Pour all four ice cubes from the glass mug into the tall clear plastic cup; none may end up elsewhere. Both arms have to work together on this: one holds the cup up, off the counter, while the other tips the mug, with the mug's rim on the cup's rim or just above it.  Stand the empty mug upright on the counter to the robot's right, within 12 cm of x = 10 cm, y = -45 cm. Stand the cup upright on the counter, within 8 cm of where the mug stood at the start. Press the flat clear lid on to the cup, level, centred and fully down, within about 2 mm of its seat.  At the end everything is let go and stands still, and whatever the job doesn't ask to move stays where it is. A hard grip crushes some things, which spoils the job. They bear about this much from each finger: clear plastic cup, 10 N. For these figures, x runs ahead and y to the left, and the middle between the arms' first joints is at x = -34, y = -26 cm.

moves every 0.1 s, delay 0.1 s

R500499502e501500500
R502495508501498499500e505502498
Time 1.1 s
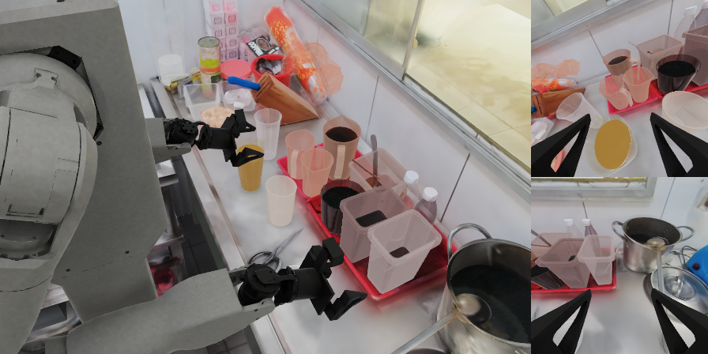C543 R547687375587534534537500407090e397678320 L496688487586536535524530408089e344675439

R503491518502496498500e510503496
R503486528503494496500e514504495
R504481536504493495500e520506492
R503478541504491495500e525507490
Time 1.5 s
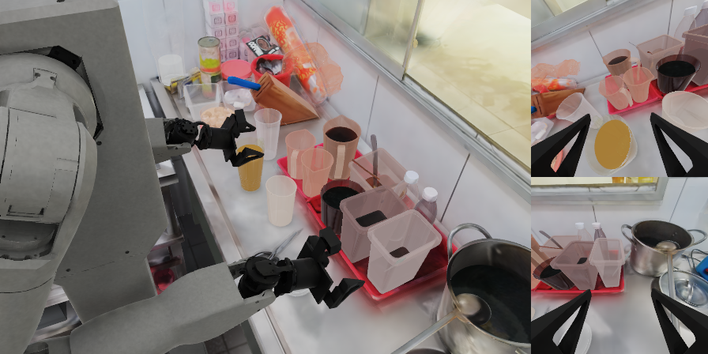C543 R546685384586532541542502409090e400679319 L496688487586536535524530408089e344675439

R500476547504489494500e528507488
R497473550504488493500e531506487
R492474554504487494500e534506486
R488474554504486494500e537505484
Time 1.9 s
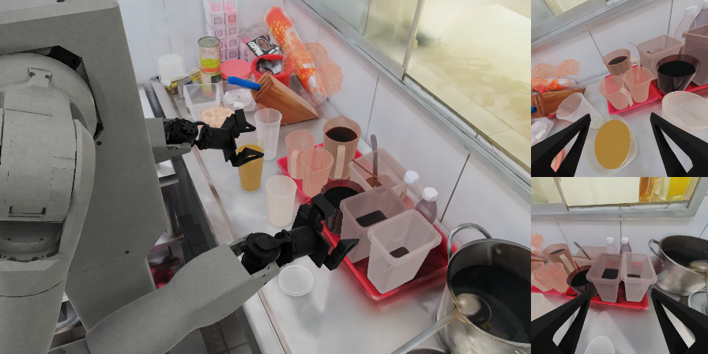C543 R542677404579524556557504418090e409681315 L496688487586536535524530408089e344675439

R484476552504486494500e540503483
R480479550503485494500e541502482
R475483548502485495500e543500481
R471486545502485495500e544498481
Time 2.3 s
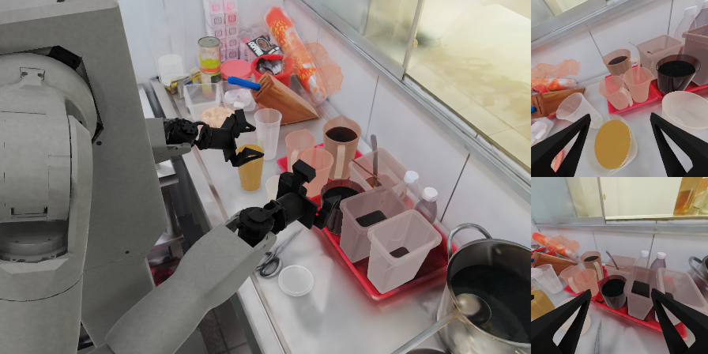C543 R532669426566516573573504432090e423682309 L496688487586536535524530408089e344675439

R468490540501485495500e545496480
R467496533500485496500e544493479
R466502527499485497500e544491479
R467507520498486498500e543489479
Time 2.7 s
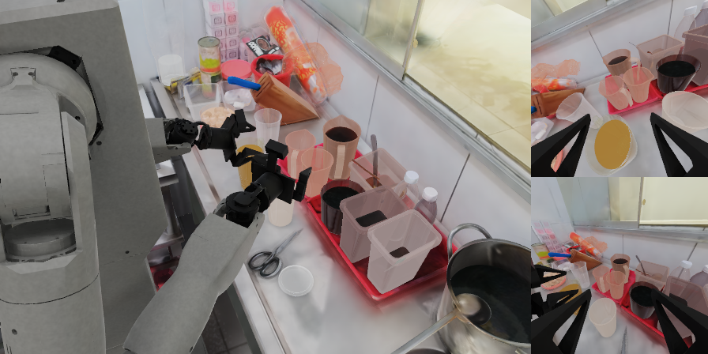C543 R515667443548513587587503451090e439680301 L496688487586536535524530408089e344675439

R468511514497487498500e542487479
R470514508496489498500e540485480
R473518503495490498500e538484480
R476520498495490499500e535483481
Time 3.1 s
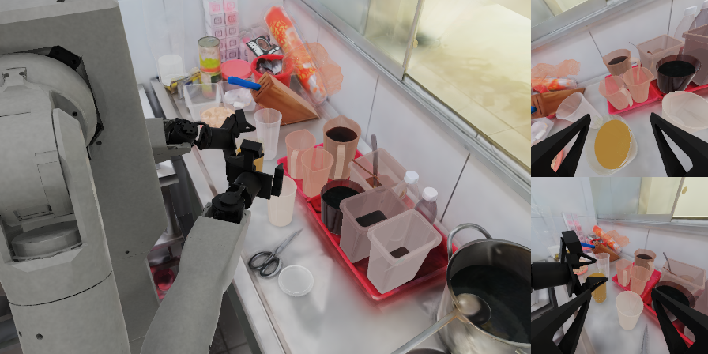C543 R498674449531516594595501469090e453675294 L496688487586536535524530408089e344675439

R480521493495492500500e532482481
R483521490495493500500e529482482
R485521488495494500500e526482484
R489519487496495500500e523483486
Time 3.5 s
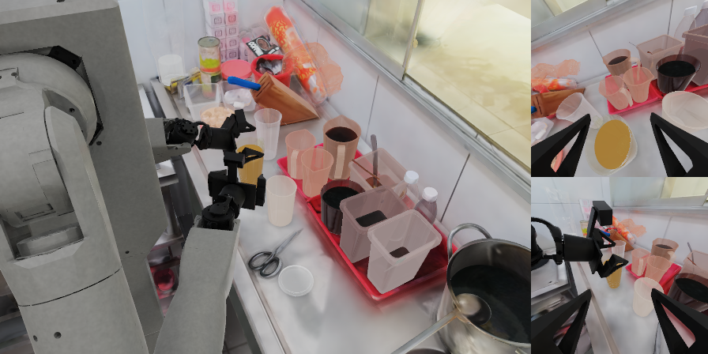C543 R486683447518524595598501481090e464669287 L496688487586536535524530408089e344675439

R494517487496496499500e520484487
R497515487496497499500e517486489
R499511489497499500500e514489492
R500507492498499500500e510491494
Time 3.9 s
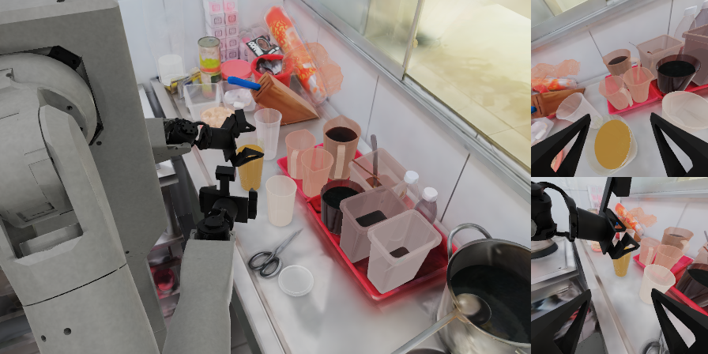C543 R481690443512529595599500487090e471664283 L496688487586536535524530408089e344675439

R502503496e507495497
R504500499e504497499
R504499500
R504498500
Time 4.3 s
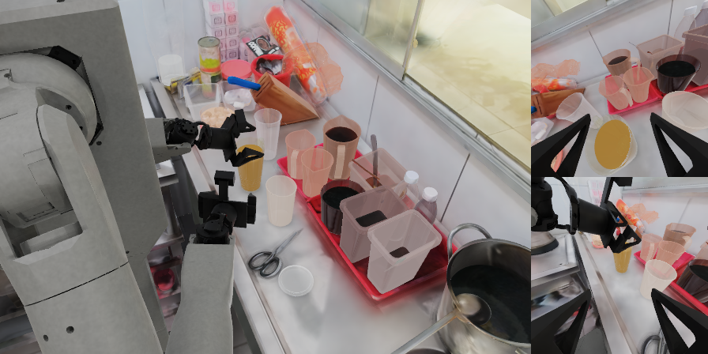C543 R481692440511531594599500488090e473662281 L496688487586536535524530408089e344675439

R503498500
R503499500
R503499500
hold
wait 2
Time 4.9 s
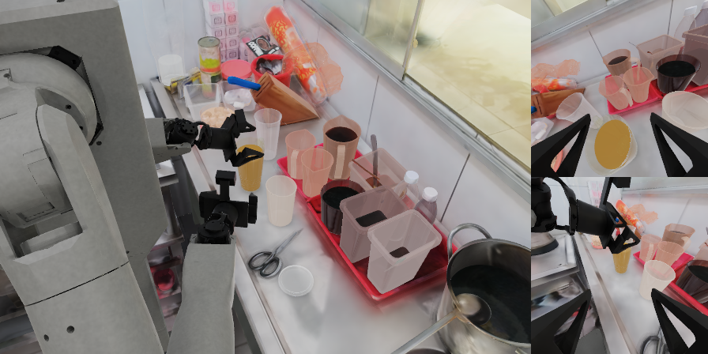C543 R481692440511531594599500488090e473663282 L496688487586536535524530408089e344675440

hold
R498506510502502500500 L497497510498501499500
R497512520504504499500 L494494519496502499500
R494520533505507499500 L487489539494502498500
R490513529505504500500 L490492528496502498500
R488515532506505500500 L487492533496502498500
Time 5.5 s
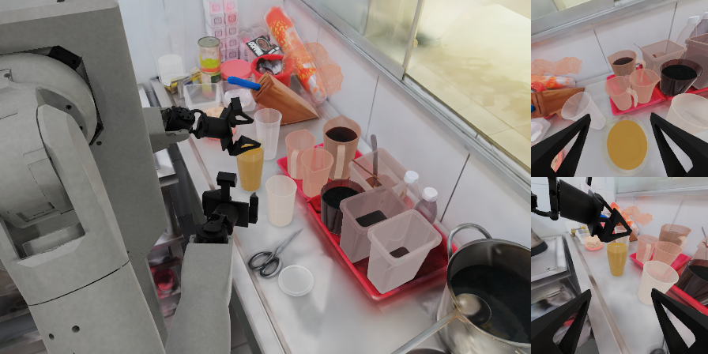C543 R483697446518527595598498482090e471667287 L494686494588537530522523405089e344674442

R494511522504504499500 L493497516495503499500
R497521527504506499500 L486501537495502499500
R497511523505504499500 L491504524496503499500
R497518529505506500500 L486506539494502499500
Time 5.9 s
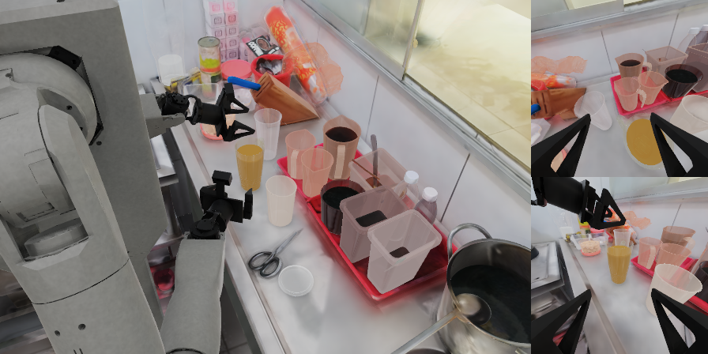C543 R481703457525519595597498475090e465675298 L489683507590536524520515403089e342673448

R494510523504504500500 L491504524495502499500
R500520528504506499500 L488506536495502498500
R502521536507507498500 L485509546492504497500
R502519527505506499500 L488507536494502499500
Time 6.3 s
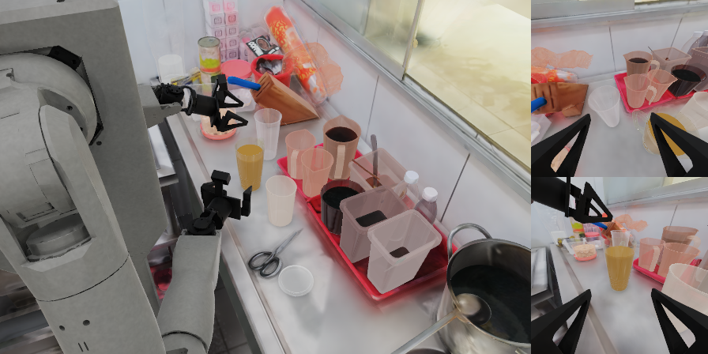C543 R481710467533512594594499467090e460680309 L484685519592535516515505401089e341671454

R499511525505503500500 L492504528498500500500
R501509523506504499500 L498500513496504498500
R503514514501503499500 L498501513498501498500
R499504507 L497501512
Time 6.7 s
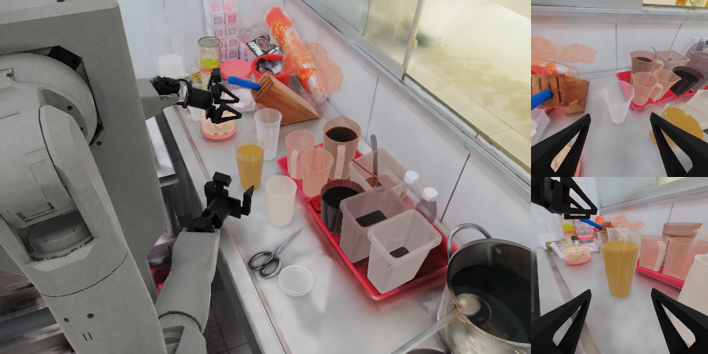C543 R482717476539506592592500461090e455684320 L480688529593534512513499401089e341670460

R497495504 L501497501
R499498501 L502498498
L502499499
L502499499
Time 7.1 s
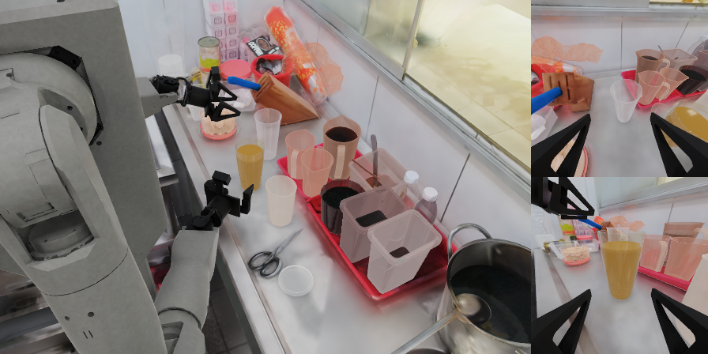C543 R481717477539506592592500461090e455684322 L480688532593534514515500401089e341670461

L501499499
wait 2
R504501508
R507501517
R511501526
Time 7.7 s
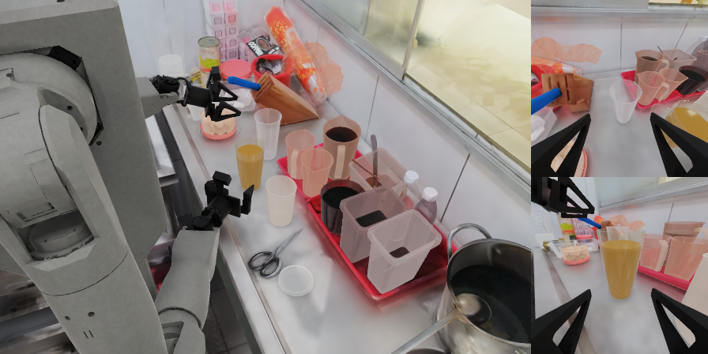C543 R482718478539506592592499461090e455684324 L480688532593534514515500401089e341670461

R514497533
R515496534
R515497534
R512499529
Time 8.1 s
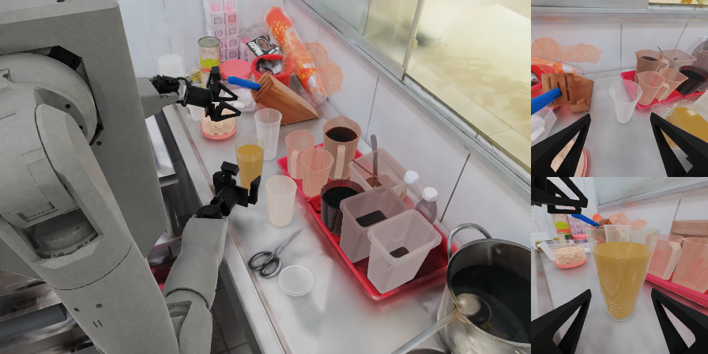C543 R487718489539506592592499461090e456685335 L480688532593534514514500401089e341670461

R511499525
R506497514501500501475
R503497506501500501475
R500498502501500500488
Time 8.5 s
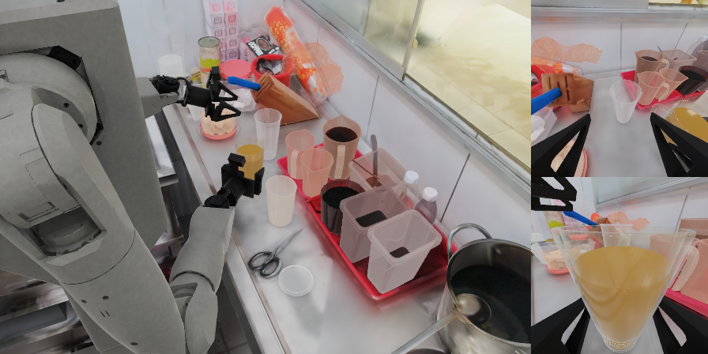C543 R490719497539507592592500461078e458685343 L480688532593534514514500401089e341670461

R499498501501500500488
R500499500501500500488
hold
hold
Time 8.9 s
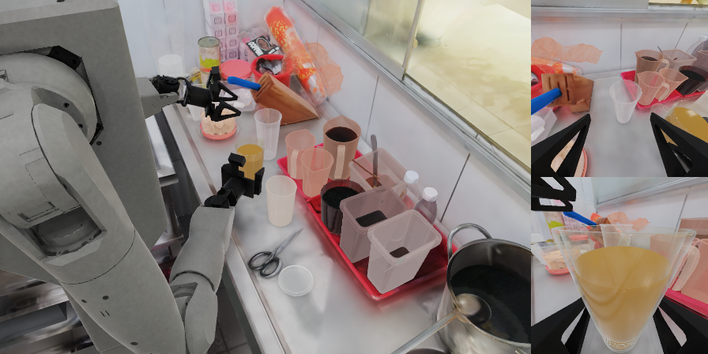C543 R490719497539506592592500461078e458685343 L480688532593534514514500401089e341670461

hold
hold
R500488500 L503509499500500495500
R500477500 L506518497501500490500
R500459499501499500490 L508535497501500486500
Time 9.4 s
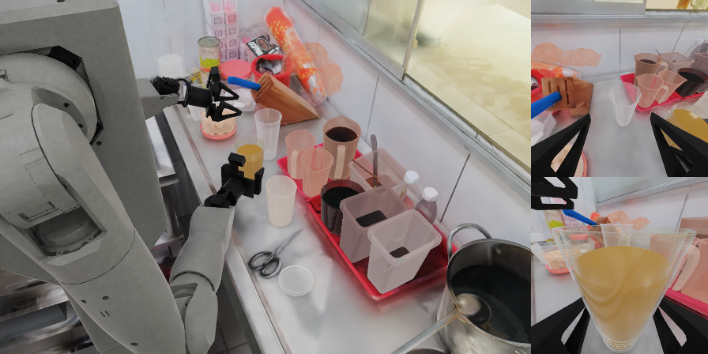C543 R490719497539508592592500461078e458685342 L481688531595528513513501401089e342671460

R502442498503497499490 L508544496501500485500
R503426499506496498490 L507549498500499487500
R506421499506496498490 L507549499500499488500
R508425494505493498490 L507539500500499490500
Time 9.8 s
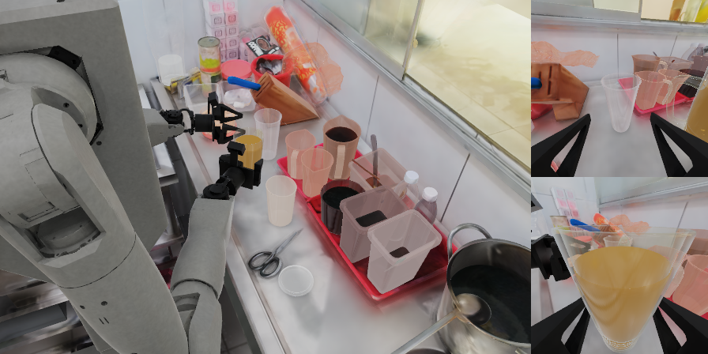C543 R489704494535512593593500464078e462684335 L484705529599509513513501401089e349676453

R508429489505492498490 L506531501500499493500
R508442487505492497490 L504513502500499496500
R508453488504493498490 L503503503
R505468494504496498490 L502498501
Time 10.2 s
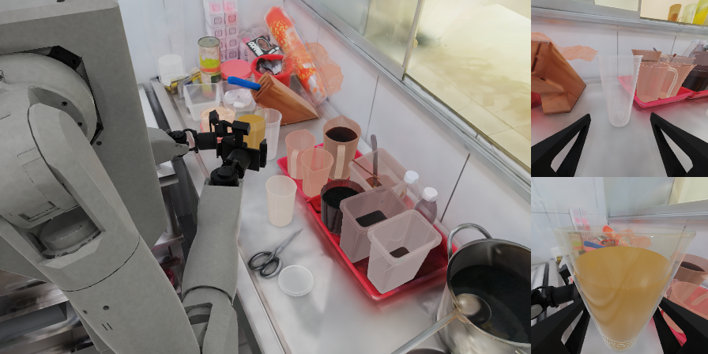C543 R491685489525511596597501475078e470681328 L485716528599501513513500401089e357679451

R503478500504499498490 L501498501
R500482504504500498490 L501498502
R500482504505500499490 L501499501
R500481504505500499490
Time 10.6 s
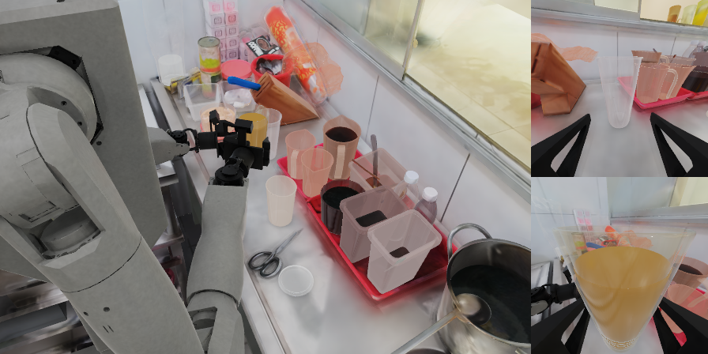C543 R492683487523511597597500477078e472680326 L486716528599500513513500401089e357679451

R501480504505500499490
R500484504504500499490
R501489503
R501495501
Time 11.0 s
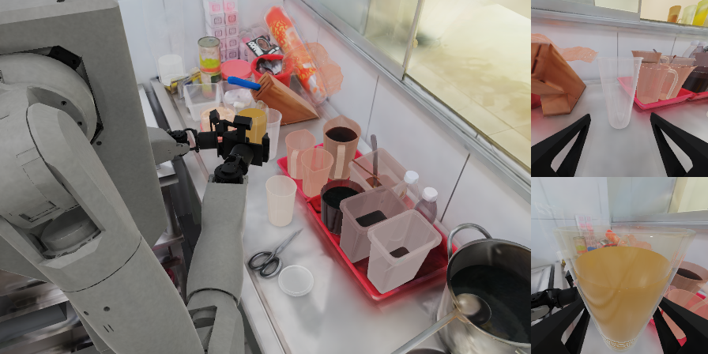C543 R492680488523508597597501477078e472680326 L486716529599500513513500401089e357679451

R501498500
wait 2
L511500502
L523500504
L535498506
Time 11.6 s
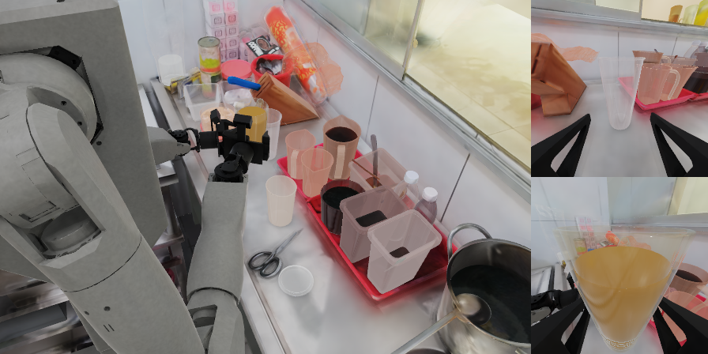C543 R492679488523507597597501477078e472680327 L486716529599500514514499401089e357680451

L541496505
L538496506
L533497506
L518499503501500500495
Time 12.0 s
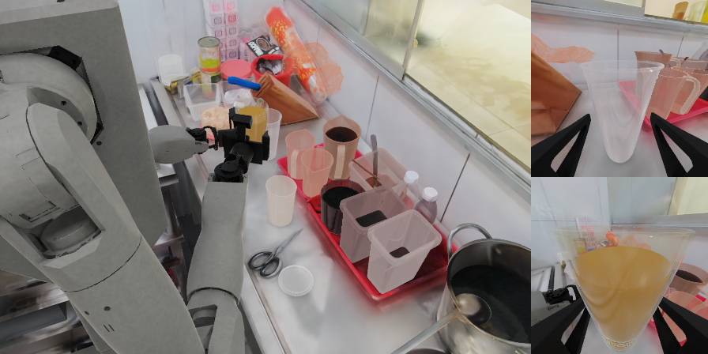C543 R492679488523507597597501477078e472680327 L502715531599500514514499401089e369683455

L505501501500500500495
L499502499500500500495
L498504499500500501495
L498503499500500501495
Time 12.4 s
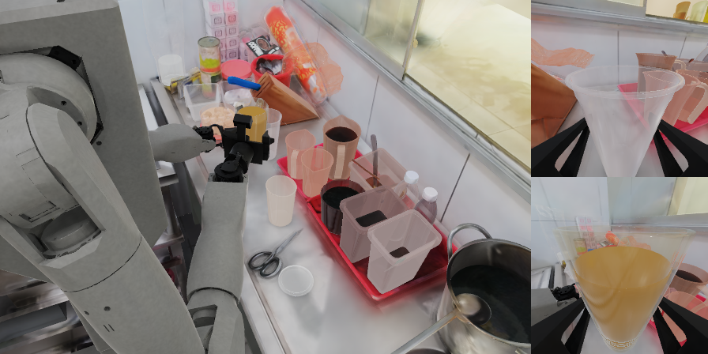C543 R492679488523507597597501477078e472680327 L506714532599499514514500401082e373683457

L497503499500500500495
L498503499500500500495
L499502499500501500495
L500500500500500500495
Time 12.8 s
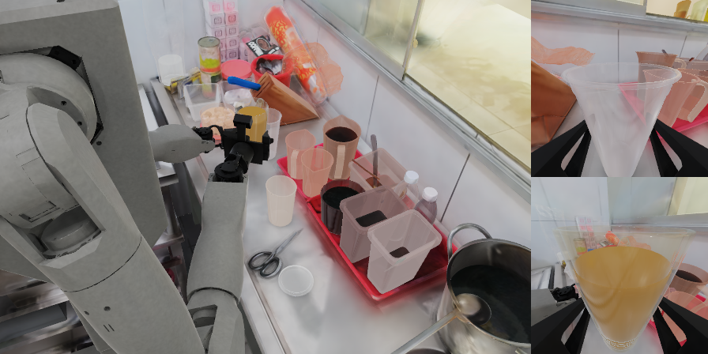C543 R492679488523507597597501477078e472680327 L506715532599500514514500401075e373683457

L500499500500500500495
L500500499500500500495
L500500500500500500495
L500500500500500500508
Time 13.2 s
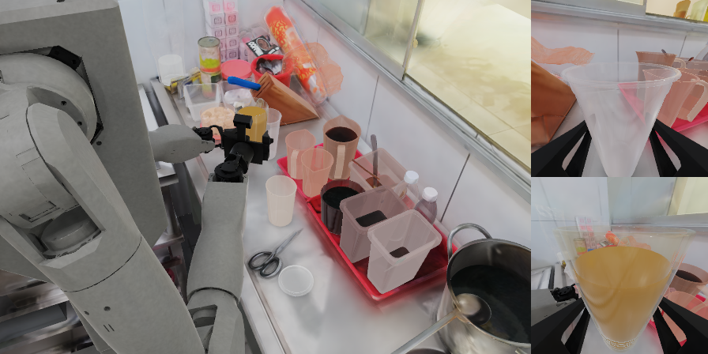C543 R492679488523507597597501477078e472680327 L506715532599500514514500401074e373683457

hold
hold
hold
R503500502498500494490 L499494500
R507499504496501488490 L499489500
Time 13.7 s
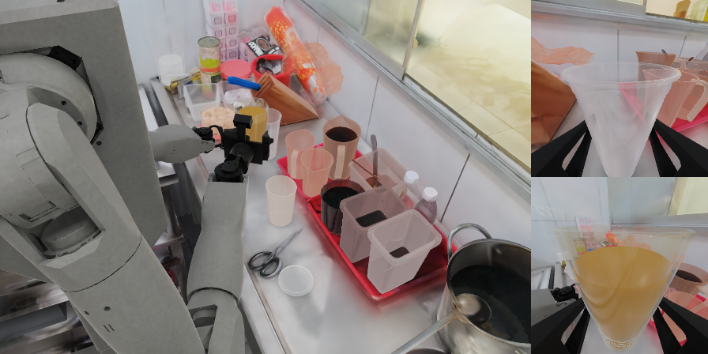C543 R492679488523507597597501477078e472680327 L506715532599500514514500401074e373683457

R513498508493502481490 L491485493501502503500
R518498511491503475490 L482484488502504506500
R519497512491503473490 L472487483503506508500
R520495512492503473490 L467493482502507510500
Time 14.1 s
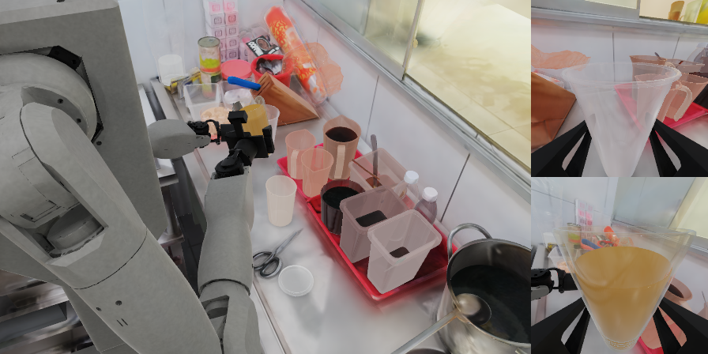C543 R496679491526509596593469478078e480677330 L502709528599504510510501401074e365681456

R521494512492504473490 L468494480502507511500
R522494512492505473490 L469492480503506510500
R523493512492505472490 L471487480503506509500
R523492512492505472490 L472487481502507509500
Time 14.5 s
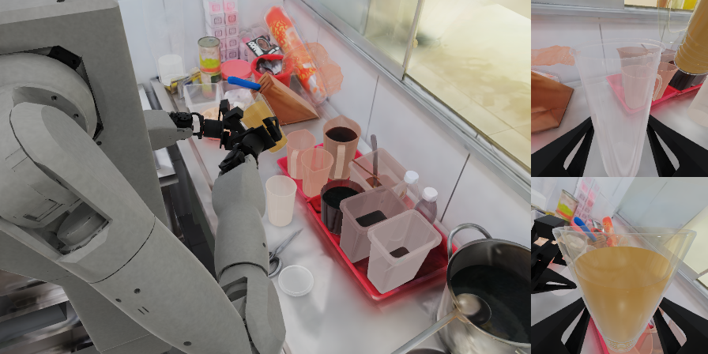C543 R501678496530510595574435483078e491672335 L490706520598518502501504400072e350675457

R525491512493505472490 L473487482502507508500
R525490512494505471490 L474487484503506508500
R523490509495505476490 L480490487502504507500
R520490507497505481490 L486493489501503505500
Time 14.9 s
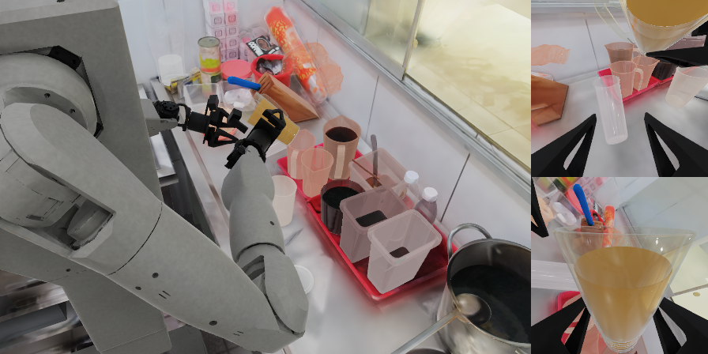C543 R507678500535508593545411491078e500666341 L480701514596529495493507401072e338669458

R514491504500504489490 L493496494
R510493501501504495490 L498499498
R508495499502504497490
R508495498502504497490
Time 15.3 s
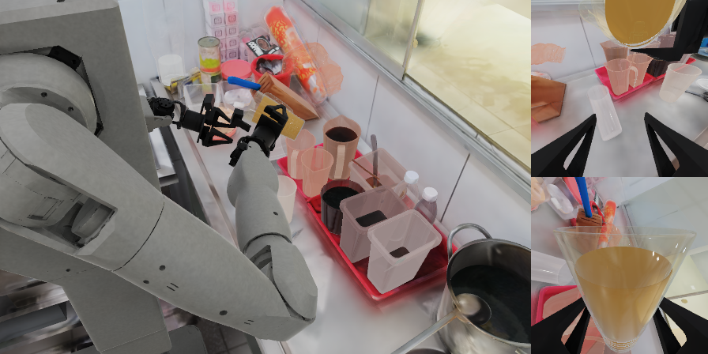C543 R509677502537507593535406493078e504663344 L477699512595532493491507401072e334666458

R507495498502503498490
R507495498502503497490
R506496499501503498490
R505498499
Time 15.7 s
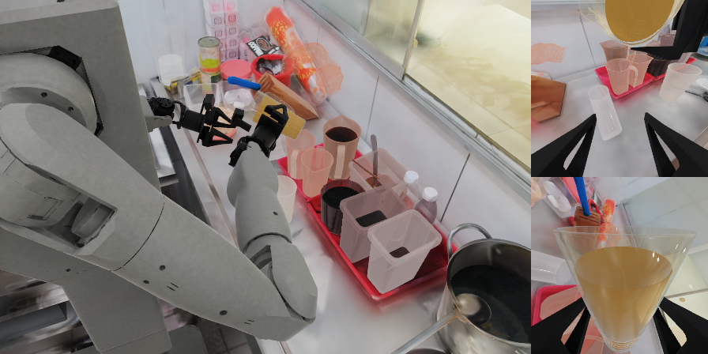C543 R510676502538506592534406492078e504663344 L477699512595532493491507401072e334666458

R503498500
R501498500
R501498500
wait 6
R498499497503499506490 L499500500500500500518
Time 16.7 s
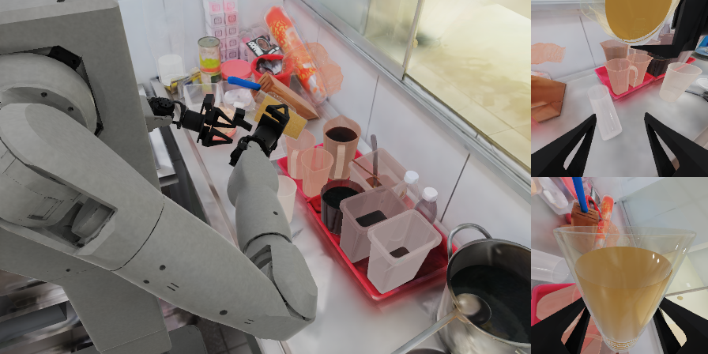C543 R511676502540505592532406492078e503663344 L477699512595532493490507401072e334666458

R497500493504499511490 L500500500500500500518
R494501487507499519490 L504501503499498506495
R491506482508498525490 L507503505498496511495
R489510480508497527490 L514502509498493517500
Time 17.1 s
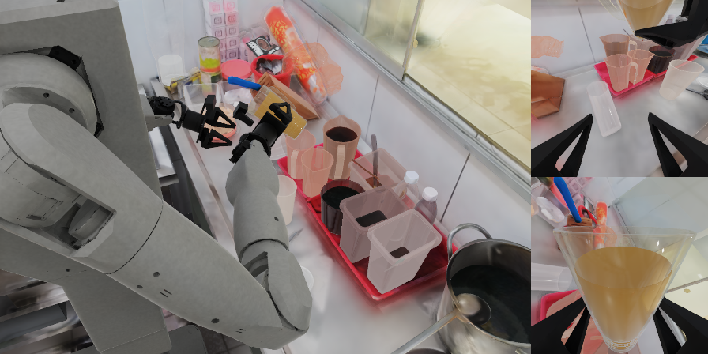C543 R511672499538505592550415484078e500666341 L477701512592538494492504400080e335666460

R487510480508497528490 L519502510497491522500
R487508481508497528490 L522500510497491523500
R486506482509496527490 L523498512497492522500
R484505483509495527490 L523499513497491523500
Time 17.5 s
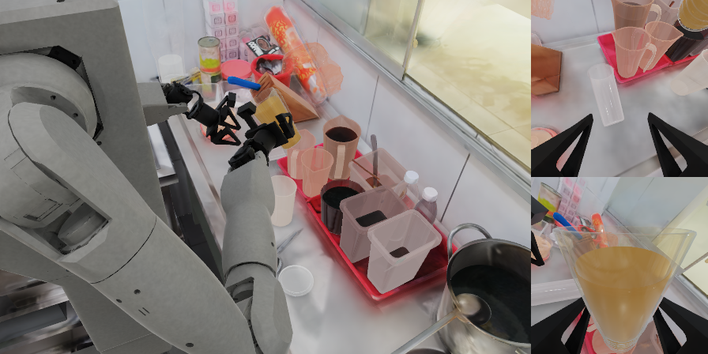C543 R510673492535507593578443475078e491672333 L482705515575566501504497400082e342668468

R483506482509495528490 L523499514498491523500
R482506483509495528490 L523501514497490524508
R481505483509495528490 L517508516496488533508e546388671
R481504487508494523490 L514515524496485543505e574373678
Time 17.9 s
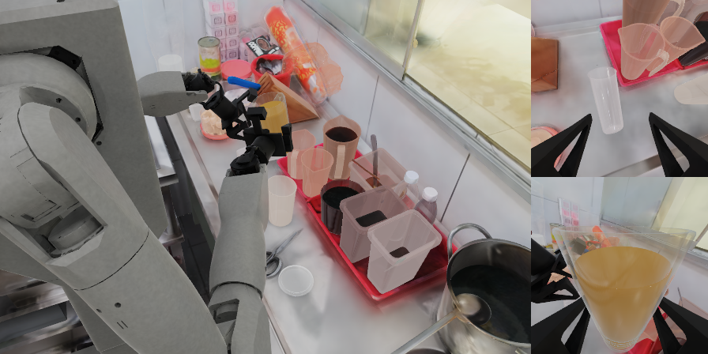C543 R508673486532508594592474471078e484675326 L490703516565576503511495401085e352669480

R481502490507494517490 L514516530495481552500e601362676
R484501496505495509490 L506515540497480556500e610359664
R487499499503496504490 L495518551498477561500e615356652
R488498502502496502490 L481521558500477560500e602362636
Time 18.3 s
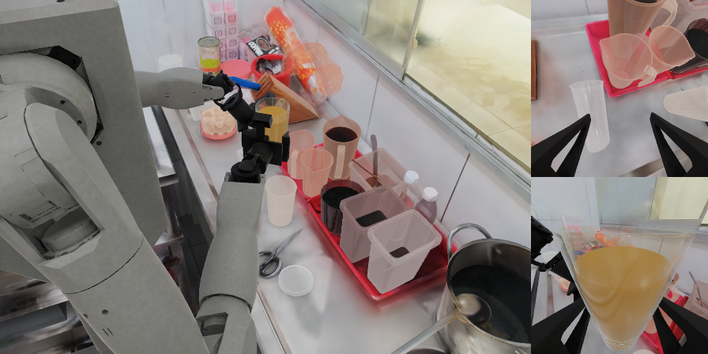C543 R506674482529509595596498471078e477677322 L501703510560580497510489401089e361661499

R488498502502496501490 L470522565502477558500e589368623
R488498502502495501490 L461520572504477556500e578373612
R488499502502495502490 L455518578506478553500e567380600
R490499501502496502490 L450515582507478550500e556387590
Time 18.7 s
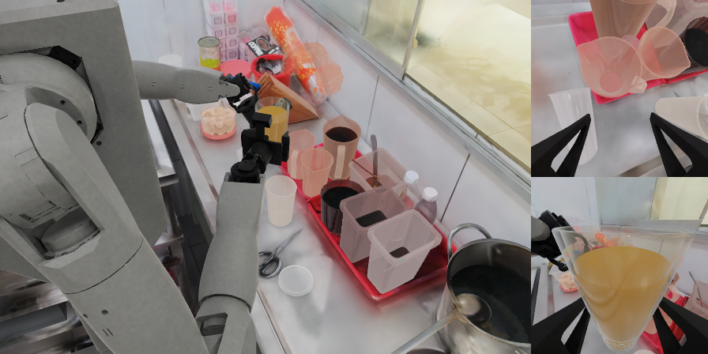C543 R505674482528508596596499472078e477677322 L510705504551585492511484402089e373654512

R494500500 L447513583508479546500e546395579
R497501500 L447510582508480542500e537405568
L448507579508481538500e529414558
L451503575508483533500e522425549
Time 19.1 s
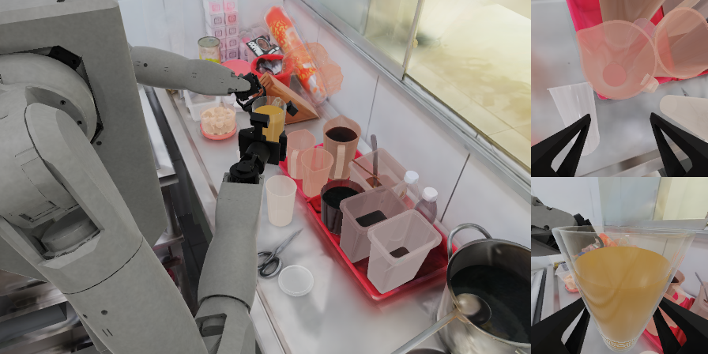C543 R503674482526507596596500474078e477678322 L508708506538592494517487402089e381644522

L456500568507485528500e516436540
L462497560507487522500e511447532
L469495551506489517500e507458524
L479493540505492511500e503470516
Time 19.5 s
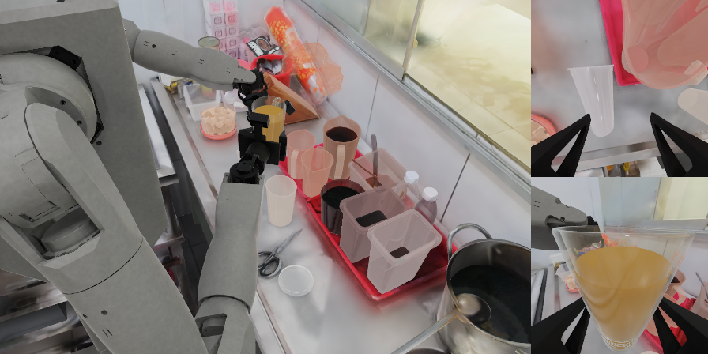C543 R503674482526507596597501474078e477677321 L500710516519598500527494404089e385633530

L491492526503495505500e502483509
L500494511
L502498501
L501501496
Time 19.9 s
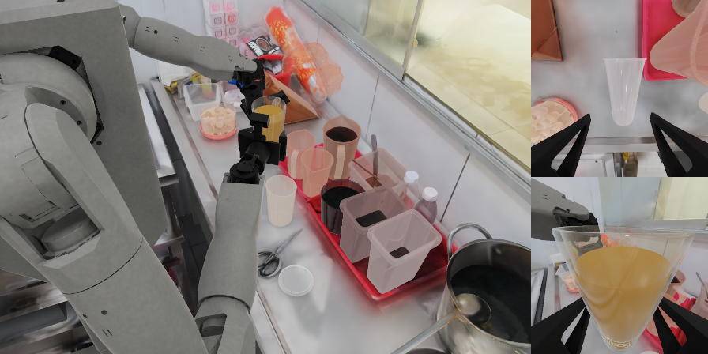C543 R503674482526507596597501474078e477677321 L496708526512599505534501406089e385626534

L501501497
L501501497
L500502498
hold
hold
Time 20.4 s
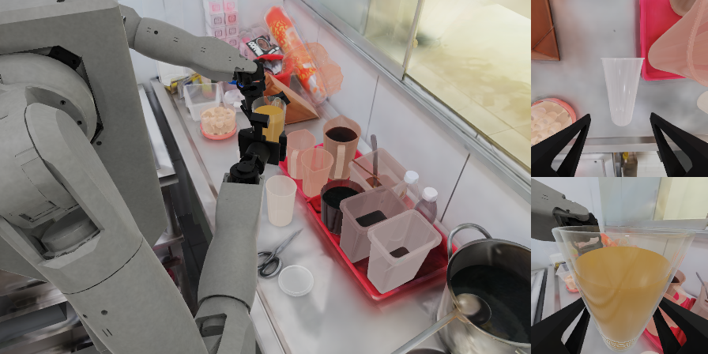C543 R503674482526507596597501474078e477677321 L496708525512599505533500406089e386627534

hold
L501507500
L502515500
L503522499
L502526499e512500501
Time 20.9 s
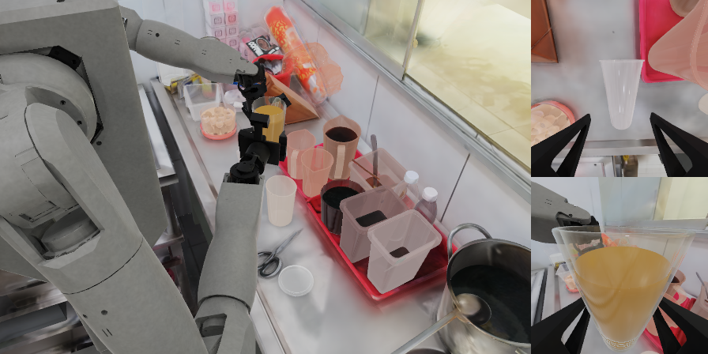C543 R503674482526507596597501474078e477677321 L497711525513599505533500406089e387628533

L501527498e513497502
L505523503
L513514510
L511516506501500499500
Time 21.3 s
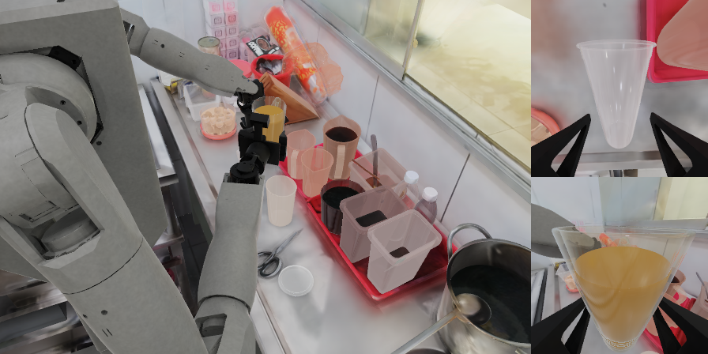C543 R503674482526507596597501474078e477677321 L496723524510599504533500405089e390629533

L505521499e514501500
L503521498e514498501
L507507502500500499495
L511495507501499498495
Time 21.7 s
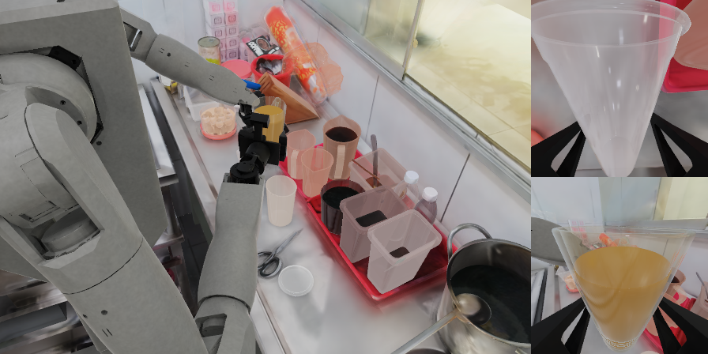C543 R503674482526507596597501474078e477677321 L496733523509600503532500405088e394631532

L508493506501499498495
L502498502500500499495
L500499502501500500495
L500500502501500500495
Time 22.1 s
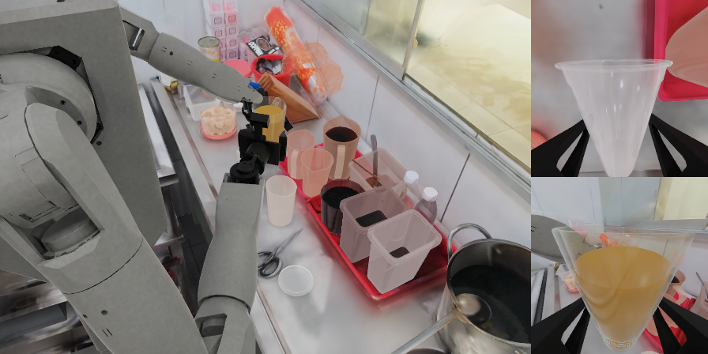C543 R503674482526507596597501474078e477677321 L499731524511599503532500405080e395631532

L500500502500500500495
L500499501500500500495
L500499500500500500495
L500500500500500500495
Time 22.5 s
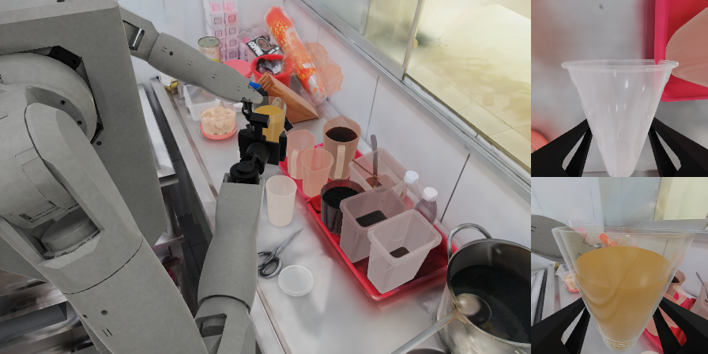C543 R503674482526507596597501474078e477677321 L499731524511599504532500405073e395631532

L500500501500500500495
L500500500500500500495
L500500500500500500508
hold
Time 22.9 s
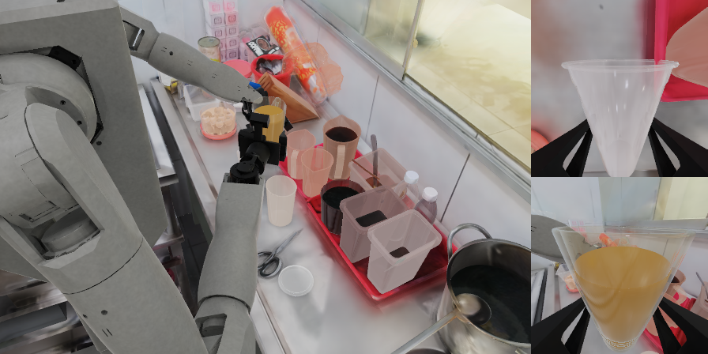C543 R503674482526507596597501474078e477677321 L499731524511599504532500405073e395631532

hold
hold
L500488500500500499500
L500477500500500498500
L496471500501503488500
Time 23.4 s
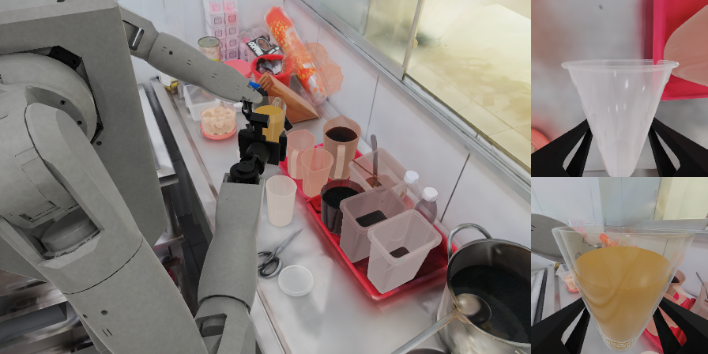C543 R503674482526507596597501474078e477677321 L499729524511599503532499405073e394629533

L494470504503505477500
L486475505504505474500e452464512
L476483504504505476500
L478485502503506476500
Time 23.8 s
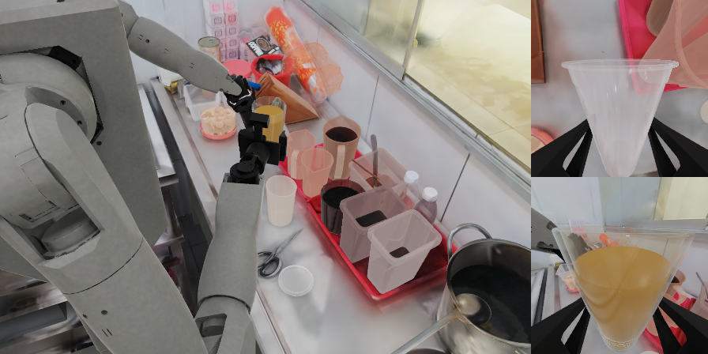C543 R503674482526507596597501474078e477677321 L500716524543590505524494403073e381619537

L483484501503506475500
L484486502503505476500
L483491500503505476500
L482497498503506476500
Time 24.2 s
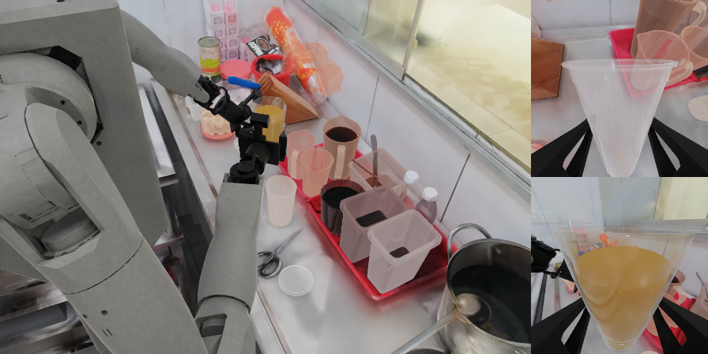C543 R503674482526507596597501474078e477677321 L496708524574567505513492401073e368610537

L483499498502506476500
L484501500502506476500
L485501500503505476500
L486502497503505476500
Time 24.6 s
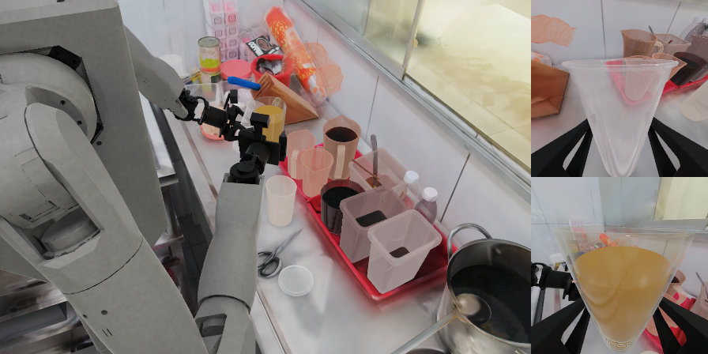C543 R503674482526507596597501474078e477677321 L491705524592539500503493400073e364608536

L487503494502506475500
L489503494501506479500
L491505496501504483500e491534484
L495503497501502491500e489524487
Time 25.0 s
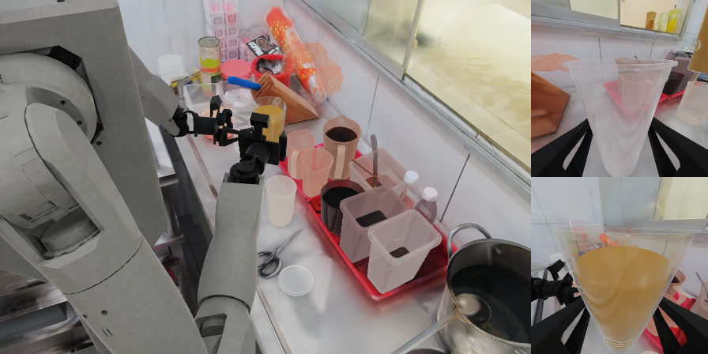C543 R503674482526507596597501474078e477677321 L486704523600504493493499400073e364617534

L495503497500501494500e489518489
L491508497e491512492
L489511496
L491510494
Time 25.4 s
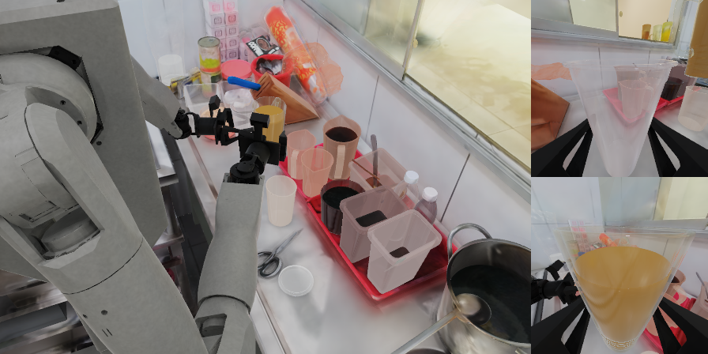C543 R503674482526507596597501474078e477677321 L487703524600496492492500400073e362622531

L496504497
hold
hold
hold
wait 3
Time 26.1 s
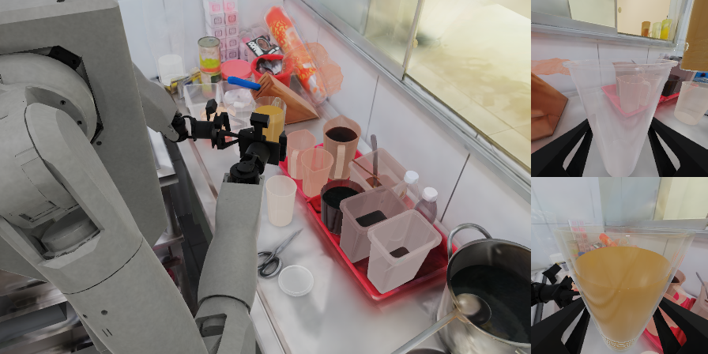C543 R503674482526507596597501474078e477677322 L485705522600497492492500400073e361623530

R501500504498501494490 L500497500
R502500507496501488490 L500493500
R505500513493501480490 L499489499501500502500
R509498517492502475490 L497486498501500503500
R513495518492503473490 L492487498503500506500e488479504
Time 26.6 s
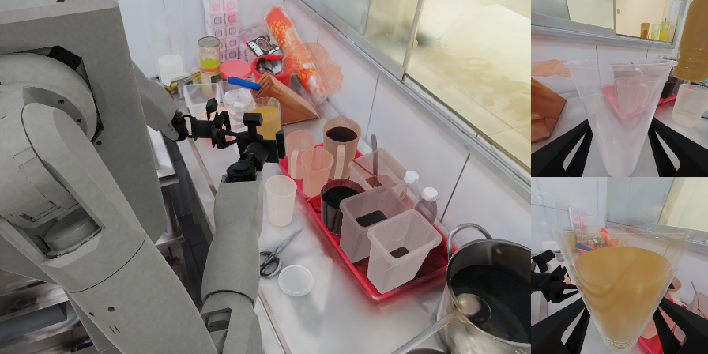C543 R503676485527509596595479476078e481676324 L485702521600498491491499400073e361621531

R513493518492503473490 L489491495504500509500e487475505
R513494518492503472490 L483499489504500513500
R514495518492504472490 L480502486504501513500
R515494518492504471490 L484501490504500511500
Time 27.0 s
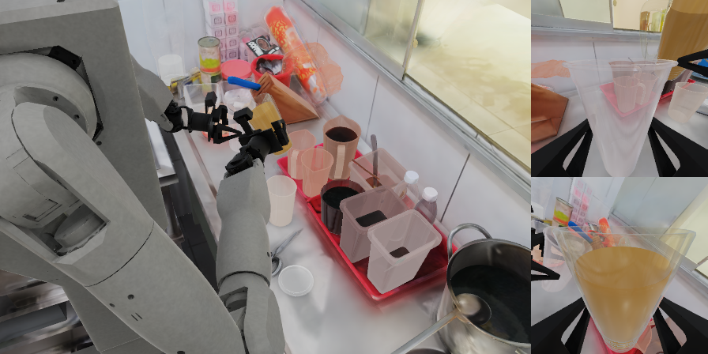C543 R505676491530510595582447479078e489673330 L484698519599507491491502400073e358613533

R516492518493504471490 L487501491504500511500
R516490518493505471490 L488503491504500510500
R517489517494505471490 L488504491504500509500
R515488514496504475490 L489506493503500508500
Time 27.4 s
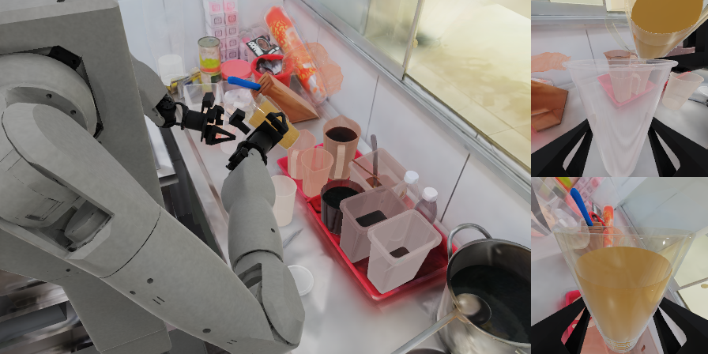C543 R507679498535510593553416490078e499667339 L479698514597523492491507401073e356605535

R515487511498504480490 L491505495502501506500
R514488506500504488490 L494503499501500503500
R511489502502504494490 L496502501
R508491499503504496490 L496502501
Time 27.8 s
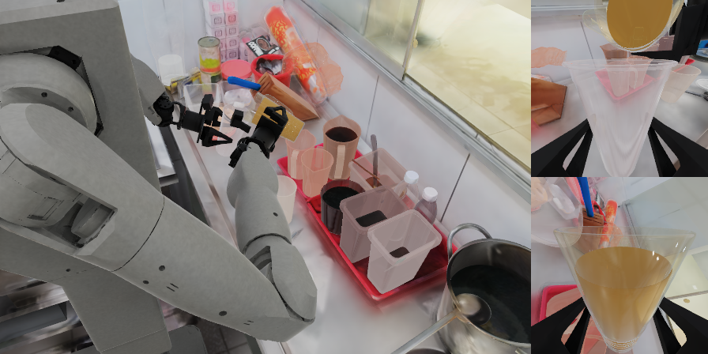C543 R509678502537508593535407494078e504663344 L477699512596529492490508401073e355602535

R507492499502504496490 L497502501
R507492499502503497490 L497502501
R507492499503503497490 L498502501
R506492499503502497490 L498501500
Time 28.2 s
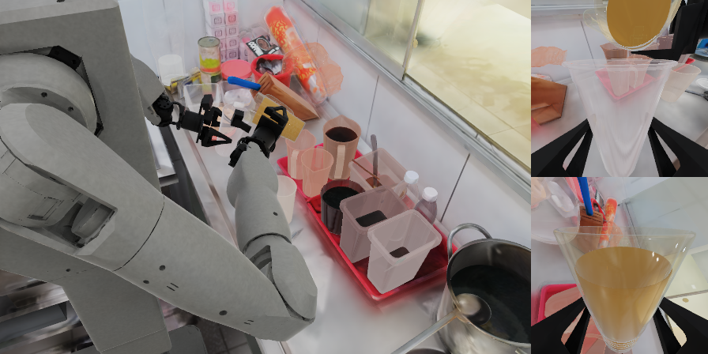C543 R510678502538508592535406494078e504663344 L476700512595529493490508401073e355602535

R504495500
R503498500
R502498500
R502498500
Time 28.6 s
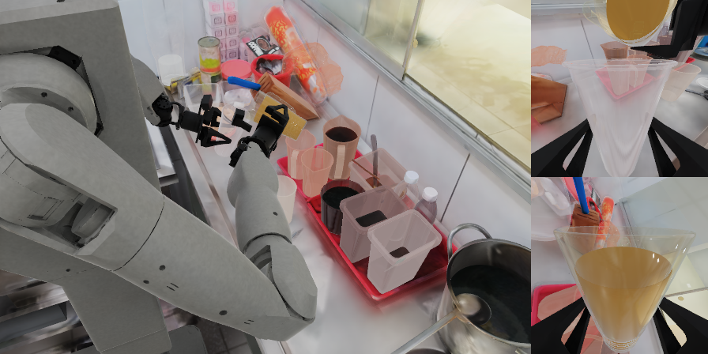C543 R511676502539505592533406491078e504663344 L476700512595530493490508401073e355602535

R501498500
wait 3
R499498501499500497490
R497496502498500493490
R493494505496500489490
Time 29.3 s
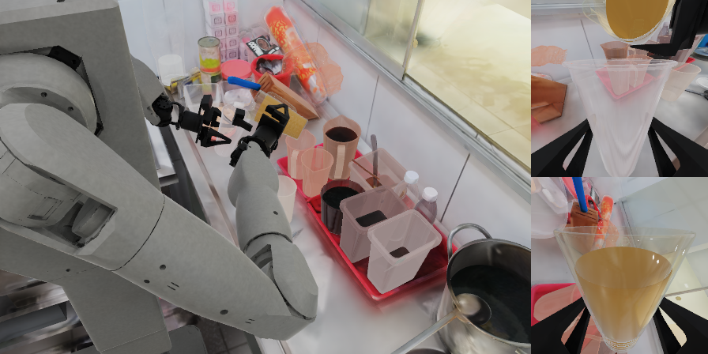C543 R511675502540504592529405492078e505662345 L476700512595530493490508401073e355602535

R489492507494499487490
R489490507494499485490
R492486506495499483490
R495486505495500483490
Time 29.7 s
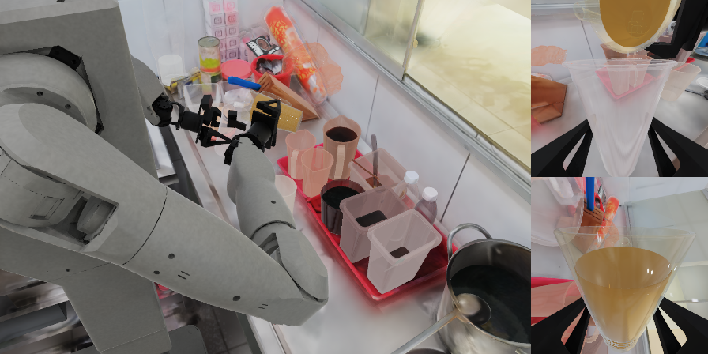C543 R508674503539504592513401498078e509658348 L476700512595530493490508401073e355602535

R497488504494500485490e508491507
R496489503495501486490e503497504
R494491501496501487490
R492496501495501489490
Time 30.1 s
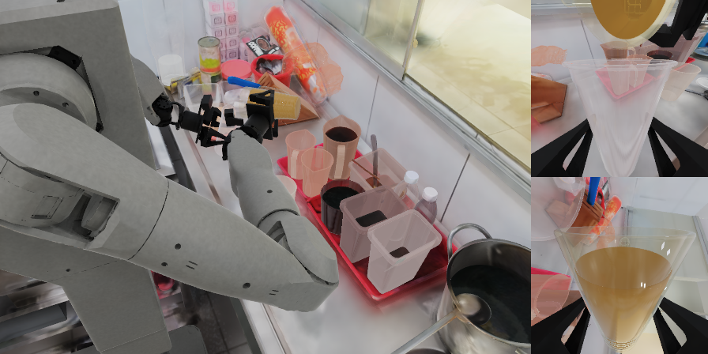C543 R505667505539500592488401505078e513653351 L476700512595530493490508401073e355602535

R495494502495501489490e501498504
R499488503497502488490e498502502
R497490501497501489490
R493499500495501491490
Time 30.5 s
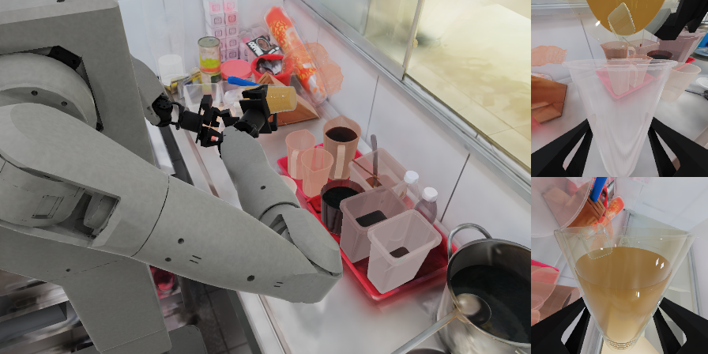C543 R503664506539498592472404510078e514652353 L476700512595530493490508401073e355602535

R496497501496501491490e498502502
R501491501499502492490e492510499
R500495499499503494490
R498507498497502498490
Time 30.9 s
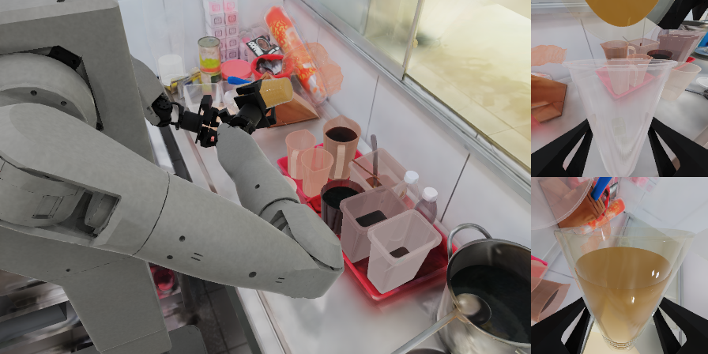C543 R500660508537497593458410514078e515651355 L476700512595530493490508401073e355602535

R500506498497502499490e488515496
R504499499e487515495
R504502496501503500490
R501510496
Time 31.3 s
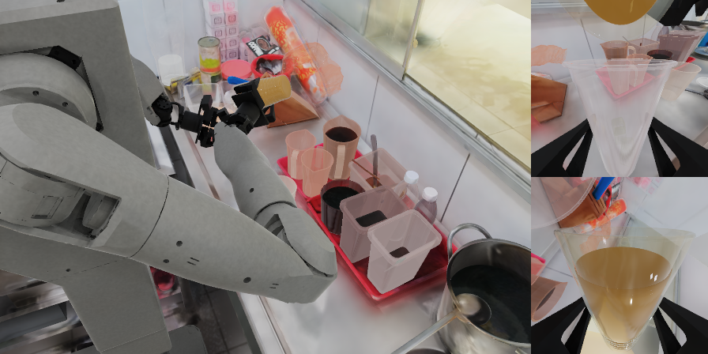C543 R499660508537497593455412516078e512653354 L476700512595530493490508401073e355602535

R502508496
R504505497
R505504497
R503503498
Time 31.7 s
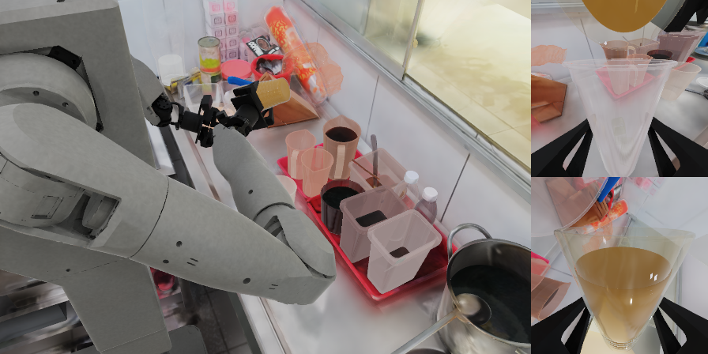C543 R499661508538498593456412516078e512654354 L476700512595530493490508401073e355602535

R501502499
hold
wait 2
R503502489503501506490
R507504479507501512490
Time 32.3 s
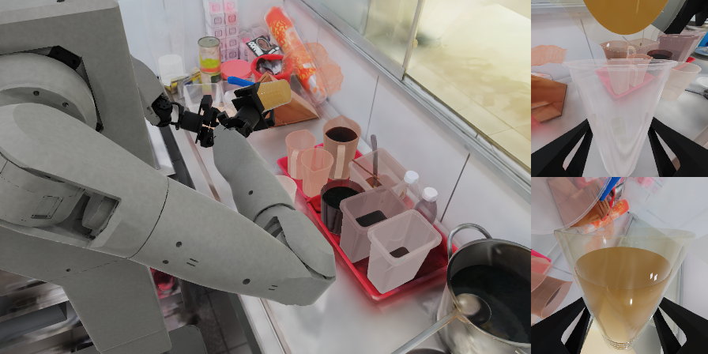C543 R500662507539499592457412517078e512654354 L476700512595530493490508401073e355602535

R513507460512503521490e463538451 L504504493499500497500
R518516445513504528490e451544438 L507508487497500494500
R520520433517504536490e440544428 L510512479496500491500
R519519423521504541490e433541420 L511515474495500490500
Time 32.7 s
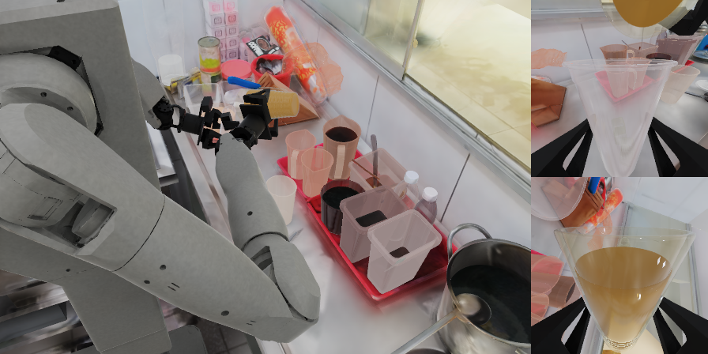C543 R505663497543497590478403507078e503663341 L478701510597524492490508401073e356606534

R519517419523504543490e432535420 L510516473494500489500
R517514428521504537490e441527430 L506510483496500494500
R519515424522505539490e440521429 L506511485497499494500
R515514435518504532490e450515441 L504505491498499496500
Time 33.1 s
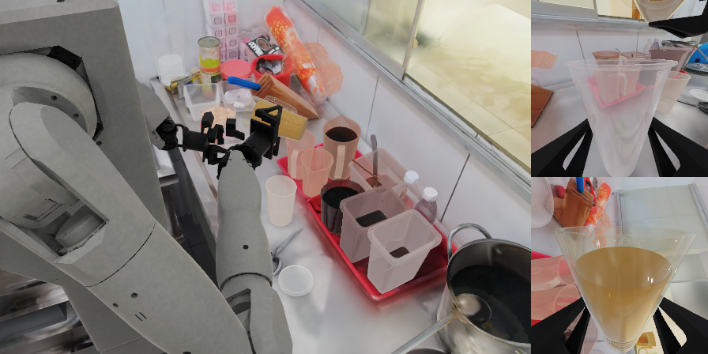C543 R511666482548498588509401492078e490671325 L481706501599512490490504401073e357620530

R514515433519504532490e450510441 L508509488497499494500
R508512446516503525490e460506453 L505506488498500495500e496523488
R509513444517504526490e460502453 L507509485497500493500e496531482
R503510460512502519490e471500466 L501510487497500497500
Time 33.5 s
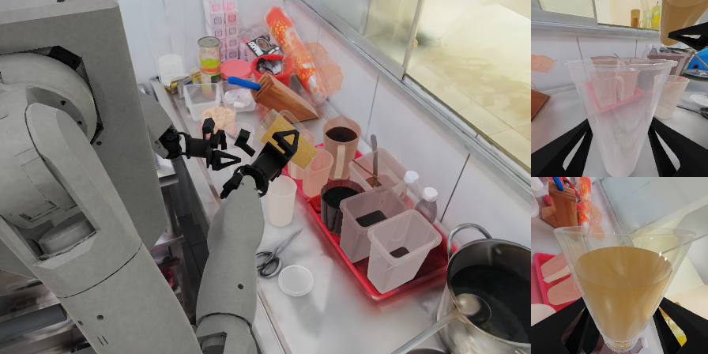C543 R518670463555499583539412473078e478674310 L484706498600503491491503400073e358627527

R504513459512502517490e471498466 L500516486497500497500
R499507473510500512490 L501510490
R504508464512503513490 L504511492499499497500
R500506476510501511490 L504507494e495517487
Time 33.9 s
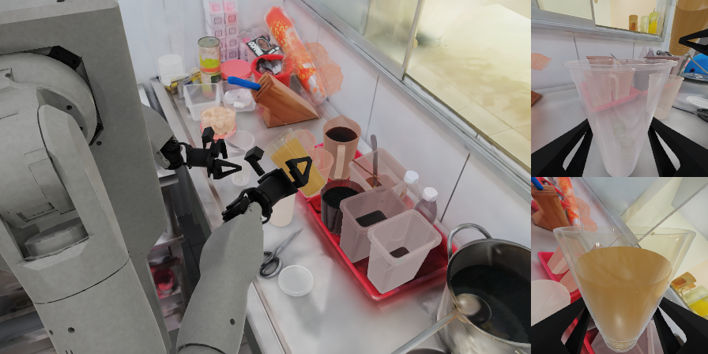C543 R523674449561500579552425460078e468674299 L484711494600499490490501400073e357634523

R505509464512505511490 L503509496e494518485
R510516453515506514490 L498516495
R515521442516510513490 L496518493
R514528441514511512490 L498514496
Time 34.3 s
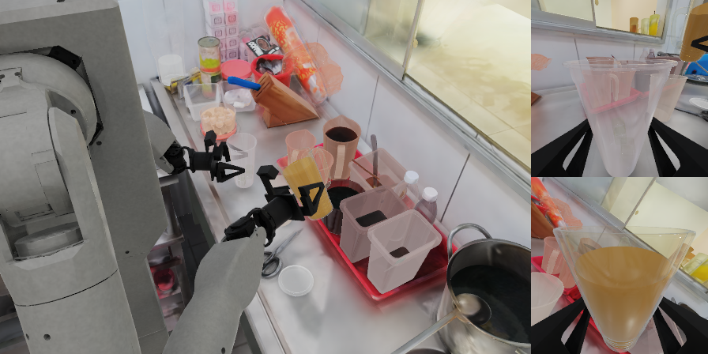C543 R530679431571499571559446440078e458672289 L486714493600497491492501400073e356640518

R513530443514511512490 L500506499e494510490
R512528446514511511490e481489477 L501502499e493508490
R513525446514511510490e483489480 L497504498
R516524445514511510490 L495507495
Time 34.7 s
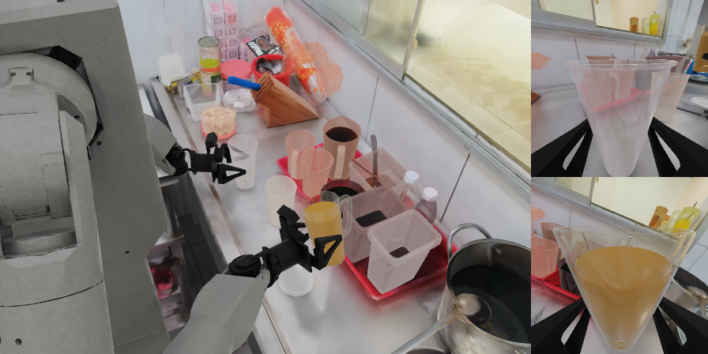C543 R539691406584501554551467421078e449668280 L487715494600496492492501400073e355643515

R518524443515512510490 L498504497
R516525445515511510490 L500502498e493506491
R513527452513509508490 Le492507490
R513528456512508507490 L497503498
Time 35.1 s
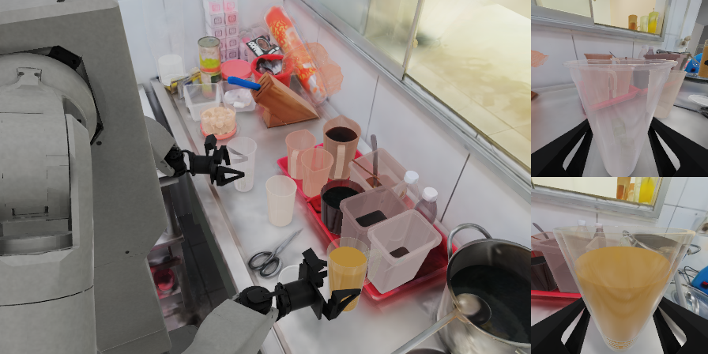C543 R549702382593507535536489407078e443666275 L486715493600497491491501400073e354644514

R508529473508503503490e489502502 L497503497
R503528488504499500490e492506507
R498521502503497499490 L501500503e492506490
R495514509504496499490 Le490508488
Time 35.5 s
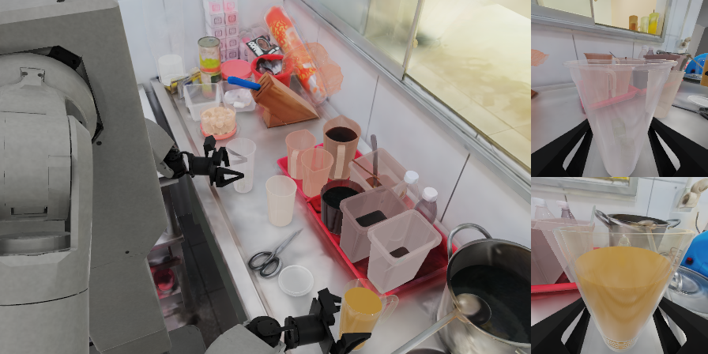C543 R553715368596511526527495404078e440666275 L486716492600497491491500400073e353645512

R498505508504496497490 L497502498
R501503507503496497490 L498501495
R500502507503496498490
R498501506503497499490 L501500502e496504494
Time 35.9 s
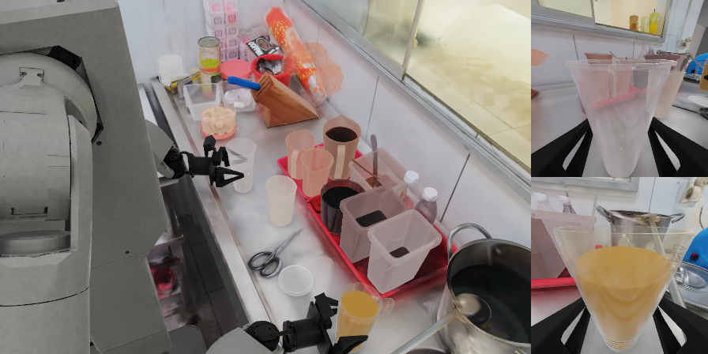C543 R553719369596509528528497404078e439668277 L486716492600497491491500400073e351646510

R496501505502497500490 Le496504494
R496501505502497500490
R496501506502497500490
R496501506502497500490
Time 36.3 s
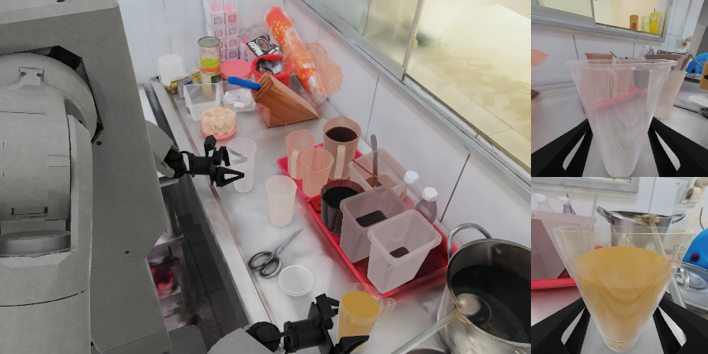C543 R554719369596508528528497404078e439668277 L486716492600497492492500400073e350647509

R496501505502497500490
R498500503
hold
hold
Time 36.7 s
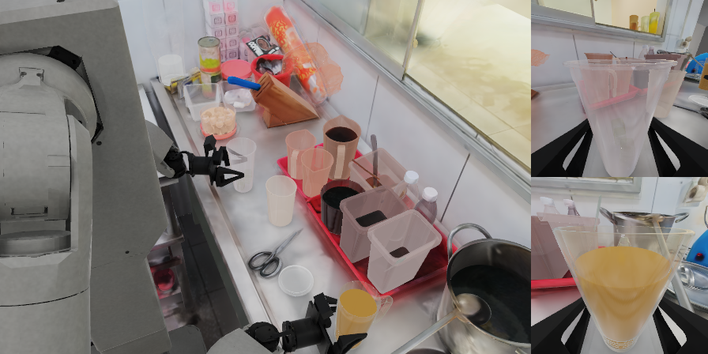C543 R553719370595508530530499405078e439668277 L486716492600497492492500400073e350647509

hold
R499500500500500500514 L500500500500500500517
R499500500500500500514 L500500501500500500517
R500500500500500500511 L500499500499500499511
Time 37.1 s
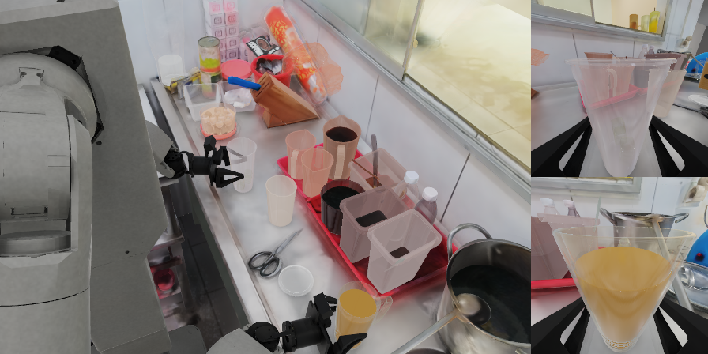C543 R553718371595507530531499405084e439668277 L486717492600497491491500400083e350647509

R500504498 L501498500
R499504498 L501498500
R499504498 L501497501
R499503499 L501498501
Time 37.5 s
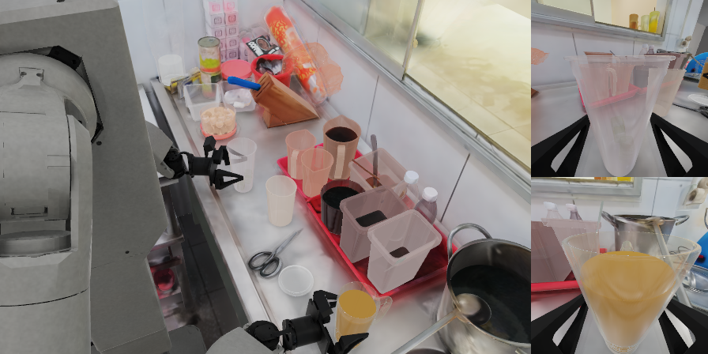C543 R553717371595506531531499405090e439668277 L485717492600497491491500400089e350647509

R489501496 L493499502
R479499493 L484500502
R462499489499499501500 L473502502
R452501486 L466503504e477487496
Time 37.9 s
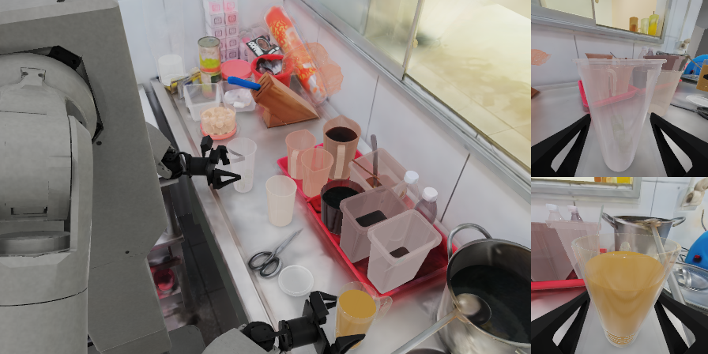C543 R549716369595506530531499405090e438666275 L482716492600496492491499400089e348646508

R454504497495488505500 L465503504e475488493
R461507509490478509500 L463504502
R474505515487473509500 L465507497
R486501514487473508500 L471506497
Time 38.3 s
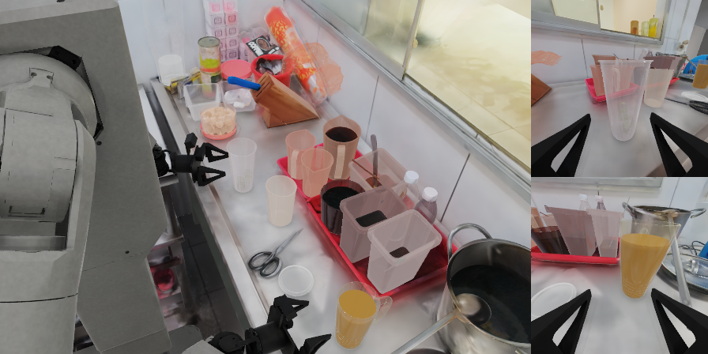C543 R530719371586518548549495413090e436656264 L470717494600496492492499400089e341641507

R488502517488473508500 L485501502e484498489
R489501519488474508500 L495499503e486504484
R488502519488474508500 L498501500
R489501519489474508500 L495506491
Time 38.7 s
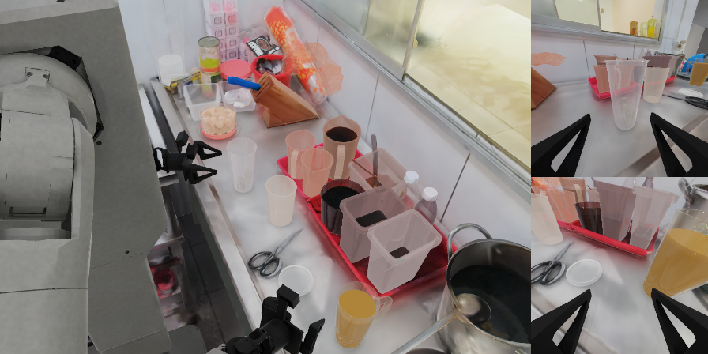C543 R524722378559539571580490440090e450646256 L465716497600495492492501400089e336640505

R490500519489475508500 L497504496e491506487
R491500519489475508500 Le490508484
R493501521489475508500
R497501519491479506500 L497503496
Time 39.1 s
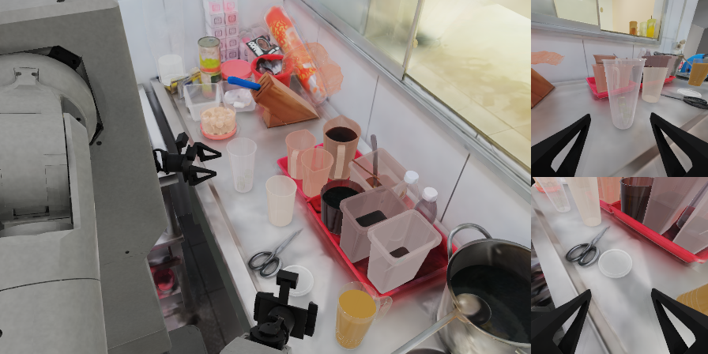C543 R516724386523557579597496475090e462642256 L465716495600496492492500400089e334642501

R501501514494485503500 Le491507484
R509506516497492501500 L501498502e489510479
R512513519498495501500
R511516518 L497504495
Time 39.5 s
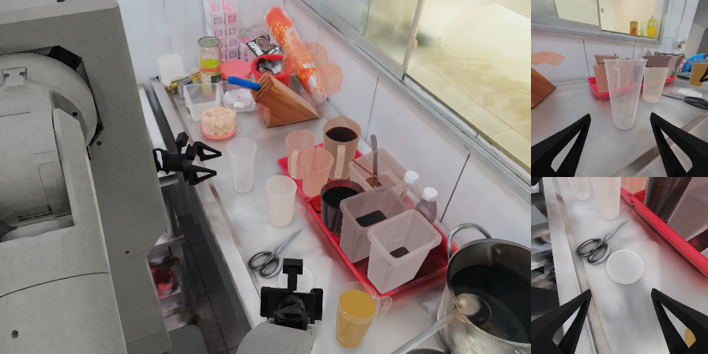C543 R517725390506564577600499494090e469644260 L465716496600495492492501400089e332644498

R513512518
R508509512 L502497505e492509480
R503508509 L502498503e491511477
R498505504 L498502499
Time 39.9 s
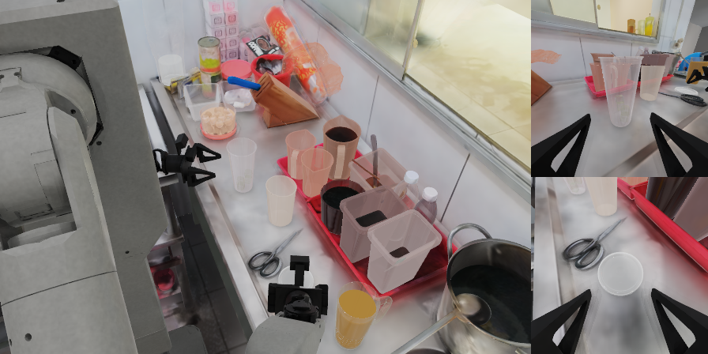C543 R520731397503564576600500496090e471652268 L465716496600496491491501400089e331645494

R498503502 L496505493
hold
L503496507
L503497504
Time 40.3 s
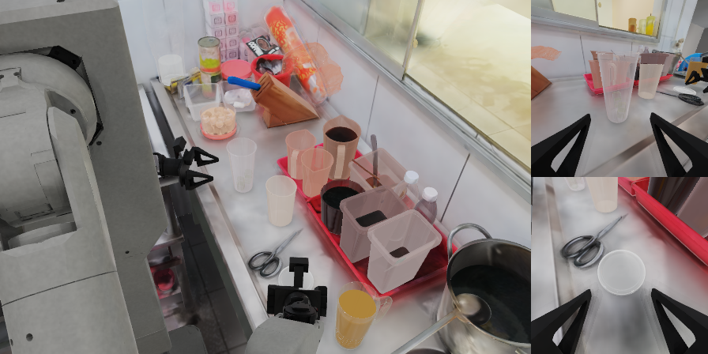C543 R520733397503565576600500496090e471653268 L464718494600497492492499400089e329646491

R499499502
L500501498
hold
hold
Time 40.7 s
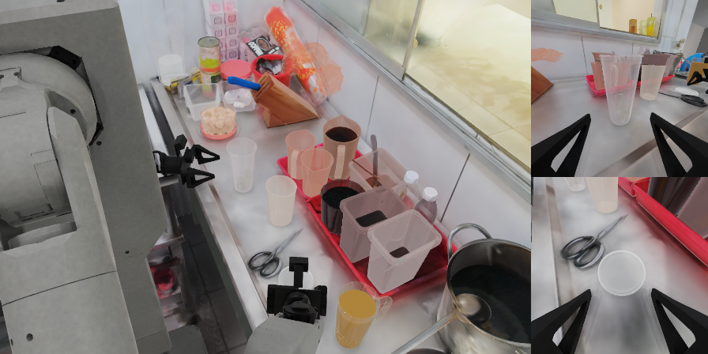C543 R520732397503565576600500496090e471653268 L464717494600497492492499400089e329647491

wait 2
R501502504
R502504508
R501506510
R500506510
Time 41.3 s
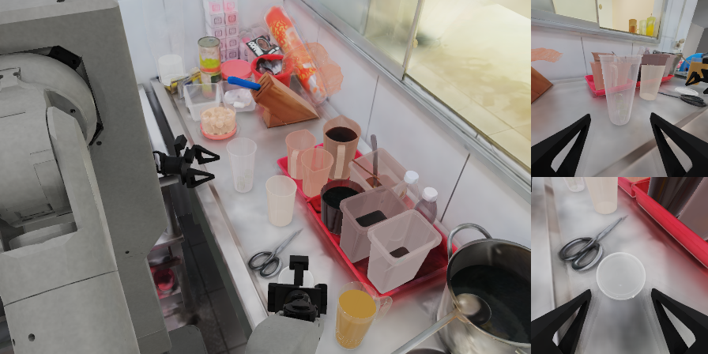C543 R520733399503564576600500496090e471654270 L464717494600497492492499400089e329647491

R500506509
R501506508
R501504508
R501503508
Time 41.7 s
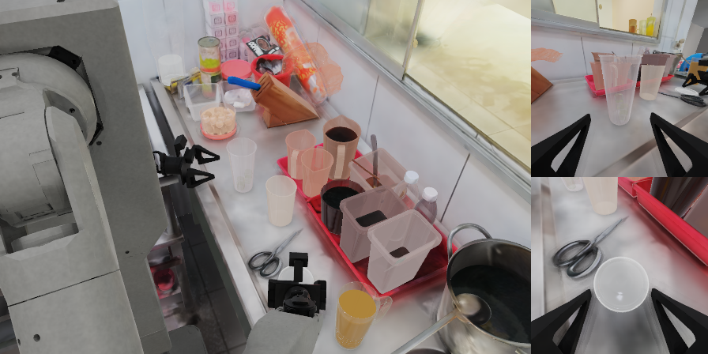C543 R521735403503564577600500496090e471657273 L464717494600497492492499400089e329647491

R500503509
R500503508
R500503505499500500495
R499503501499500501495
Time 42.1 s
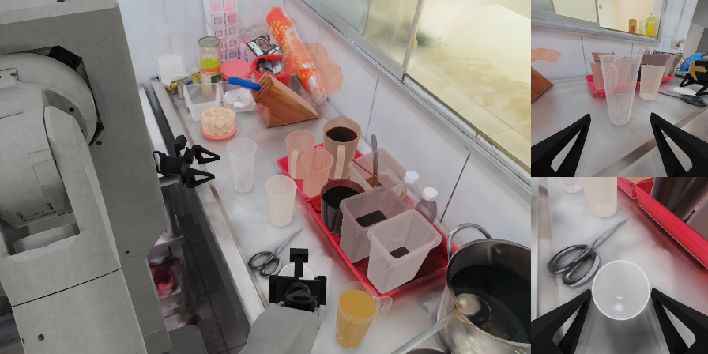C543 R521735406503564577600500496090e471659276 L464717494600497492492499400089e329647491

R499503499499500501492
R499502498500501500495
R499503498499501500495
R499502498499500501506
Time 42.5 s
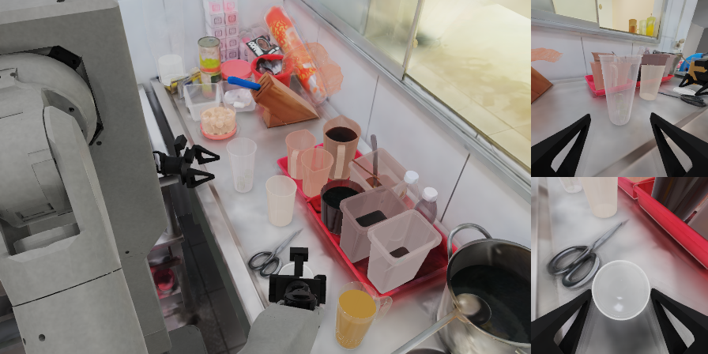C543 R521736406503564577600500497088e471659276 L464717494600497492492499400089e329647491

hold
R499502499
R499502499
R499502499
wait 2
R500490500
R499480500
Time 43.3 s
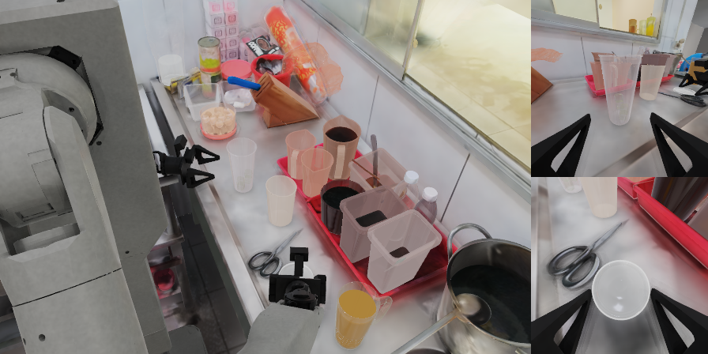C543 R521735406503565576600500496088e472659276 L464717494600497492492499400089e329647491

R496459505499500499500
R494443509498499499500
R492433516497498499500
R491432520497498499500
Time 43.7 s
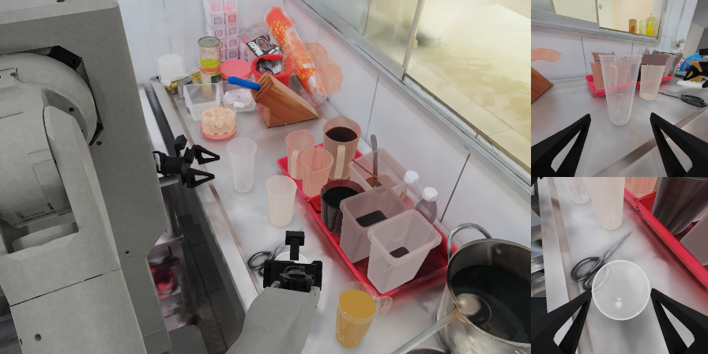C543 R517722408501569572600502497088e474656273 L464717494600497492492499400089e329647491

R489437533497498498500
R485444543496498498500
R480453556496497498500
R477460563497497498500e530522556
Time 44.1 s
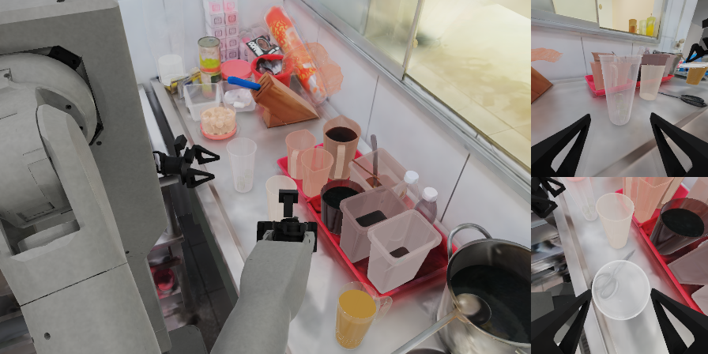C543 R513703416501576566600501497088e479656277 L464717494600497492492499400089e329647491

R478463566497497498500e580480555
R480462568495497498500e608451562
R481465571493498497500e614442575
R476462585492498497500e618438597
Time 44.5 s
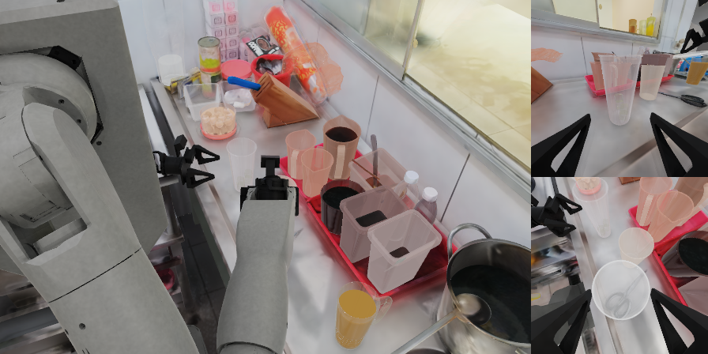C543 R503694434497577563600503502088e489661292 L464717494600497492492499400089e329647491

R468464599495497497500e607446610
R458468612498496497500e596454622
R454474621503496496500e584459626
R451480627509496496500e571464628
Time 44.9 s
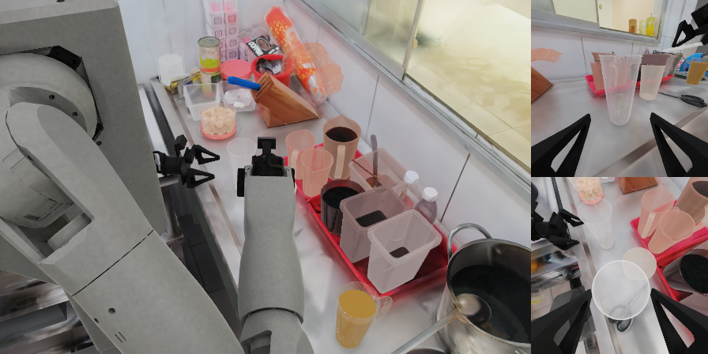C543 R500689447497577564600503502088e503656305 L464717494600497492492499400089e329647491

R450485630513497495500e557470626
R449490630517497496500e541478622
R456498610515498496500e528483604
R464506588512499497500e517489584
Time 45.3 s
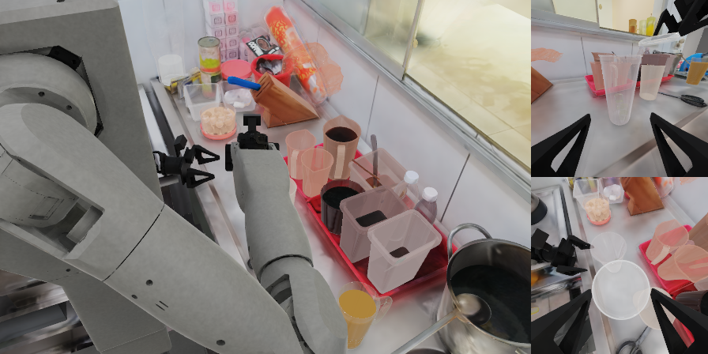C543 R490688471496571570600502504088e513653326 L464717494600497492492499400089e329647491

R475508562509499497500e509492559
R486507537506499498500e503496535
R496499515503500500500
R504493503
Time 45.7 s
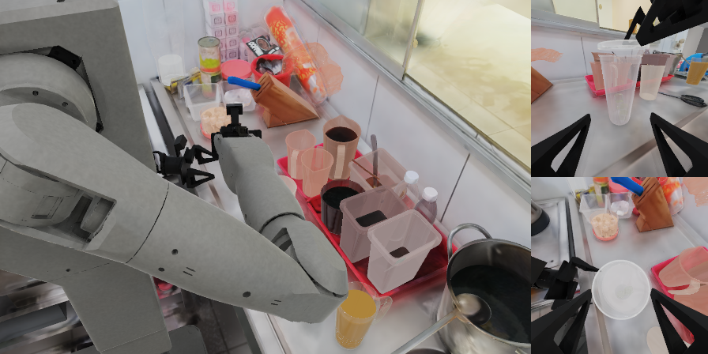C543 R480693489496566575600498507088e516651345 L464717494600497492492499400089e329647491

R505497500
R501497501
R500496501
R500496501
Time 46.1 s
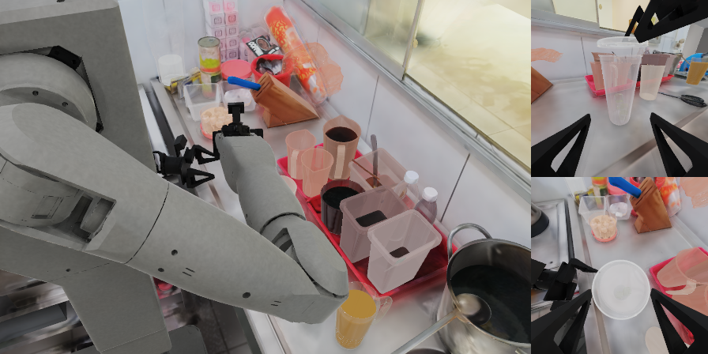C543 R482692490497565576600498506088e516651345 L464717494600497492492499400089e329647491

R500497501
hold
hold
hold
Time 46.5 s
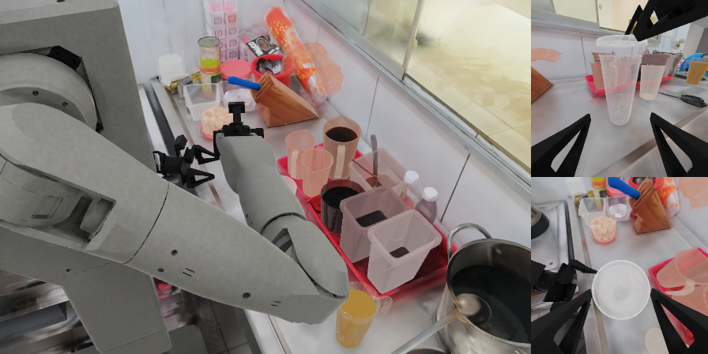C543 R482691490497565576600499505088e516651345 L464717494600497492492499400089e329647491

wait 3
R502503501
R504505501
R504506501
R503507501
R501504501
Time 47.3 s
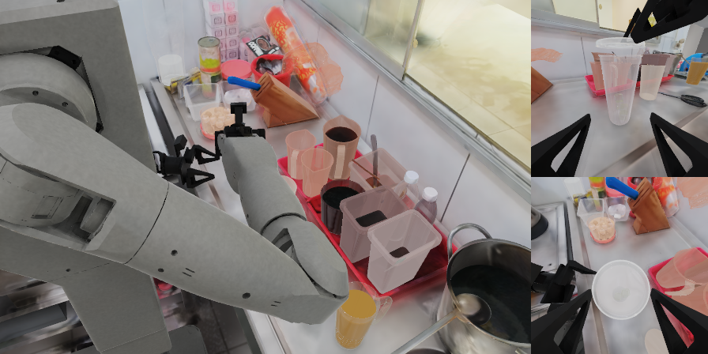C543 R483692490497564577600499505088e516651345 L464717494600497492492499400089e329647491

R500502500
hold
hold
R497504500
R496506499
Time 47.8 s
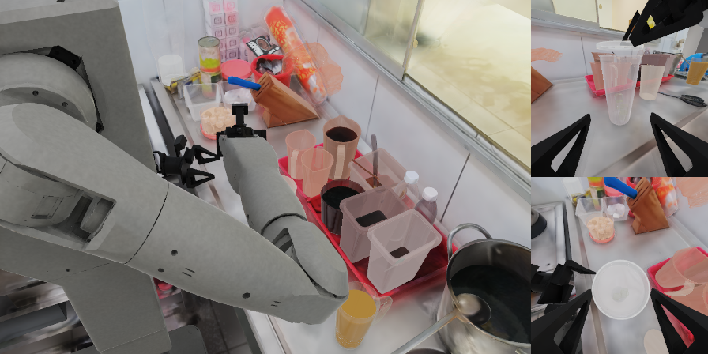C543 R484692491497564577600499504088e516651345 L464717494600497492492499400089e329647491

R497505499
R498503499
hold
hold
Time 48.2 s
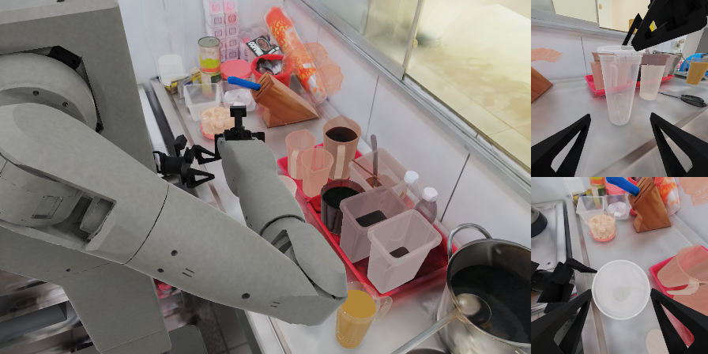C543 R483694490497564576600499505088e515652344 L464717494600497492492499400089e329647491

hold
R501503501
R501506501499500500500
R500508500
R499508500
R499509499
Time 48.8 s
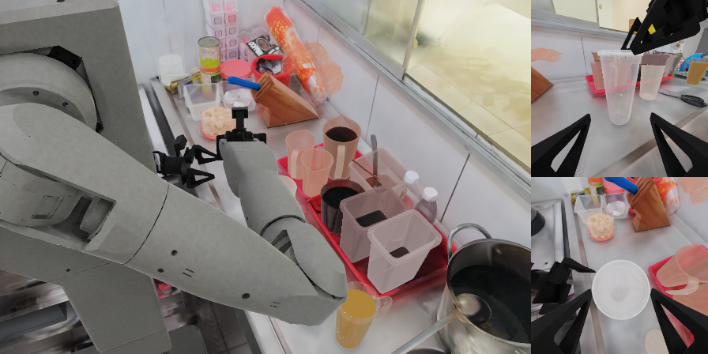C543 R484695490497564577600499504088e515652344 L464717494600497492492499400089e329647491

R499511499
R499509498e494507498
R499505499e494506498
R499506497
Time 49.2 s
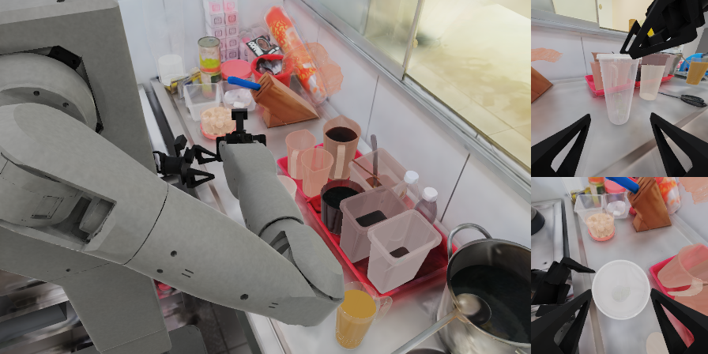C543 R484697491497564577600499505088e514653345 L464717494600497492492499400089e329647491

R499505498
R499505498
R499505498
R500504498
R500504498
R499504498
R499503499
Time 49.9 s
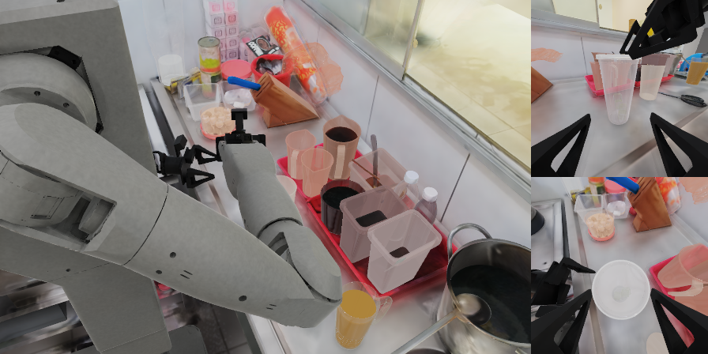C543 R483697491497564577600499505088e513654345 L464717494600497492492499400089e329647491

R499502499
R499502498
R500502498
R500502499
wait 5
R500499499499500500514
R500497499
R500492499
R500484501
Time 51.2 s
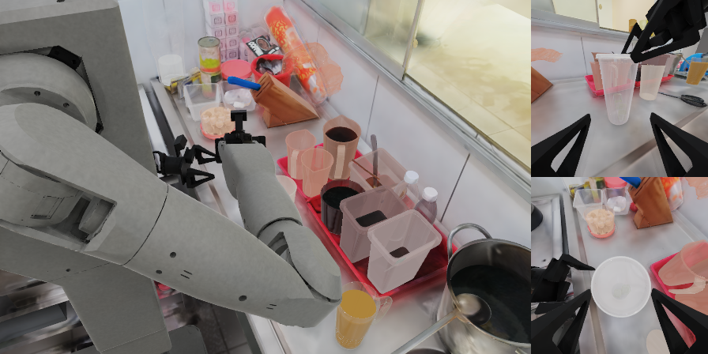C543 R483699489497567574600499505090e513654344 L464717494600497492492499400089e329647491

R503474503504500499500
R504468503505500499500
R505468492504501499500
R507467482504501499500
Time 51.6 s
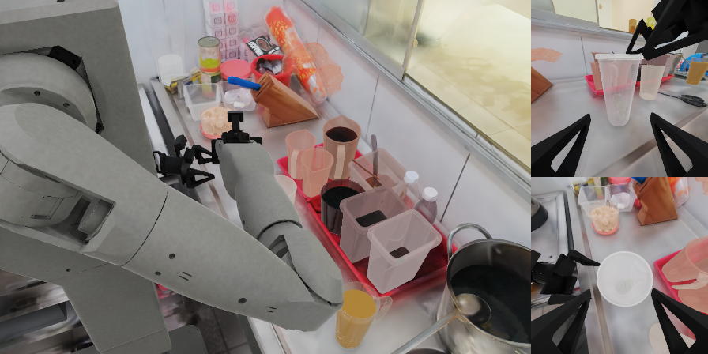C543 R481696486495568573600500506090e514653342 L464717494600497492492499400089e329647491

R507471480504501499500
R508475483503501499500
R507480494504501499500e509489491
R506483503504501499500e508491499
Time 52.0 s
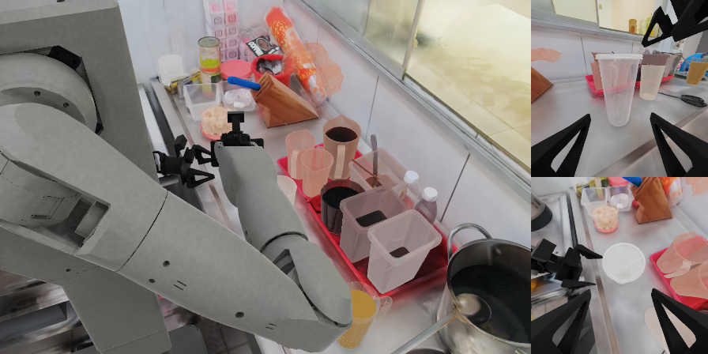C543 R482691477496568573600500506090e516651334 L464717494600497492492499400089e329647491

R505482509504500498500
R504484509504500499500
R503484509504500499500
R503484508504500499500
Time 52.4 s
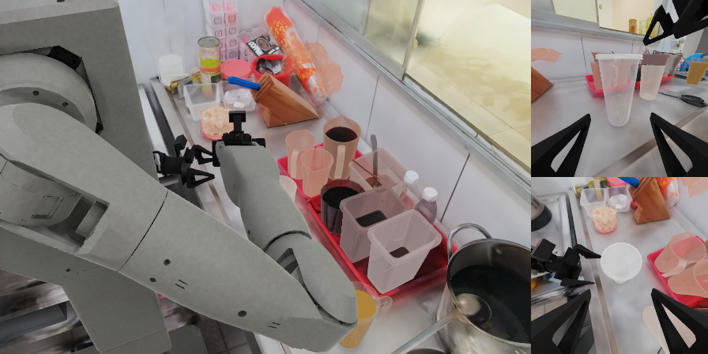C543 R483690477496568573600500505090e517650333 L464717494600497492492499400089e329647491

R502489506503500499500
R501492504
R500496502
hold
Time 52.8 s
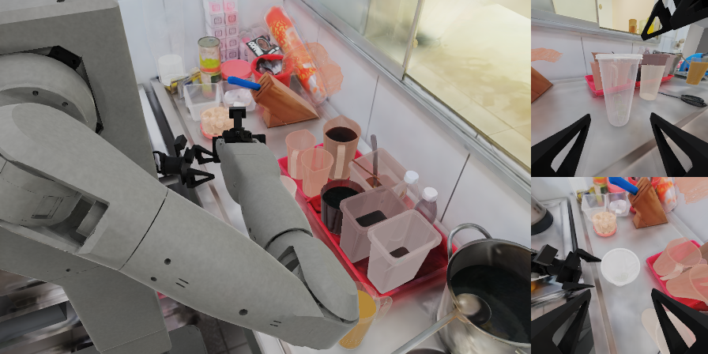C543 R483687478496566575600499506090e518649334 L464717494600497492492499400089e329647491

hold
hold
hold
hold
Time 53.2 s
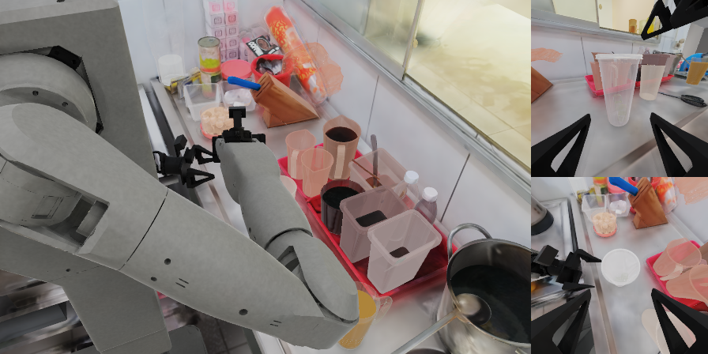C543 R483687478496566575600499506090e518649334 L464717494600497492492499400089e329647491

hold
hold
hold
hold
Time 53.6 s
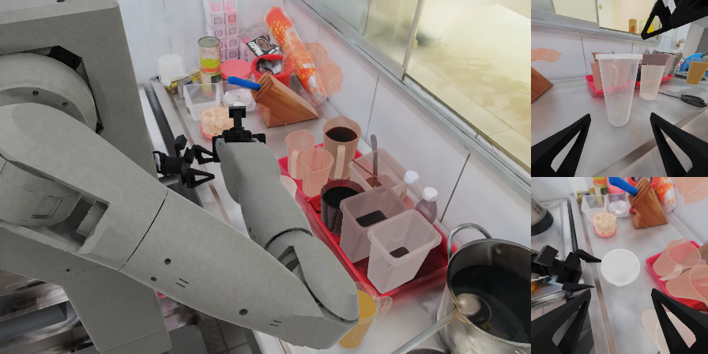C543 R483687478496566575600499506090e518649334 L464717494600497492492499400089e329647491

hold
hold
hold
hold
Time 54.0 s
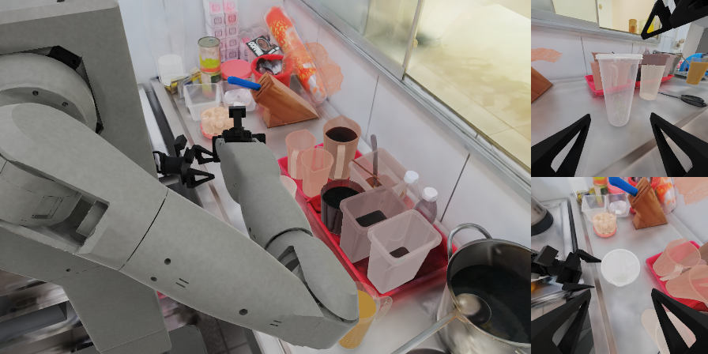C543 R483687478496566575600499506090e518649334 L464717494600497492492499400089e329647491

done
